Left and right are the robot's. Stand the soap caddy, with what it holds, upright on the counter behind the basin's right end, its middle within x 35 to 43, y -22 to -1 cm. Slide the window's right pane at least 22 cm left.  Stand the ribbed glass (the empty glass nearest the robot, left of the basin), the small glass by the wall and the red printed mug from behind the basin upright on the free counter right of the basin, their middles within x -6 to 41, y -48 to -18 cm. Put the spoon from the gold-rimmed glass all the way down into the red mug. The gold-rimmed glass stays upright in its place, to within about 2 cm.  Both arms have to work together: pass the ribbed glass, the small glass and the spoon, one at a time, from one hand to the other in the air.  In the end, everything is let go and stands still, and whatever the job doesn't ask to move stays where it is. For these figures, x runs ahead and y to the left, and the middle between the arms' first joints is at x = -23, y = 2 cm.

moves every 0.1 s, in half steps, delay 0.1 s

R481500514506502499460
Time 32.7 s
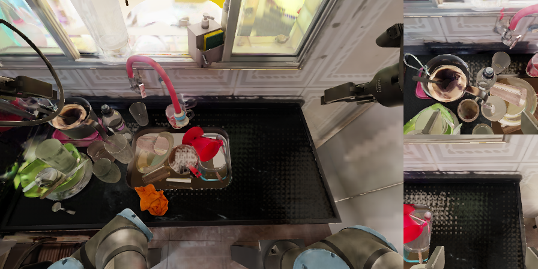C561 R585590319497589546600501504088 L406587316500587550600500502087

R462498527511504498460
R426496551521506497460
R407496565526506498476
R386496577531508497491
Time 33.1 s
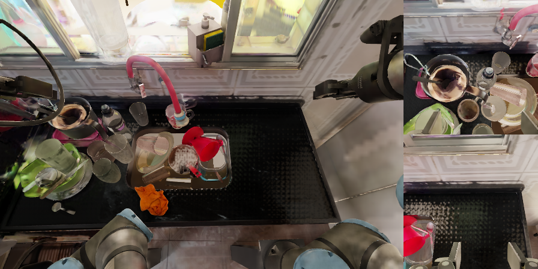C561 R574589327500583556600500501046 L406587316500587550600500502087

R384496581531508497500
R380496583534510497500
R384498585532510495500
R382500587532510495500
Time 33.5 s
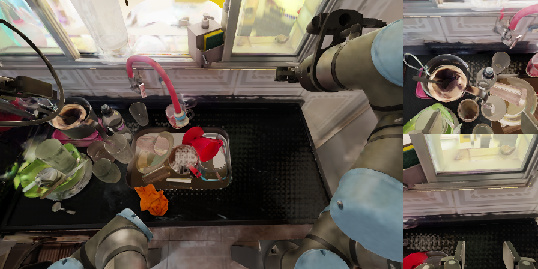C561 R553588342505569572600498494046 L406587316500587550600500502087

R386500589531508497500
R387502590531508497500
R389504591531508497500
R389506594529510496500
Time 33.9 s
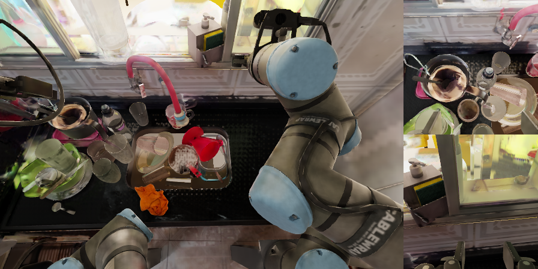C561 R532589358511554584599498489046 L406587316500587550600500502087

R391504595531508497500
R393504596529508496500
R393506596529508496500
R398506592527508496500
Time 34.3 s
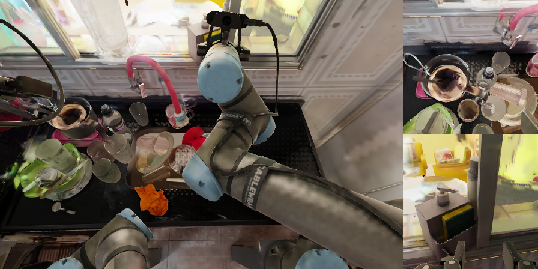C561 R513589376517537592598498483046 L406587316500587550600500502087

R405506585526508498500
R427504564520506499500
R446504548516504499500
R473502522508502498500
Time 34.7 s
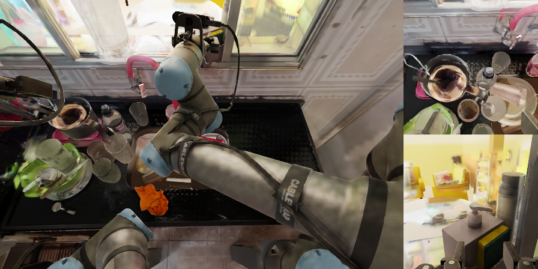C561 R499590389521524595598500479046 L406587316500587550600500502087

R488500511
hold
hold
hold
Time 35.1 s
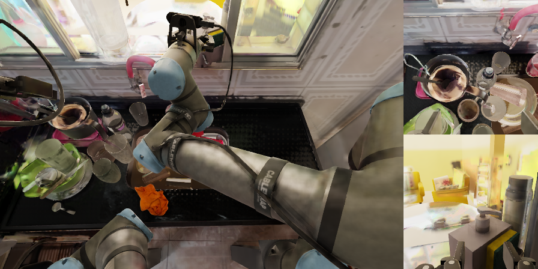C561 R497590390521522595598500478046 L406587316500587550600500502087

hold
R505506518
R510512536
R518518558
R520520567
R520518562
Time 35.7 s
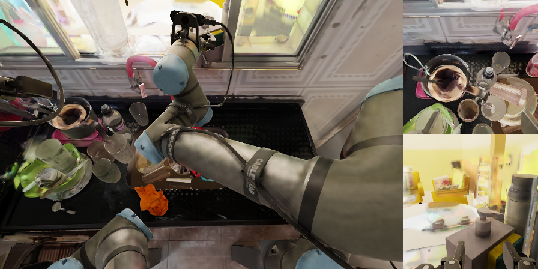C561 R500593399521522595598500478046 L406587316500587550600500502087

R515516549
R509508526
R503504509
hold
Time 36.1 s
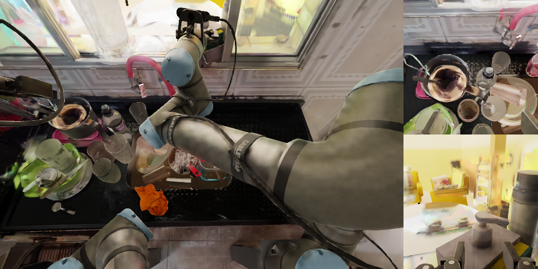C561 R502595405521522595598500478046 L406587316500587550600500502087

hold
R503502517
R508504534
R511504544
R512504540
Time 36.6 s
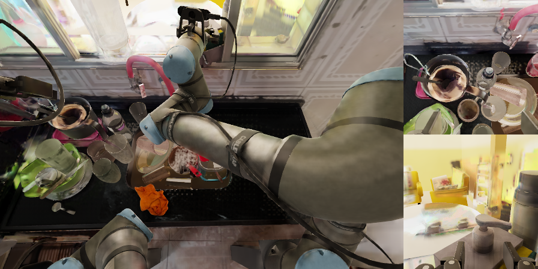C561 R503596409521522595598500478046 L406587316500587550600500502087

R507502532
R507502529
R503502517
R502502508
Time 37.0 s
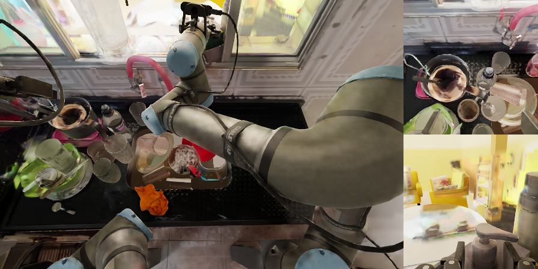C561 R504596415521522595598500478046 L406587316500587550600500502087

R499500502500500500460
R499500502500500500460
R500500500500500500460
R500502500500500500472
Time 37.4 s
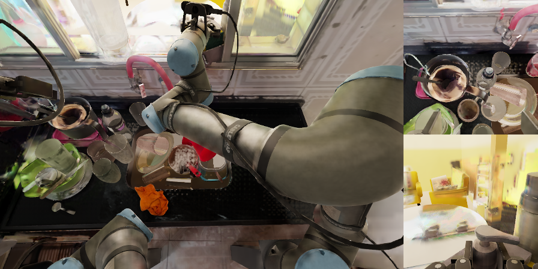C561 R504596415521522595598500478028 L406587316500587550600500502087

R500502500500500500473
R500502500500500500473
R488484499
R474468499
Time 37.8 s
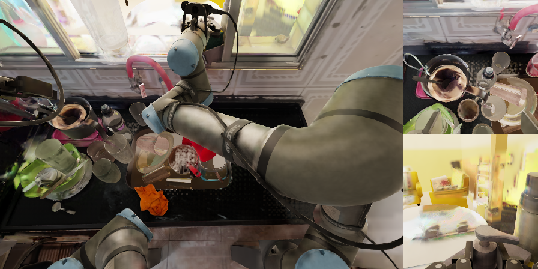C561 R504596415521522595598500478028 L406587316500587550600500502087

R469456474500498500490
R476456450499496502490
R493472401499492502490
R503486371500490500490
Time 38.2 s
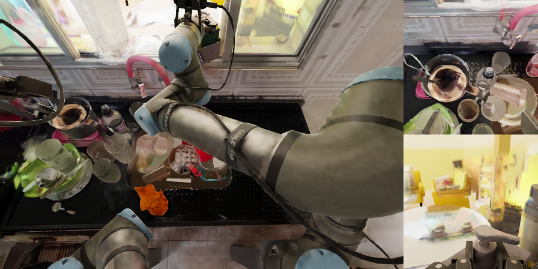C561 R499590407519523595598499481028 L406587316500587550600500502087

R512494348502488501490
R511492350502488501490
R523512360502480501490
R535530371502472501490
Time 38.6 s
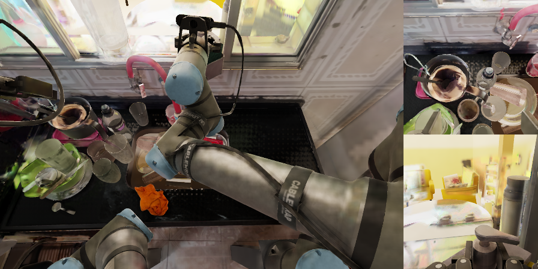C561 R501590380511523597599500489028 L406587316500587550600500502087

R561572425500456500490
R575596469499446502490
R589618505500440500490
R584618504502440501490
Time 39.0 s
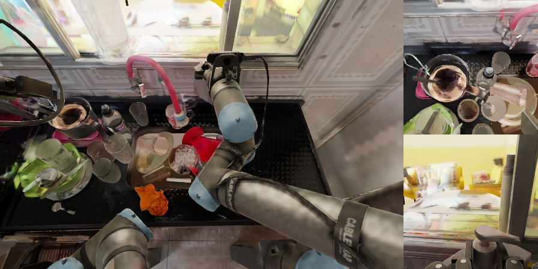C561 R514606371480523595598500521028 L406587316500587550600500502087

R586620506501440498490
R587620504500440500490
R587620504500440500490
R587620504502440501490
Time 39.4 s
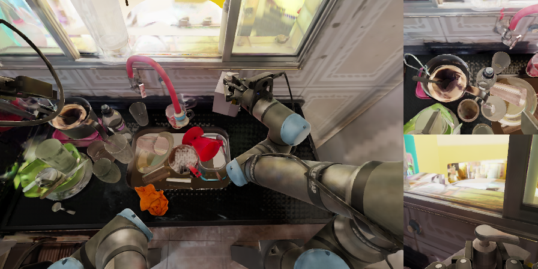C561 R529629372446523581583500556028 L406587316500587550600500502087

R566612509502454501490
R547606513500468500490
R514588515500486500490
R506576516
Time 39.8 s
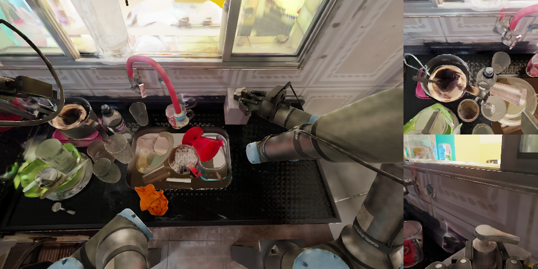C561 R539649374428523566568500574028 L406587316500587550600500502087

R496552509
R498538506
R499516502
R501506503
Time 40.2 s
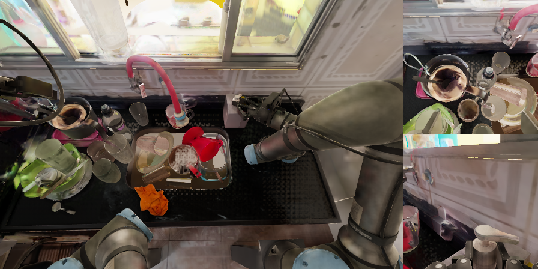C561 R539657375428523566567500574028 L406587316500587550600500502087

R501498503500500500514
R499498502500500500508
R499500502500500500511
R500500500
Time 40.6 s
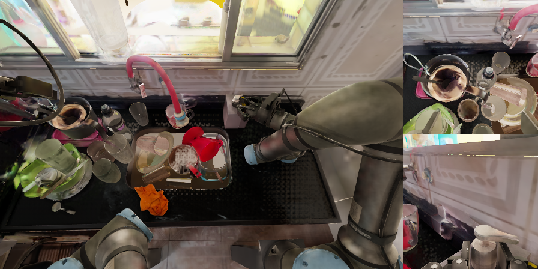C561 R539657375428523565567500574037 L406587316500587550600500502087

R500502500500500500509
R500504500500500500508
R500504500500500500507
hold
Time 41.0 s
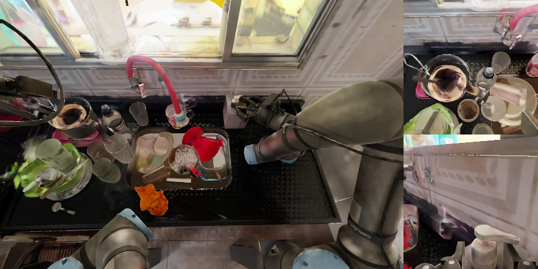C561 R539657375428523566567500574046 L406587316500587550600500502087

hold
hold
R516500487
R532500471
R549494453
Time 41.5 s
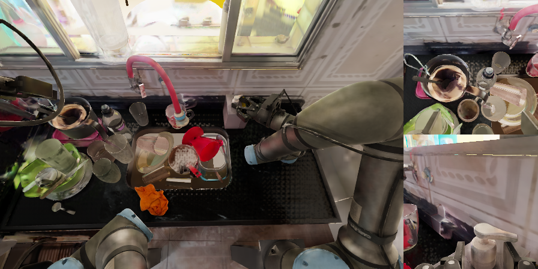C561 R541658373428523566567500574046 L406587316500587550600500502087

R554488450
R549448453
R539412461502500501500
R503376485505498503500
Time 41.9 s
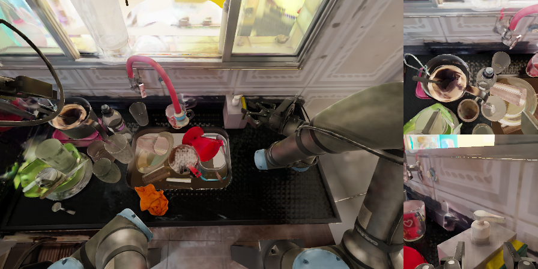C561 R550650365428523566567500574046 L406587316500587550600500502087

R474372506507496507500
R454368524507498507500
R454368532507500507500
R455368537505504506500
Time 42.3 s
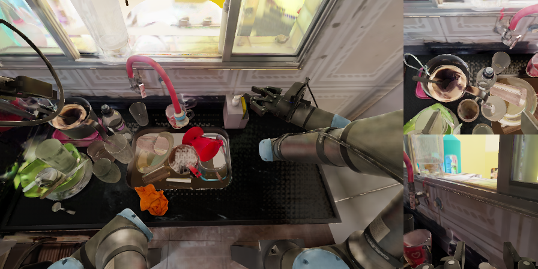C561 R544627368427517566567500575046 L406587316500587550600500502087

R455370544505504506500
R458374551504508505500
R460374555505508503500
R463374557505504506500
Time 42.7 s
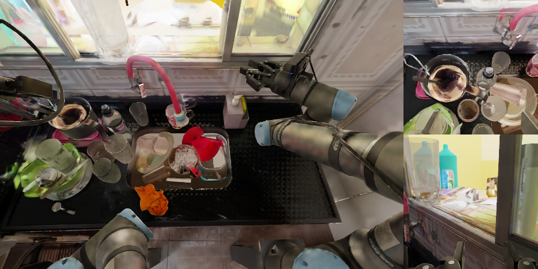C561 R536604377429513569570500572046 L406587316500587550600500502087

R468374558507498507500
R472382556507490507500
R475392551507484507500
R483418539505484506500
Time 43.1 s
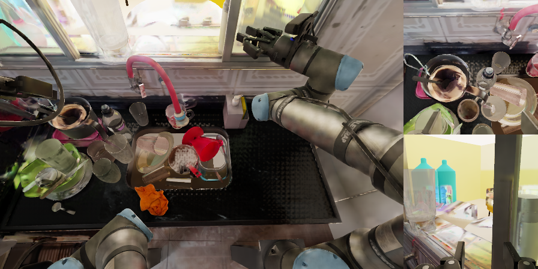C561 R531582387425507566566500575046 L406587316500587550600500502087

R490440529504488505500
R495472514501494503500
R498488506
R500502500
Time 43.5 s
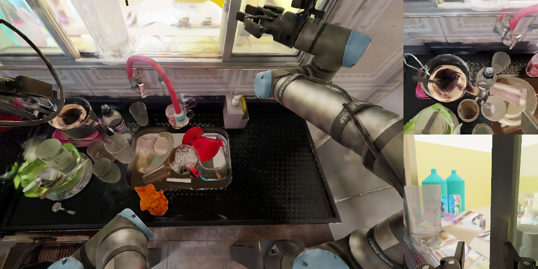C561 R529574391422504562562500578046 L406587316500587550600500502087

hold
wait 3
R498500513
R496500527
R495500533
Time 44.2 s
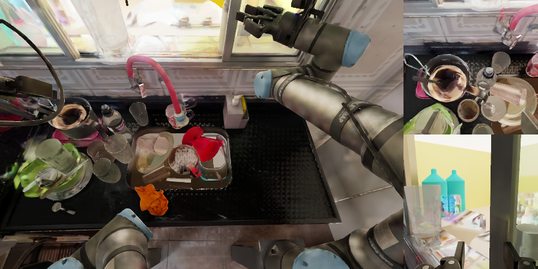C561 R529574393422504562562500578046 L406587316500587550600500502087

R496500527
R487500515
R480500508
R460500502
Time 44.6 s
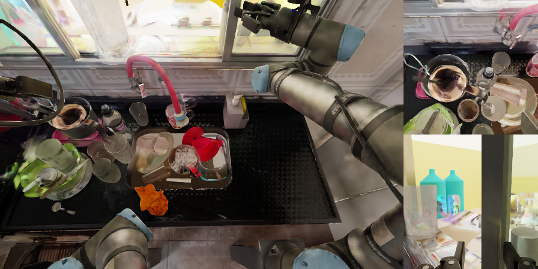C561 R527574396422504562562500578046 L406587316500587550600500502087

R447500500
R419500498
R403500497
R390500497
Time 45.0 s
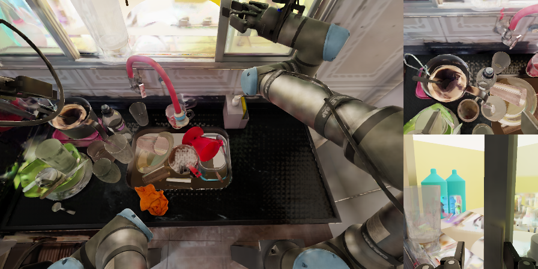C561 R514574396422504562562500578046 L406587316500587550600500502087

R389500496
R389500496
R389500496
R389500496
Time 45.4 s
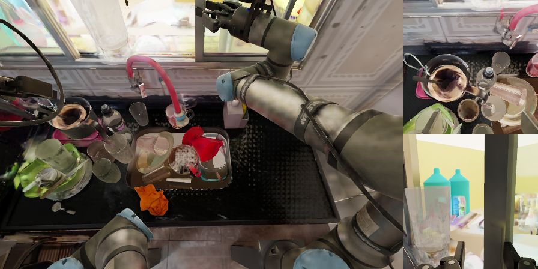C561 R495574395422504562562500578046 L406587316500587550600500502087

R389500496
R390500497
R390500497
R407500497
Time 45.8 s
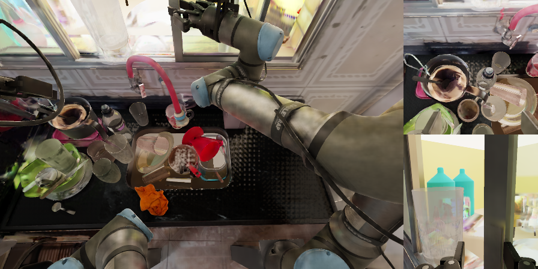C561 R475575395422504562562500578046 L406587316500587550600500502087

R425500497
R460500499
R481500499
hold
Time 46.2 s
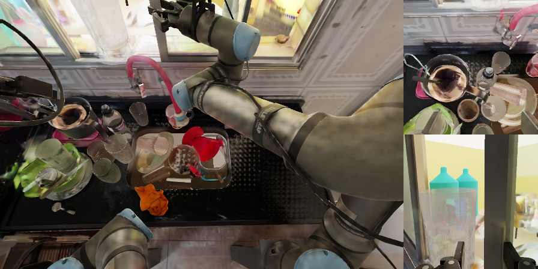C561 R465574395422504562562500578046 L406587316500587550600500502087

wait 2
R510504478
R519506455499500497500
R542542439492502487486
R554576442483502479486
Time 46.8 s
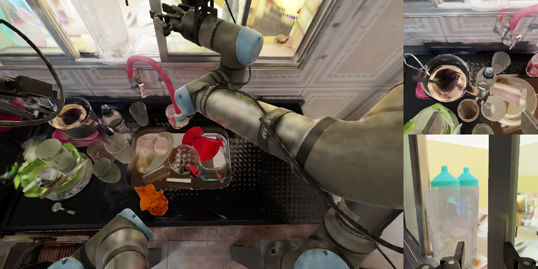C561 R468577389422506562562500578045 L406587316500587550600500502087

R567616456474502467487
R567626466472502466500
R567632473472502464500
R565634472470504465500
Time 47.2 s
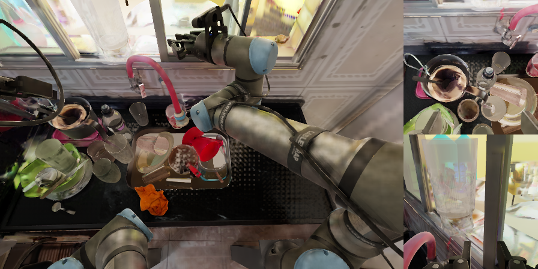C561 R480599381427533560563500577032 L406587316500587550600500502087

R563636475471502468500
R557640474473502472500
R550642473475500476500
R544646472476500479500
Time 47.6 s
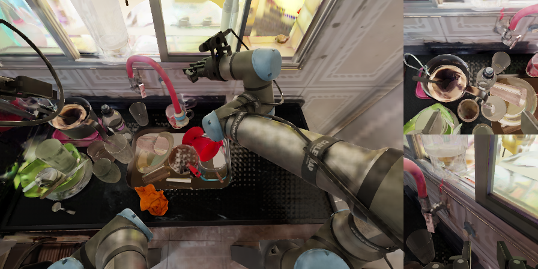C561 R491624377436556553565502576032 L406587316500587550600500502087

R539646476478500483500
R533648474479500485500
R491624482482500490500
R455604488486500493500
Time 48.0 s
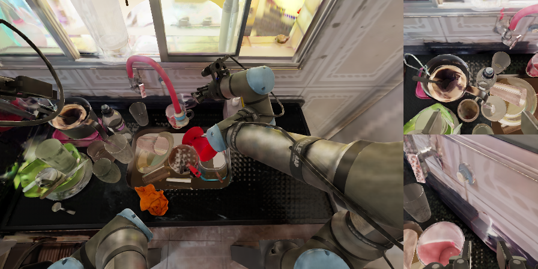C561 R496650373442568544565506576032 L406587316500587550600500502087

R432560497493498495500
R438532501
R462506503
R483502500
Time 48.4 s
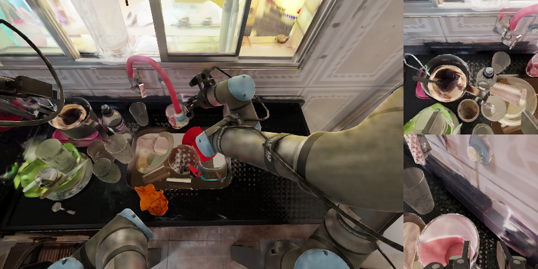C561 R485658373443571542564507576032 L406587316500587550600500502087

hold
hold
R491512503
R482526505
R479536510
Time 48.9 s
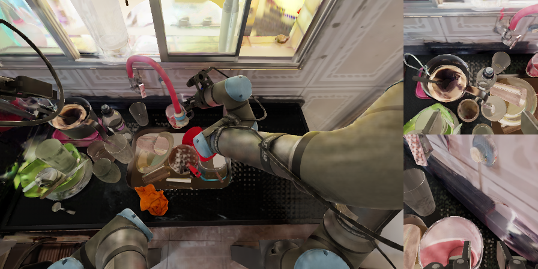C561 R483660373443571542564507576032 L406587316500587550600500502087

R480534511
R485528511
R486526510
R491514506502502501468
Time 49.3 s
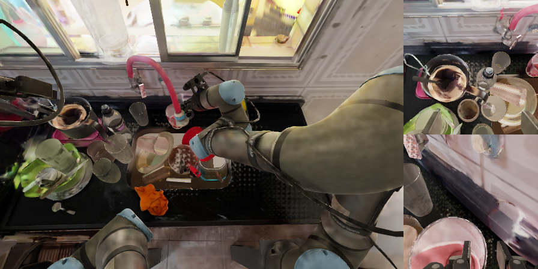C561 R481666375443571542564507576032 L406587316500587550600500502087

R495506504502502501468
R500500500500500500471
R501504498498500499486
R501504498498500499493
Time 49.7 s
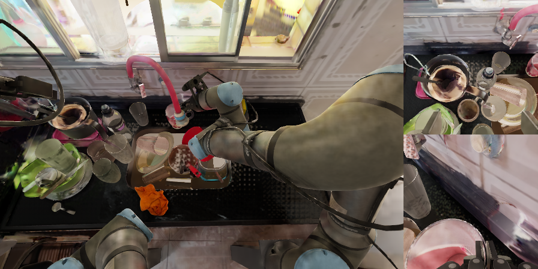C561 R480666375443570542565507576007 L406587316500587550600500502087

R501504498500500500493
R501504498500500500493
hold
hold
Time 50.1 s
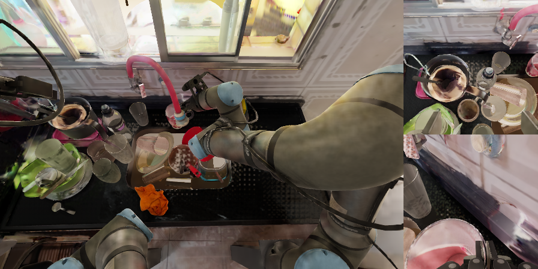C561 R480666375443570543565507576007 L406587316500587550600500502087

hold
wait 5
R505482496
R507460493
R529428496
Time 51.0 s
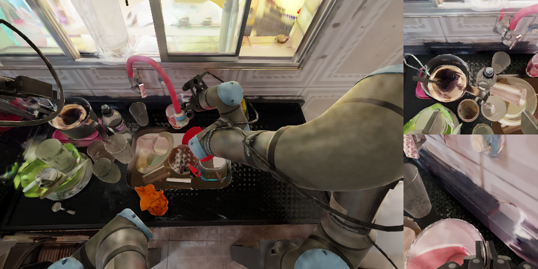C561 R481664374443571542565507576007 L406587316500587550600500502087

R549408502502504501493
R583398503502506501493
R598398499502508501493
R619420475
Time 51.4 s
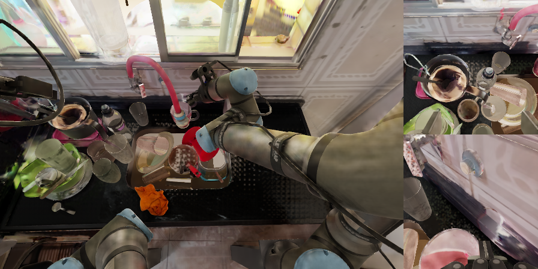C561 R493648375445571544567507574000 L406587316500587550600500502087

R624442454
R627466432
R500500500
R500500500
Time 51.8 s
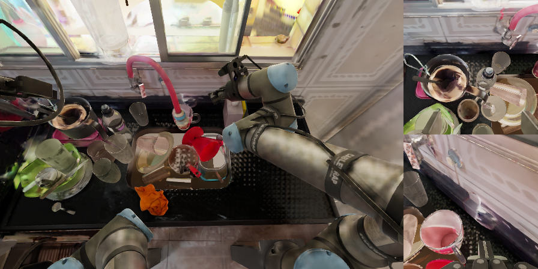C561 R513641366445571545568507573000 L406587316500587550600500502087

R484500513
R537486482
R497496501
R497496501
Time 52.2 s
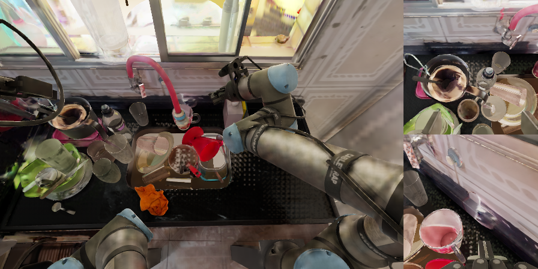C561 R510641368445571545568507573000 L406587316500587550600500502087

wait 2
R485504504500490500532
R471514507500480500532
R449534511500466500530
R435548514500460500517
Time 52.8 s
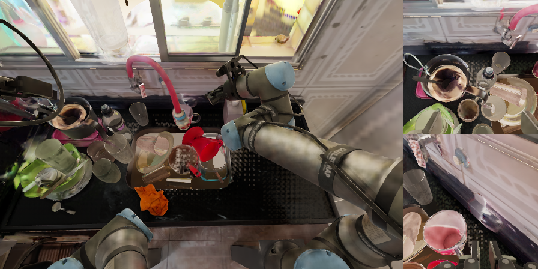C561 R506644369441571539560507580027 L406587316500587550600500502087

R428560516500468500505
R434564515500482500500
R449556511
R462544510
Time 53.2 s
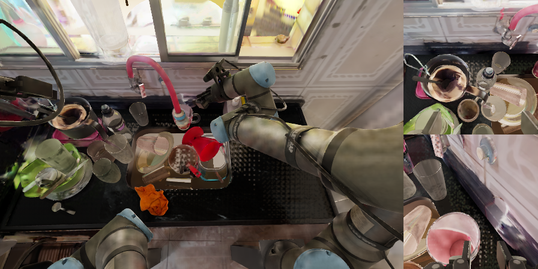C561 R494655371435571529547507588032 L406587316500587550600500502087

R481522506
R491508503
hold
hold
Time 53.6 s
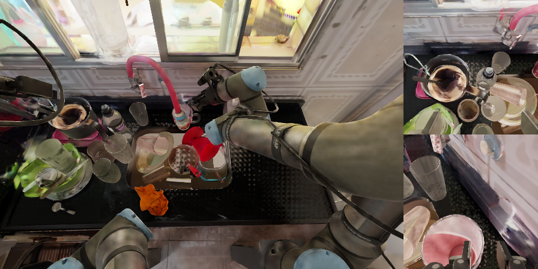C561 R491657372435571529547507588032 L406587316500587550600500502087

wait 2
R489514505
R478528507
R472540510
R474538509
R480534511
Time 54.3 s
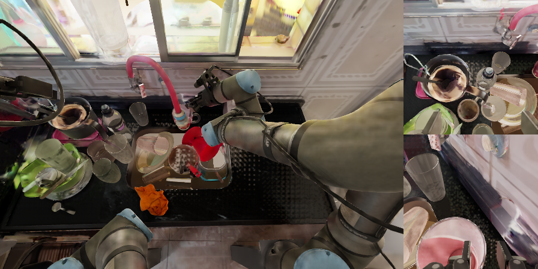C561 R487663374435571529547507588032 L406587316500587550600500502087

R484530509
R491518506499500502468
R494508501499500502468
R498500499500500500471
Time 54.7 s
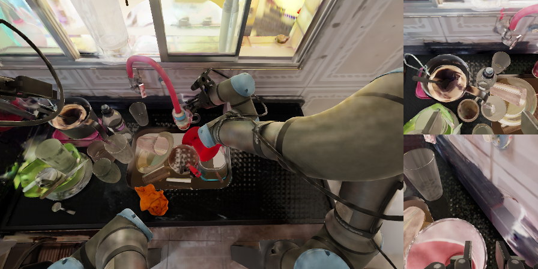C561 R485666375435570529547507588014 L406587316500587550600500502087

R501502498500500500486
R501502498500500500493
R501502498498500499493
R500502500498500499493
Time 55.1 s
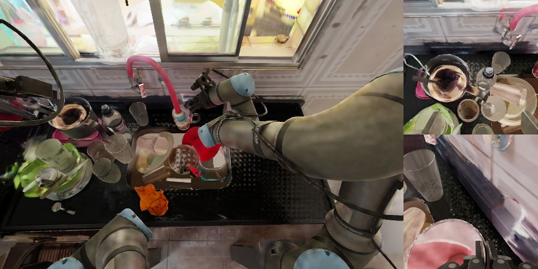C561 R485666375435570529547507588007 L406587316500587550600500502087

hold
hold
hold
R504482498
R506460495
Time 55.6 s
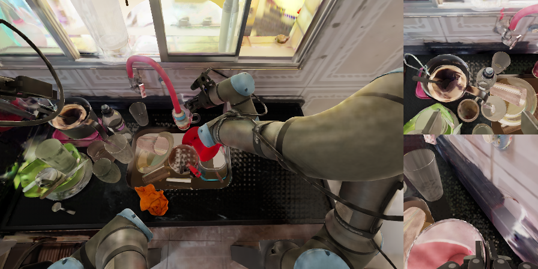C561 R485666375436571529547508588007 L406587316500587550600500502087

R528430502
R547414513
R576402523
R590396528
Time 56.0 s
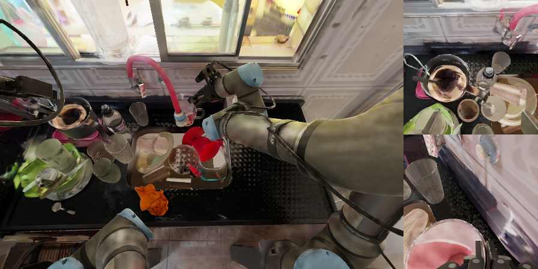C561 R493653376436571528547508588007 L406587316500587550600500502087

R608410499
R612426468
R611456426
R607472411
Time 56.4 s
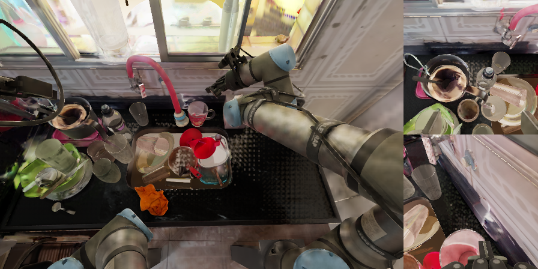C561 R513639372436571529547508588000 L406587316500587550600500502087

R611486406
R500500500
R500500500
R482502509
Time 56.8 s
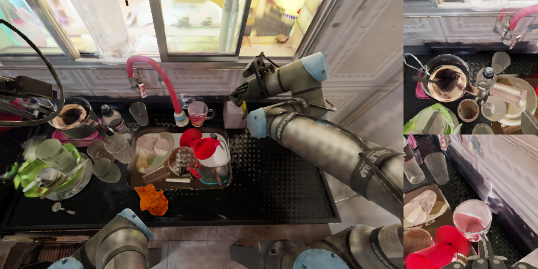C561 R518639366435571528547508588000 L406587316500587550600500502087

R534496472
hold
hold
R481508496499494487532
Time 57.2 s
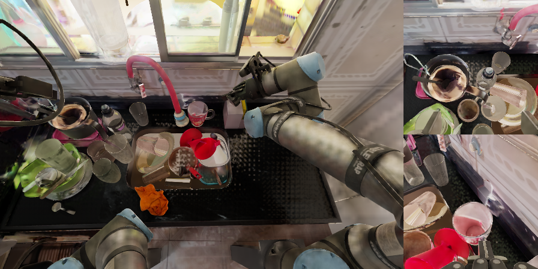C561 R523639363436571529547508588000 L406587316500587550600500502087

R464518492499490477532
R433538488498482460530
R419554483497478452518
R410568482498476450505
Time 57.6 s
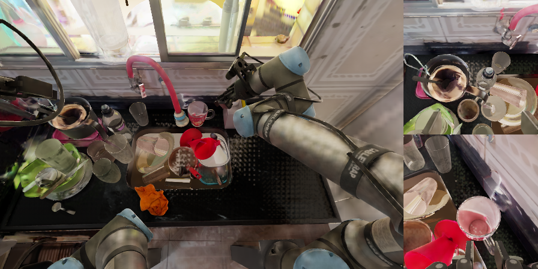C561 R513645361450584522540500592032 L406587316500587550600500502087

R418574482498480457500
R436562488499486470500
R449548489497490479500
R476524496500496490500
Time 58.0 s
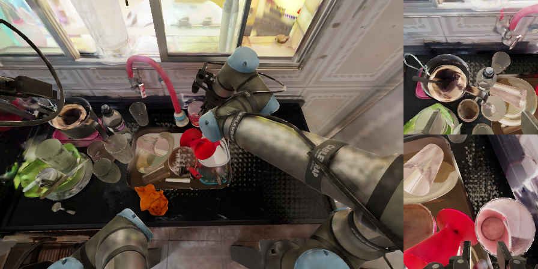C561 R500656358467593516529494595032 L406587316500587550600500502087

R488510499
hold
hold
hold
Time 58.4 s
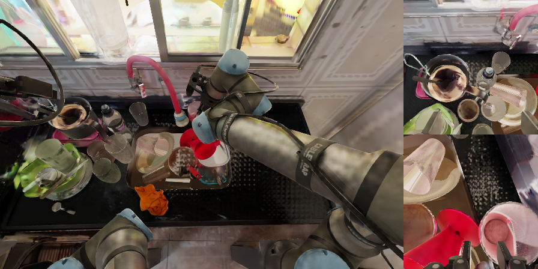C561 R499658358469594516528493596032 L406587316500587550600500502087

R492522504
R484544509
R480558508
R483554508
R485546507
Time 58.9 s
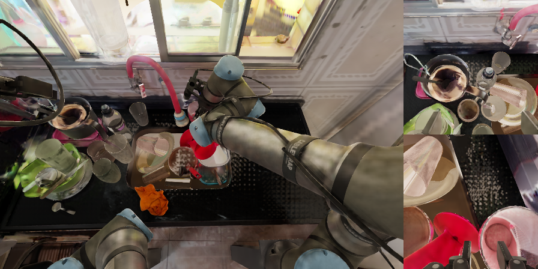C561 R496666359469594516528493596032 L406587316500587550600500502087

R488540507
R493524503500500500468
R497510501500500500468
R501502498500500500471
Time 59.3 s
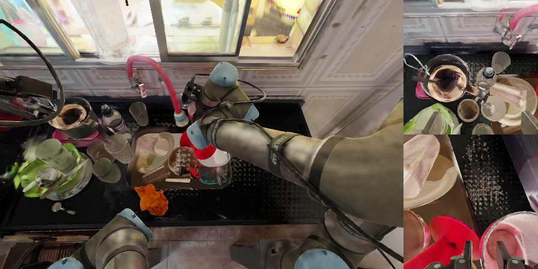C561 R494671360469594516528493596014 L406587316500587550600500502087

R500502500498500499486
R500502500500500500492
R500502500500500500492
R501502498500500500492
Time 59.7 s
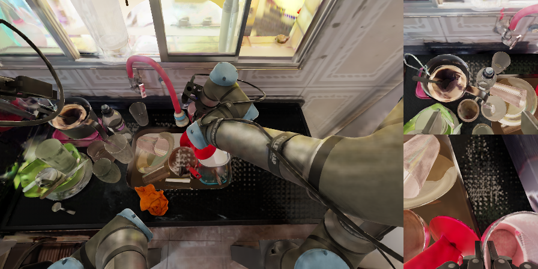C561 R494671361469594516528493596008 L406587316500587550600500502087

hold
hold
hold
hold
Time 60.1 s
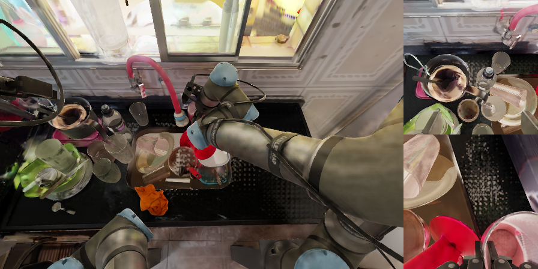C561 R494671360469594516528493596008 L406587316500587550600500502087

R503484499
R506468499
R505454503
R504450505
R501466506
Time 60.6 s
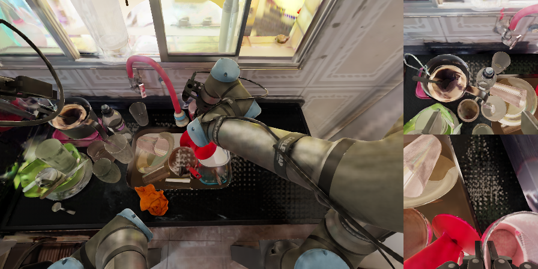C561 R495665360470594515528494596008 L406587316500587550600500502087

R499480502
R498494503
R498494503
R498494503
R498494503
R499496502
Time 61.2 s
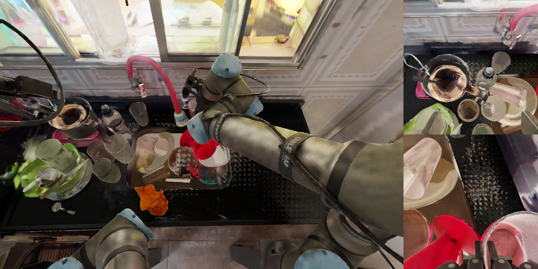C561 R495663360469594516528493596008 L406587316500587550600500502087

hold
R507476500500496500492
R514454497500494500492
R528414495500488500492
R533394494500486500492
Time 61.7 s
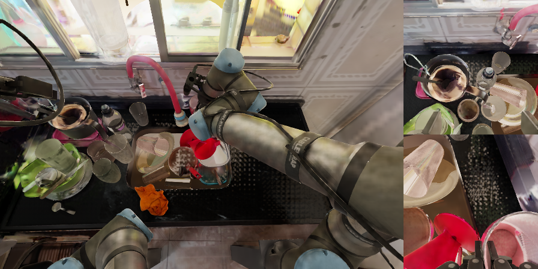C561 R497656360469594514525494597008 L406587316500587550600500502087

R546376483500486500492
R551378472500488500492
R564416435500500500492
R572456406502510501492
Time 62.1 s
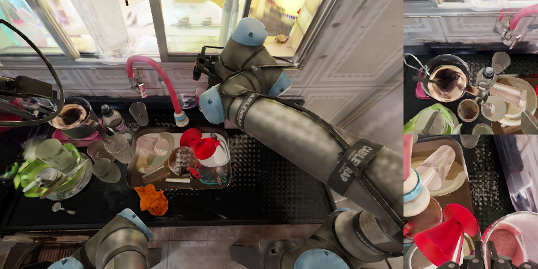C561 R506634355467594512518493598008 L406587316500587550600500502087

R589506391500520500492
R597520404500520500492
R616534437498520499492
R629536460500518500492
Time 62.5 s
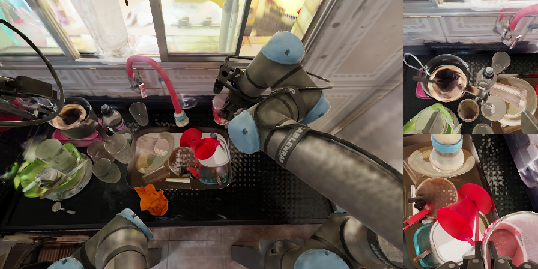C561 R524636337469594516530493595008 L406587316500587550600500502087

R639540484500518500492
R639540488500516500492
R638540493500516500492
R638540493500516500492
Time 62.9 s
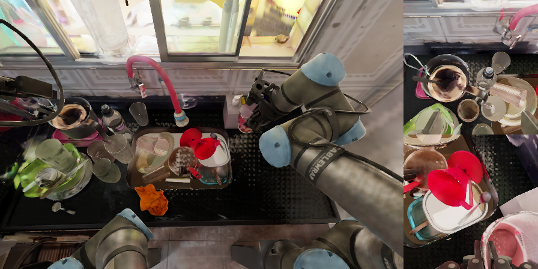C561 R549643335471594520540493591008 L406587316500587550600500502087

R637542495500514500492
R633544497498514499492
R605556521498506499492
R575566542498498499492
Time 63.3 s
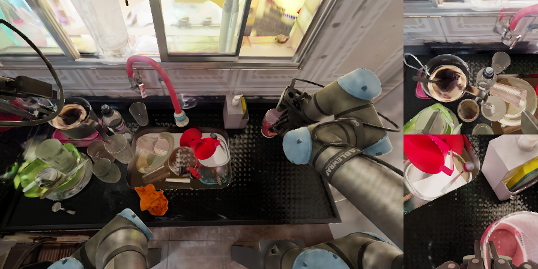C561 R573651335473594522548493588008 L406587316500587550600500502087

R537570562500490500492 L502522489500504500500
R521564565500488500492 L505546479497506501500
R508560563500488500492 L509586462494512501500
R510560560500488500492 L511608452494514501500
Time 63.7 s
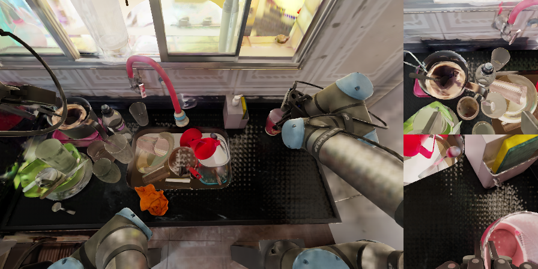C561 R578663347472594520541493591008 L407594313501587549600500498087

R506550538500492500492 L512628443494518501500
R502540518 L515630440494518501500
R499520502 L515634440494520501500
R499512497 L513634439494520501500
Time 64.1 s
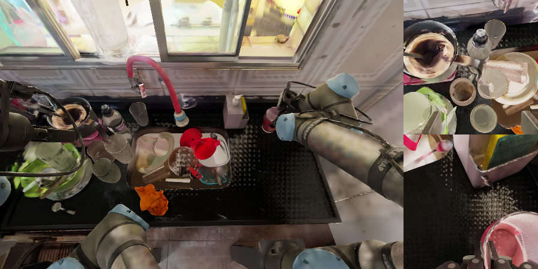C561 R579670352471594520538493592008 L410618302506589545599500486087

R499504497498500499524 L511634452494518501500
R499504497498500499524 L512630465494514501500
R506488495498500499524 L510624490497508501500
R510470492500500500512 L509616504
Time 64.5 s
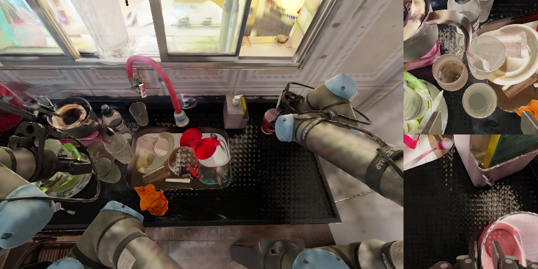C561 R579670352471594519538493592031 L412642295510590542597500477087

R520444489 L507590515
R521432488 L507570515
R520438489 L503536509
R513452492 L502516504
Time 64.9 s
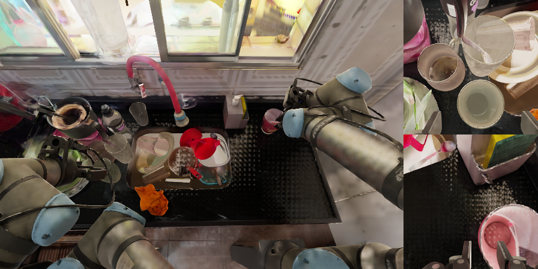C561 R582659349471594519538493592032 L413655298510590542597500477087

R507474497
R503486499
hold
hold
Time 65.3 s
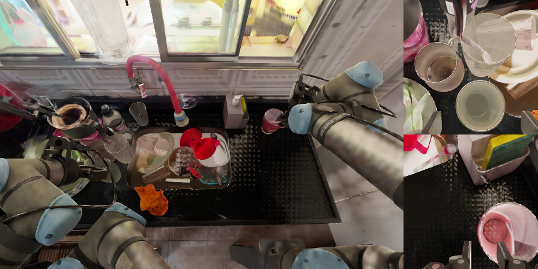C561 R583656349471594519538493592032 L413655298510590542597500477087

hold
L503516507
L504534515500502500500
L506546519
L506544516
L505540513
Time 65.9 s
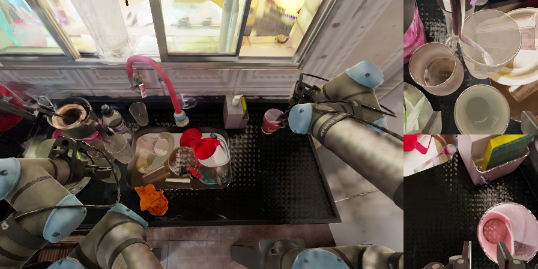C561 R583656349471594519538493592032 L413662301510590542597500476087

L505536511
L503532509
L503528509
L504518505498500499460
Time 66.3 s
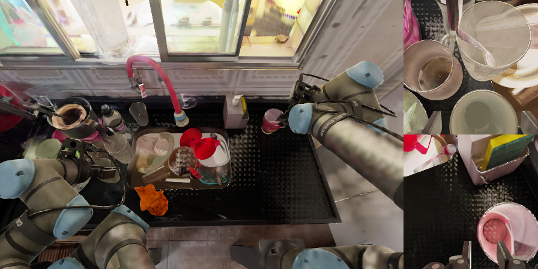C561 R583656349471594519538493592032 L414667303510590542597500476087

L503508502498500499460
L501502498500500500460
L500500500500500500460
L500500500500500500460
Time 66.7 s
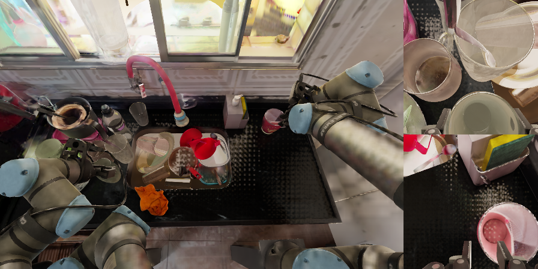C561 R583656349471594519538493592032 L414668303510591541597500476068

L500500500500500500460
L500500500500500500460
hold
hold
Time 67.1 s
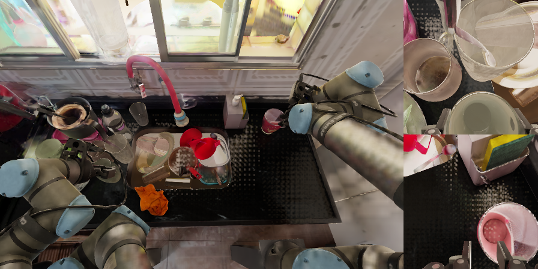C561 R583656349471594519538493592032 L414668303510591541597500476068

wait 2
L501474498
L499448497
L500406476502504501490
L499388456502508501490
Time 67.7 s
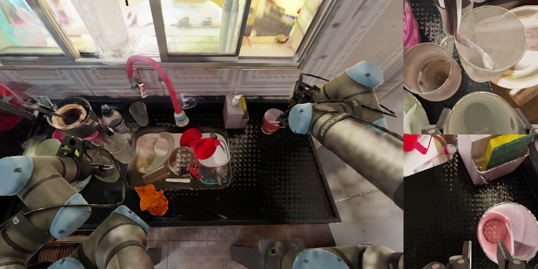C561 R583656349471594519538493592032 L414661302511591541597499475068

R482490488498494506540 L538388448502520501490
R464478475499490512540 L575406457500532500490
R431462453500480522540 L624446478500542500490
R409456438499476526540 L642474495502546501490
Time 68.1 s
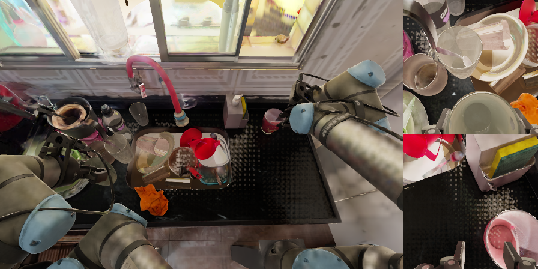C561 R578652345464592517533495594058 L425643294518591539591500459068

R389458421498468535529 L657496508500548500490
R382464417498466538517 L653498510500548500490
R379476412498462542505 L653498513499546502490
R377484411497460544500 L652498515500544500490
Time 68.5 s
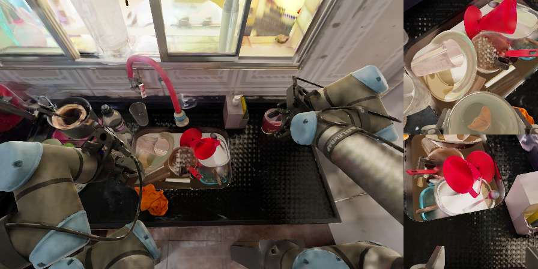C561 R557645331441581507513501599087 L454643295528590532575500434068

R377494411497460547500 L653498518500542500490
R377498411497458547500 L652498519500542500490
R385502416498460542500 L652498519500542500490
R392500421497462539500 L652498519500544500490
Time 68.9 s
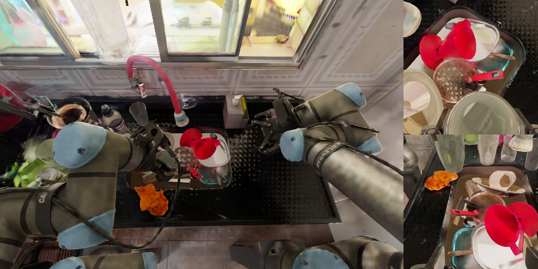C561 R535644315421560487486503599087 L482642299536591523554500416068

R418502439498472530500 L645498519500542500490
R437502454499480523500 L637498519500538500490
R470504477499490512500 L606498515500528500490
R486504488499496504500 L578498510500522500490
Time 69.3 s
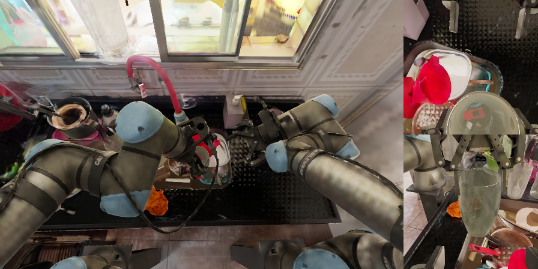C561 R522644306415547475472500596087 L507642302540591513532500405068

L537498506500512500490
L517498504
hold
hold
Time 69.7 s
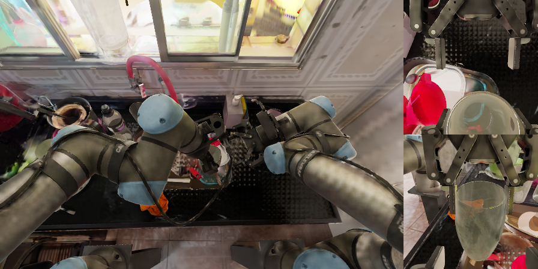C561 R522644306415547475472500596087 L511642303541591511527500404068

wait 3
R485508494
R471518490
R452528484
R446532483
R446530483
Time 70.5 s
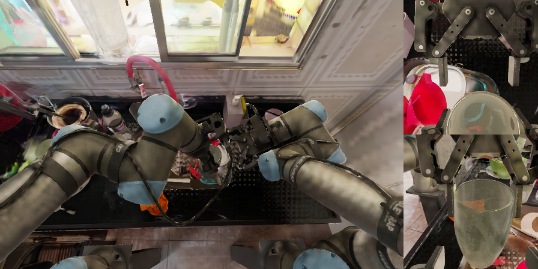C561 R515648304415547475472500596087 L511642303541591511527500404068

R452528484
R462522488
R470518491
R483508496500500500488
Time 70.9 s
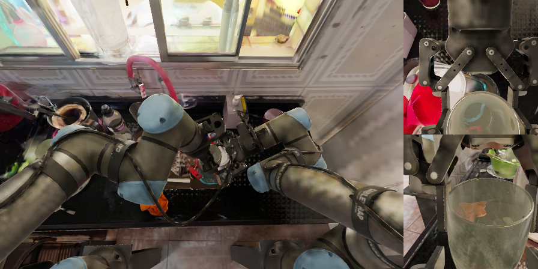C561 R507652301415547475472500596087 L511642303541591511527500404068

R494504498500500500488
R500500500500500500483
R500500500500500500494
R500500500500500500460
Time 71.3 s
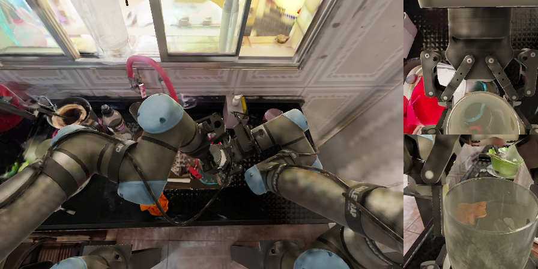C561 R507653301415547475472500596073 L511642303541591511527499404068

R500498500500500500460
R500498500500500500460
R500498500500500500460
hold
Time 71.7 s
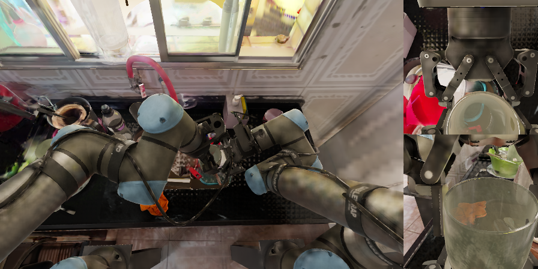C561 R507653301415547475472500596073 L511642303541591511527499404068

hold
L500500500502500501519
L500500500502500501519
L488478499502498501519
L477458494500498500515
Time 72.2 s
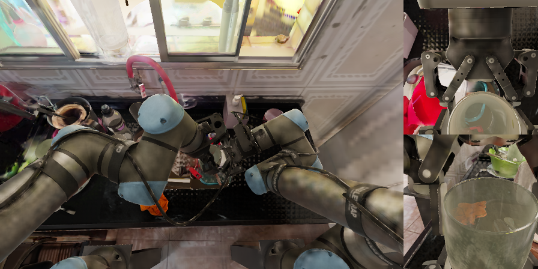C561 R507653301415547475472500596073 L511641303540591512528500404085

R518500512500506500490 L440452500502478497500
R537502528500512500490 L411462507505460493500
R571506551500524500490 L381484518507438490500
R590508567500532500490 L377500524508432491500
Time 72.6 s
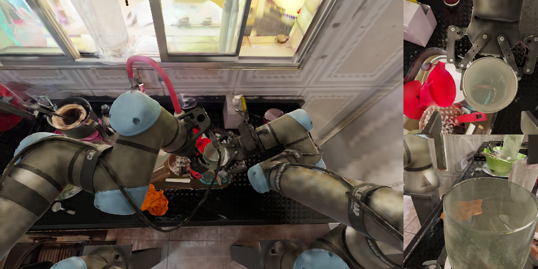C561 R512653305414547481478500598073 L497633304540589523547502412087

R608510579500538500490 L373512527510428490500
R613510582500540500490 L374512525508428491500
R617512585500540500490 L375518533508428491500
R618512586500540500490 L379522543508426491500
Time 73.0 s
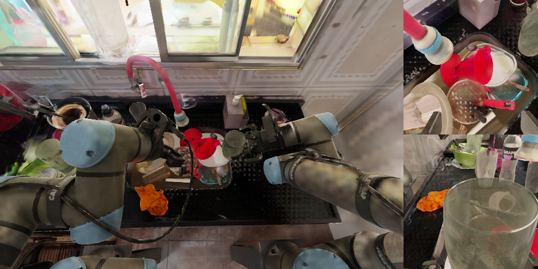C561 R532654320412547502503500600073 L474635310529585544582502442087

R607532574500536500490 L390536565507426493460
R598552562500532500490 L399542581505426493460
R572578537498522499490 L417558600502432497460
R555590523498514499490 L428562608501438498460
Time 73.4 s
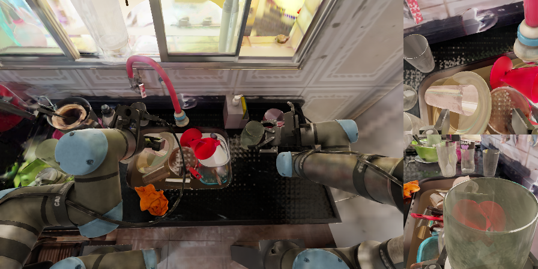C561 R550662332414547520523500597073 L455642324508582557599500485056

R535588509500506500490 L444564614500444500476
R528582505500506500490 L448560615499448502485
R513556502 L458552612498462503495
R507538500 L464544609498474506500
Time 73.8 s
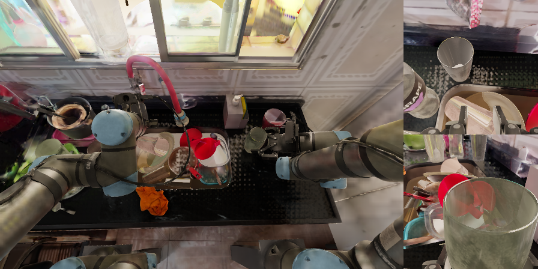C561 R555677333415547524527500596073 L445653345488582556598501518031

R503518499 L474532601497490508500
R503508499 L479528597497496508500
R500502500500500500515 L485522579497500508500
R500502500500500500515 L486518563498500506500
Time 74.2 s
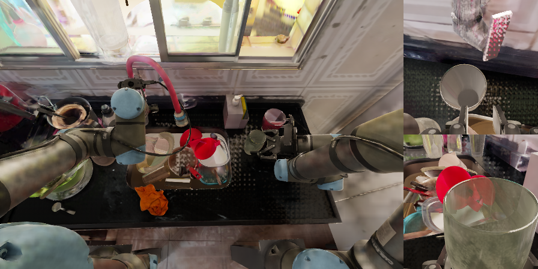C561 R556679333415547523527500596073 L440658363482582555597506523031

R500502500500500500515 L493510532
R502502501500500500509 L498504513
R514484497
R526468494
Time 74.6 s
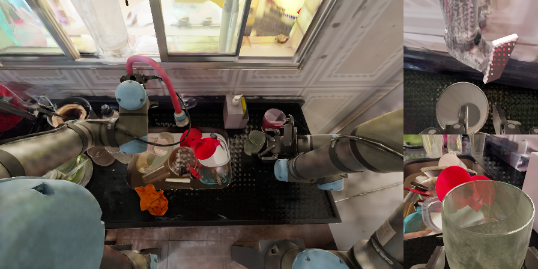C561 R556679333415547523526500596087 L439659367481582555597508522031

R542444488
R549436485
R547440488
R537454492
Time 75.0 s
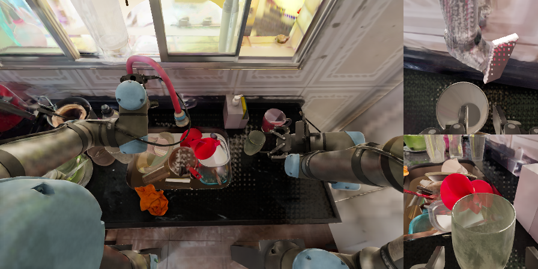C561 R564668330415547523527500596087 L439659367481582554597508522031

R519476496
R508488498
hold
hold
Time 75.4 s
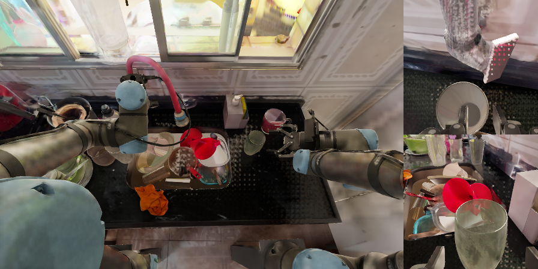C561 R567665330415547523527500596087 L439659367481582554597508522031

L503514507
L507528515
L507534522
L504530519
L500526517
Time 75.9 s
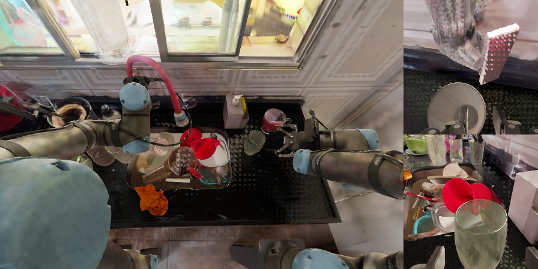C561 R567665330415547523527500596087 L440665370481582554597508522031

L499524516
L499512512500500500468
L498504506500500500468
L501498503500500500468
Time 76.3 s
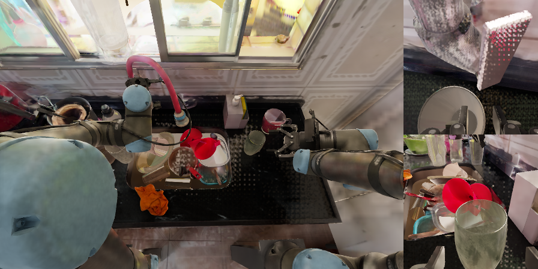C561 R567665330415547523527500596087 L440668372481582554597508522016

L500498500502500501483
L502498501502500501492
L502498501502500501492
L502498501500500500492
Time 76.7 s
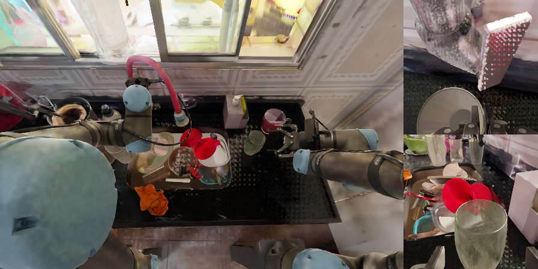C561 R567665330415547523527500596087 L440668372480582554597508522008

hold
hold
hold
hold
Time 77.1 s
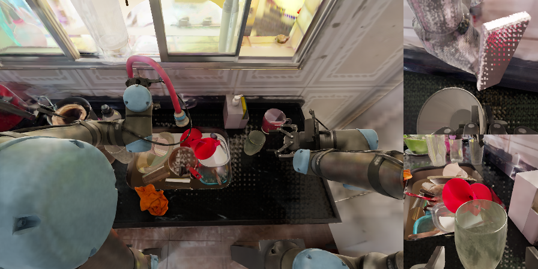C561 R567665330415547523527500596087 L440668372480582554597508523008

L503482492500506500492
L505464482500514500492
L511470466500532500492
L513488460500546500492
L516496452500558500492
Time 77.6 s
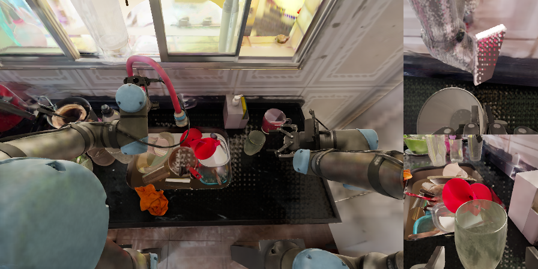C561 R567665330415547523527500596087 L442663367490582557599508506008

L518488449500558500492
L516438445500546500492
L511392445498532499492
R495480494 L514362437500524500492
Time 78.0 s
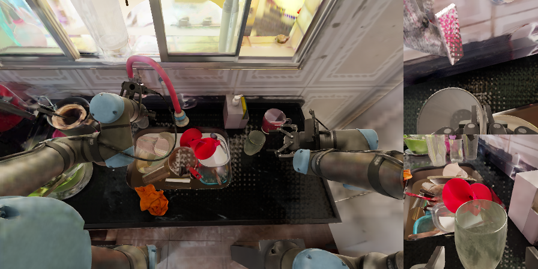C561 R567665330415547523527500596087 L445653358508582557597508476008

R489460485 L520366431500526500492
R479426474 L543412406500530500492
R473408465 L558446384500534500492
R460394456500492500500 L574494367500536500492
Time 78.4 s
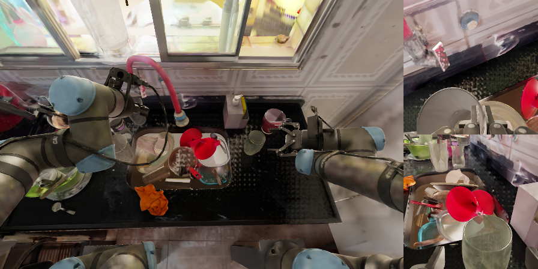C561 R564654326415547524527500596087 L451635342518582555591508459008

R447394449500488500500 L579504367500536500492
R419418445500474500500 L590516375498538499492
R399442443500466500500 L600512382498542499492
R382486446500452500500 L618512399500546500492
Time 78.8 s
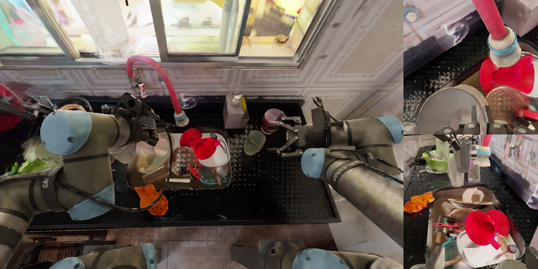C561 R550638317412547511513500599087 L467636319531582549578508438008

R379508451501450498500 L629510411500550500492
R383526459500450500500 L640508426500554500492
R391528461500454500500 L642506435498556499492
R420524472500466500500 L638506444500552500492
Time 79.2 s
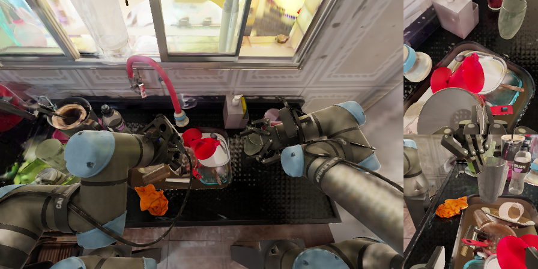C561 R529640309413547484482500598087 L491637304545581537554508416008

R440518478500474500500 L631506447500550500492
R472510491500488500500 L602504458500538500492
R488506497 L576502470500530500492
L536502486500514500492
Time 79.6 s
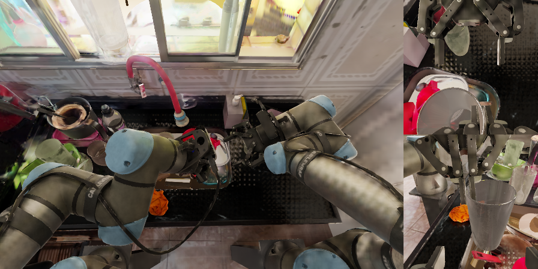C561 R521642306415547475471500596087 L511638296553582524530508405008

L516502494500506500492
hold
hold
R485510494
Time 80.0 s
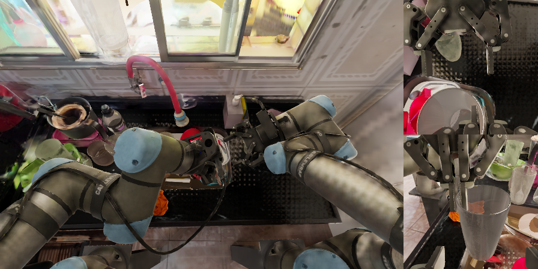C561 R522642306415547475471500596087 L513638295553581523528508404008

R468518490
R450526485
R444530483
R445530484
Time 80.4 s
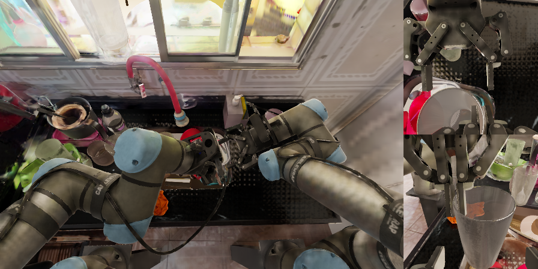C561 R514646304415546475471500596087 L513638295553582523528508404008

R450528485
R462522488
R469520489
R485510494499500497477
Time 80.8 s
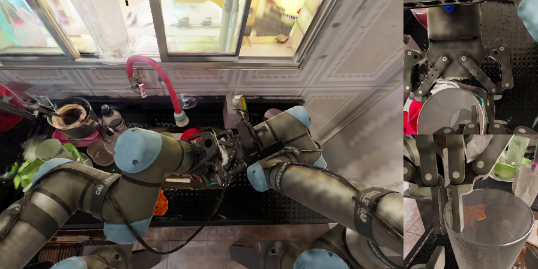C561 R506650302415546475471500596087 L513638295553582522528508404008

R492506497499500497477
R500500500500500500474
R499500502502500501490
R500498500500500500460
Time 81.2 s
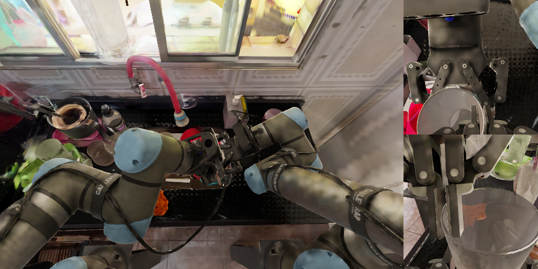C561 R506651301415547475472500596063 L513638295553582522528508404008

R500500500500500500460
R500500500500500500460
R499500502500500500460
hold
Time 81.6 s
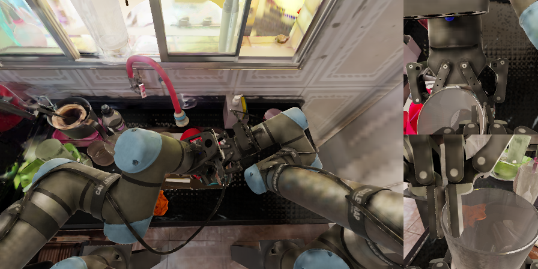C561 R506651301415547475472500596063 L513638295553582522528508404008

hold
hold
hold
R500498500 L500500500500500500521
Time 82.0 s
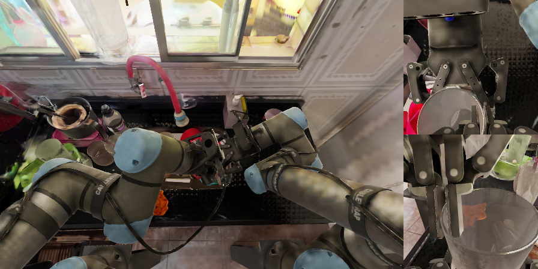C561 R506651301416547475472500596063 L513638295553582522528508404008

L500500500500500500521
L492476497500500500521
L482452495500500500513
R526502501500508500490 L457430499497484501500
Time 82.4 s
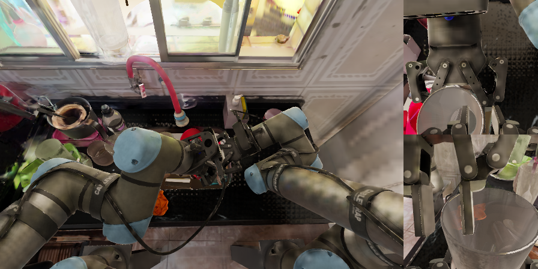C561 R506651301416547475472500596063 L512635295553582522528508404029

R552504502500518500490 L436430505497468501500
R600508503500534500490 L417460516494444501500
R624510503500542500490 L412492522493432500500
R648512504500550500490 L410518528490424500500
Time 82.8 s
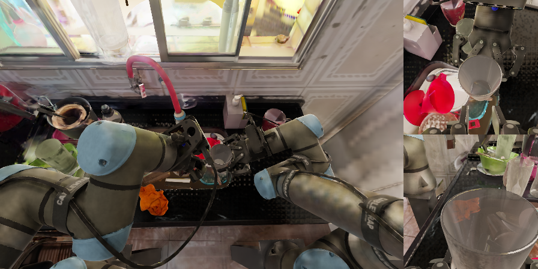C561 R520652302412547490489500599063 L498627297545583534554505416029

R652512505500550500490 L410516528492424502500
R639536506500546500490 L410516528492422502500
R625556505500540500490 L409516527493422500500
R584586504500526500490 L409518527491422499500
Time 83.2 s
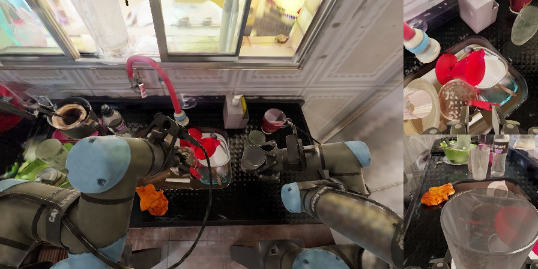C561 R546658303413547516518500598063 L482630302524585546588501452029

R563596504500516500490 L409518527493424500500
R535600502499508502490 L409520527490422500488
R529592503499506502490 L410518528491422499488
R514566500 L412520529492422497488
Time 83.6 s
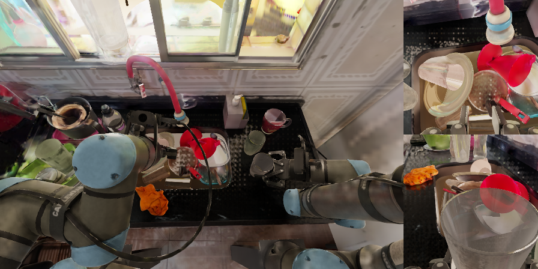C561 R555675304415547523526500597063 L466634307501588547600500499019

R507544500 L414522531492424497500
R501516498 L415526532492424497500
R501508498 L415526532493422495500
R501500498500500500525 L417526533493422495500
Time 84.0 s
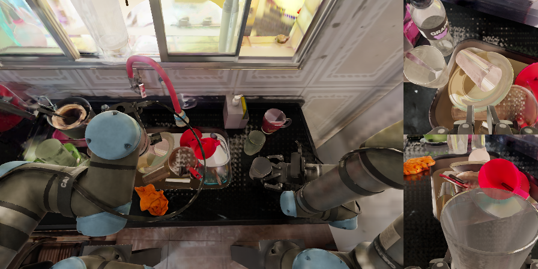C561 R556680304415547523526500596063 L450638312481590538589499546017

R498500499500500500525 L417526533493422495500
R511484495500500500525 L417526533493424495500
R525468493500500500518 L416528530493422495500
R543444486500500500505 L419540527495428494500
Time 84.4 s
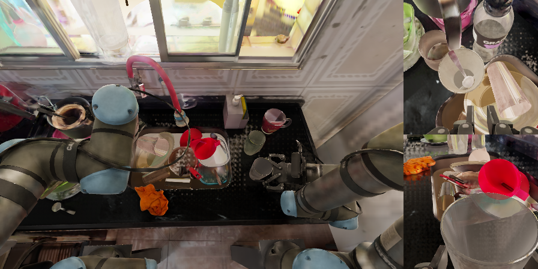C561 R558678304415547523526500596088 L435643318469593522556499583017

R551436486 L423556525495434494500
R547440488 L437560517497450493500
R536454490 L455552513497464493500
R518476495 L478530504499484497500
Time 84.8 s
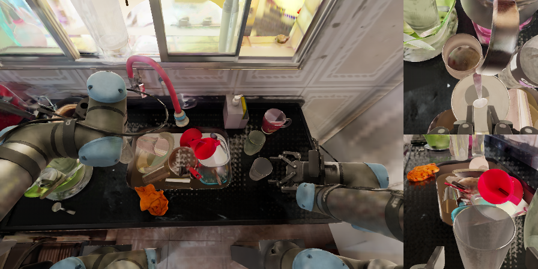C561 R566668301415547523526500597088 L424653321468594508525500597017

R507488497 L492514502498494499500
hold
hold
hold
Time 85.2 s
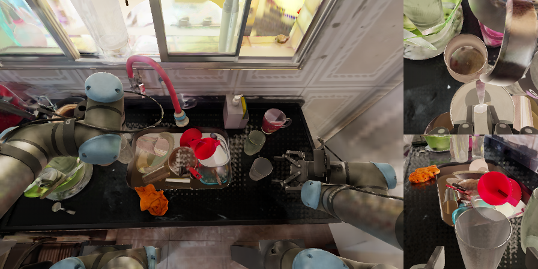C561 R567666301415547523526500596088 L422654321468594507522501597017

hold
L494518505500498500500
L489536509
L485548507500496500500
L488544504
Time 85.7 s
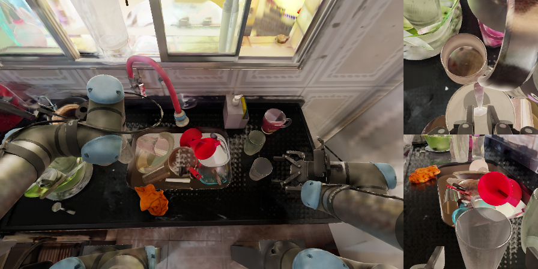C561 R566666301415547523526500596088 L421659323468594507521500598017

L489540502
L489538502
L492524502500500500482
L496510499500500500482
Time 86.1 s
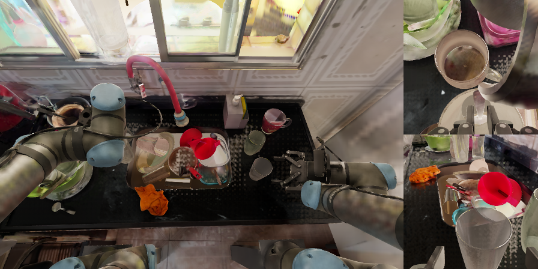C561 R566666301415547523526500596088 L419666323468594506521500598017

L498500499500500500482
L499500497500500500490
L499500497500500500490
L501500498500500500490
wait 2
L503488499503500507490
L508476498503500514490
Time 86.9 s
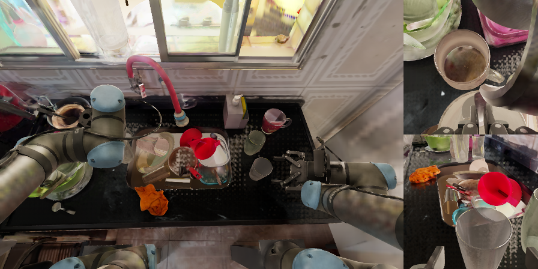C561 R566666301415547523526500596088 L419666323467594507521500598010

L513446499506500526490
L513426499506502533490
L513394499511510537490
L513378499511518537490
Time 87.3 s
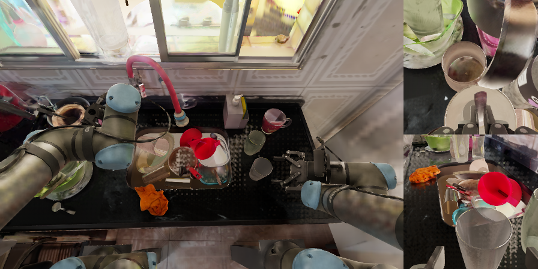C561 R566666301415547523526500596088 L421654322450586511522501597010

L516362499512532535490
L518358498511538534490
L544402489509554523490
L572448484507566512490
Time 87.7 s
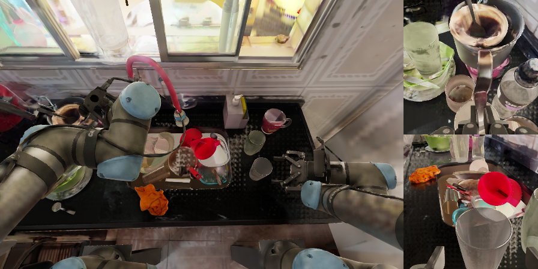C561 R566666301415547523526500596088 L425630322439573530544500590010

L592490476505576503490
L595494475503574502490
L595498475503574502490
L595498475503574502490
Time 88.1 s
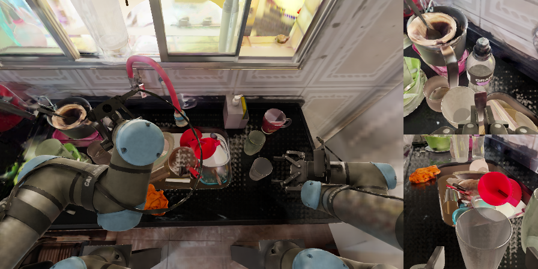C561 R566666301415547523526500596088 L442628317458571556580500560010

R494476501 L595498475503576502490
R486450503500496500500 L595498475503574502490
R473406504500492500500 L595500475502574501490
R465380505502490501500 L593502477502574501490
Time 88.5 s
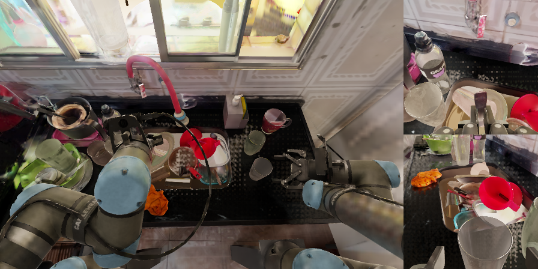C561 R564659301414547521524501597088 L459628313489570571599500516010

R458358505503490499500 L592506478502574501490
R455354506503488499500 L591508480502574501490
R439360507501482498460 L588510481500574500490
R427370508500476500460 L587510482500574500490
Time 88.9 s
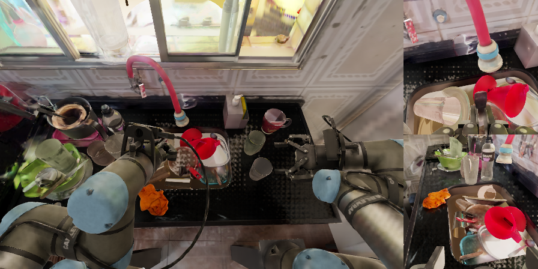C561 R556633302413547515516500599086 L476629309522569569595500469010

R394402510500464500460 L587512482500574500490
R374426511500456500471 L587514479500574500490
R361464512500452500486 L587514479500574500490
R366482512500454500495 L587512479500574500490
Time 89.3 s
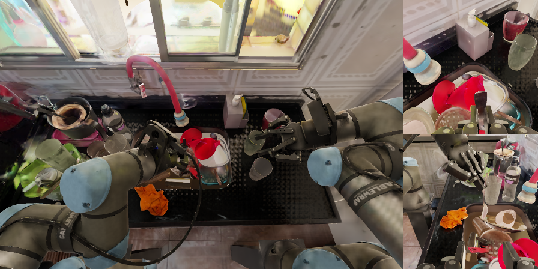C561 R534618304412547492491500600040 L492632305551569551570500429010

R395500508500462500500 L582510483500570500490
R421498506500472500500 L577510483500566500490
R463500504500486500500 L558508486501550498490
R483498503 L544506489500538500490
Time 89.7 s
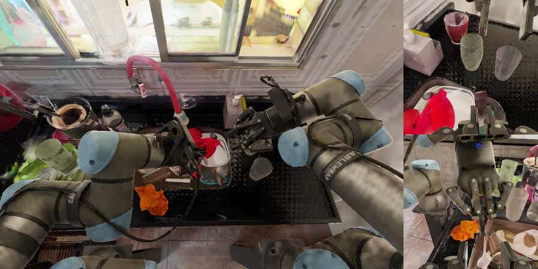C561 R518618305415547475472500596040 L506634302567569526535500406010

L521502495500518500490
L511500498500508500490
hold
hold
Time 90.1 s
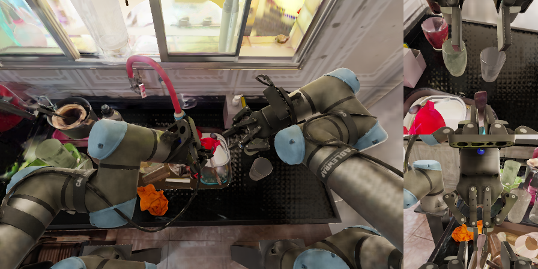C561 R518618305415547475471500596040 L509634302569569520528500404010

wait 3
R483510496
R470522491
R457532485500500500486
R458532483498500499486
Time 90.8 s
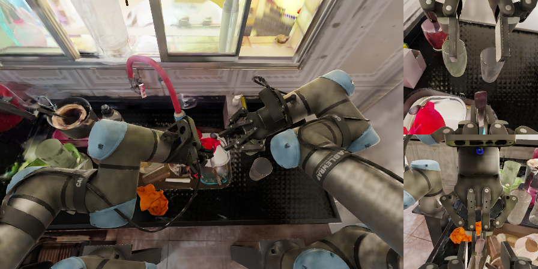C561 R514620304415547475472500596039 L509634302569569520528500404010

R464526485498500499488
R472520488
R486512495500500500487
R495506497500500500487
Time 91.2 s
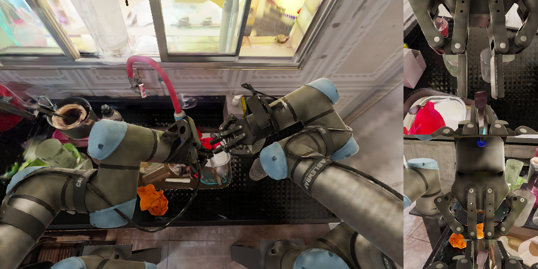C561 R508624302415547475472500596025 L509634302569569520528500404010

R501504498500500500475
R501504498501500498486
R501504498501500498488
R500504500501500498491
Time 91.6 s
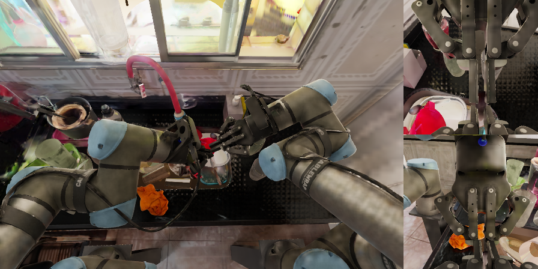C561 R508624302415547475471500596010 L509634302569569520528500404010

R500502500500500500491
R500502500500500500491
L501500498500500500520
L501500498500500500520
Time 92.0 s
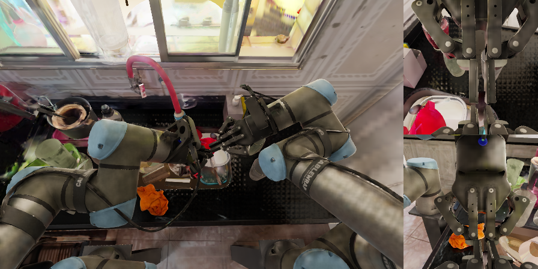C561 R508624302415547475471500596010 L509634302569569520528500404010

L481480492500500500520
L462460488500500500512
R526502508 L432430482
R549502517 L418416478
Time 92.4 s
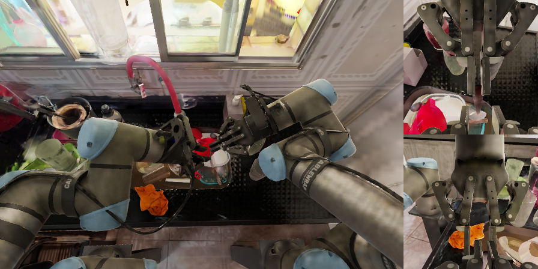C561 R509624302415547475471500596010 L503629300569569520528499404029

R581496548501510496491 L424422480
R595494570500518490491 L443440485
R604492600501530484491 L473470494
R603494612501534481491 L487486498
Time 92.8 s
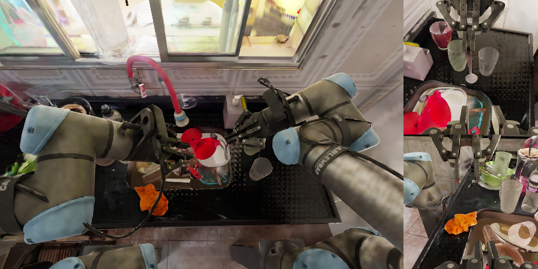C561 R525624313416551483481501598010 L491617297569569520528500404029

R600494619500538478491 L500498500
R602492621500536478491
R601492618500536478491
R603494619502536479491
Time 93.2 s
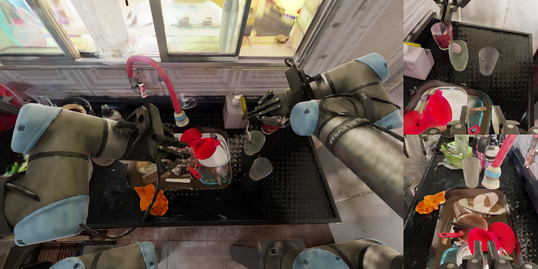C561 R544623335422562502504502600010 L491617297569569520528500404029

R605504616500536478491
R604510613499534480491
R603522605496530481491
R600530595497526483491
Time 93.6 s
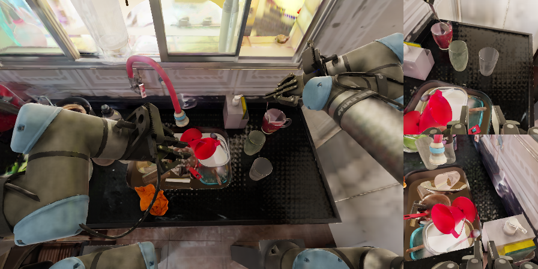C561 R563624356433572518526500597010 L491617297569569520528500404029

R578528570496518488491
R559522552497512491491
R528510526499506494491
R512504511
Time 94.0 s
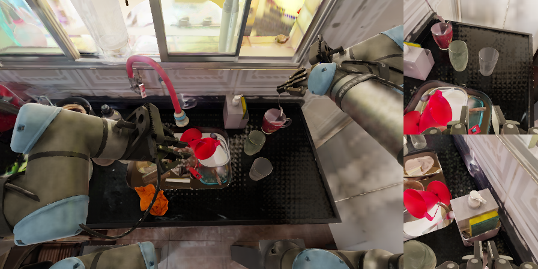C561 R574629366440577522535500594010 L491617297569569520528500404029

hold
hold
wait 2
R500526500
R500550500
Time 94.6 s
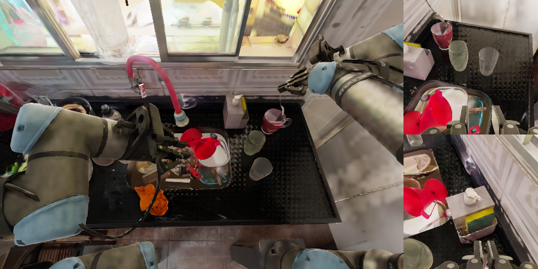C561 R574629366440577523535500594010 L491617297569569520528500404029

R500588500
R498606499
R498612499
R500600500
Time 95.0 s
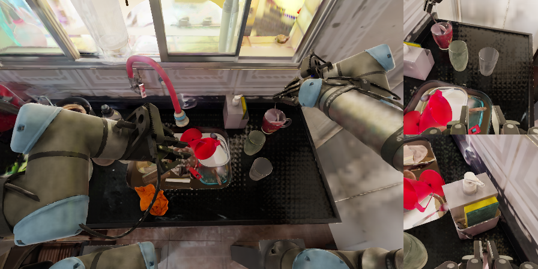C561 R574646366440577523535500594010 L491617297569569520528500404029

R500570500
R500548500
R500522500
R500512500
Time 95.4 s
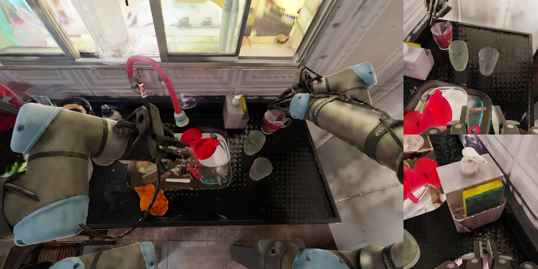C561 R574656366440577523535500594010 L491617297569569520528500404029

hold
hold
hold
R500500500500500500519
R500500500500500500519
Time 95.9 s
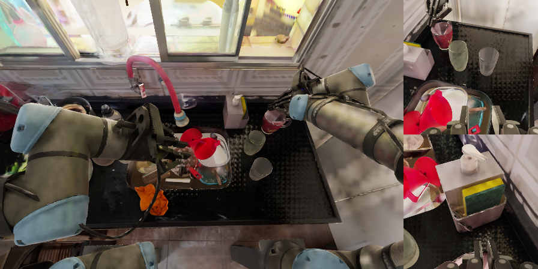C561 R574657366440577523535500594010 L491617297569569520528500404029

R500500500500500500519
R500500500500500500508
R509480497
R516460494
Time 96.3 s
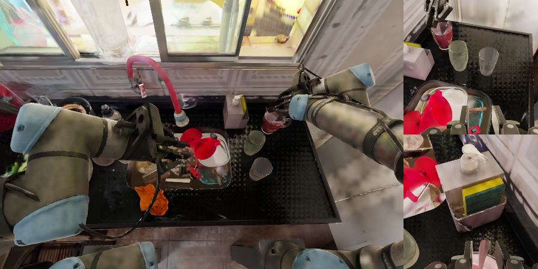C561 R574657366440577522535500594028 L491617297569569520528500404029

R528428490
R533412491
R530418492
R523436494
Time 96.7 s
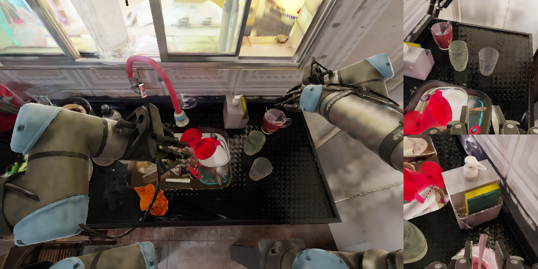C561 R580644364440577522535500594028 L491617297569569520528500404029

R512466496
R507482500
R501494503
R499494502
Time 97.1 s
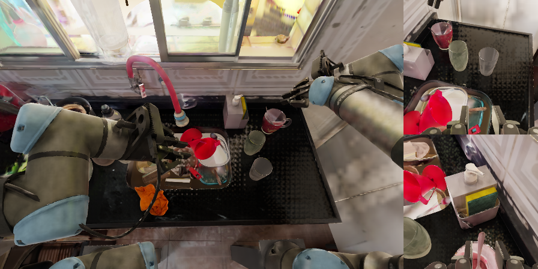C561 R581640363440577522535500594028 L491617297569569520528500404029

R499496502
hold
hold
hold
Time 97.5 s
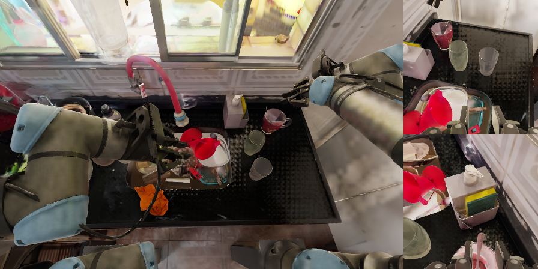C561 R581639364440577523535500594028 L491617297569569520528500404029

hold
hold
hold
hold
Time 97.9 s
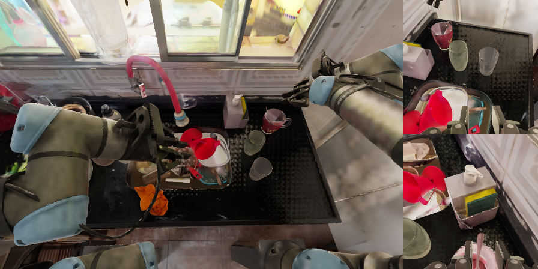C561 R581639364440577523535500594028 L491617297569569520528500404029

hold
hold
hold
hold
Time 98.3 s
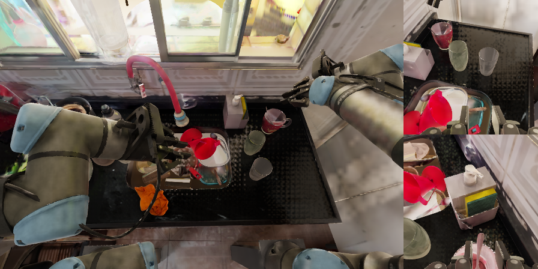C561 R581639364440577523535500594028 L491617297569569520528500404029

hold
hold
hold
hold
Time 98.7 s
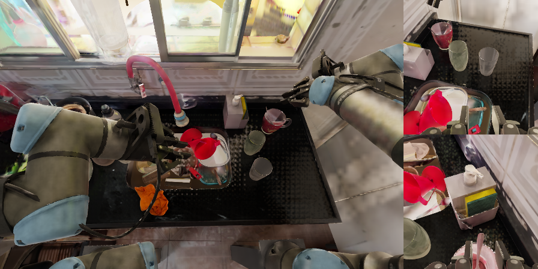C561 R581639364440577523535500594028 L491617297569569520528500404029

done
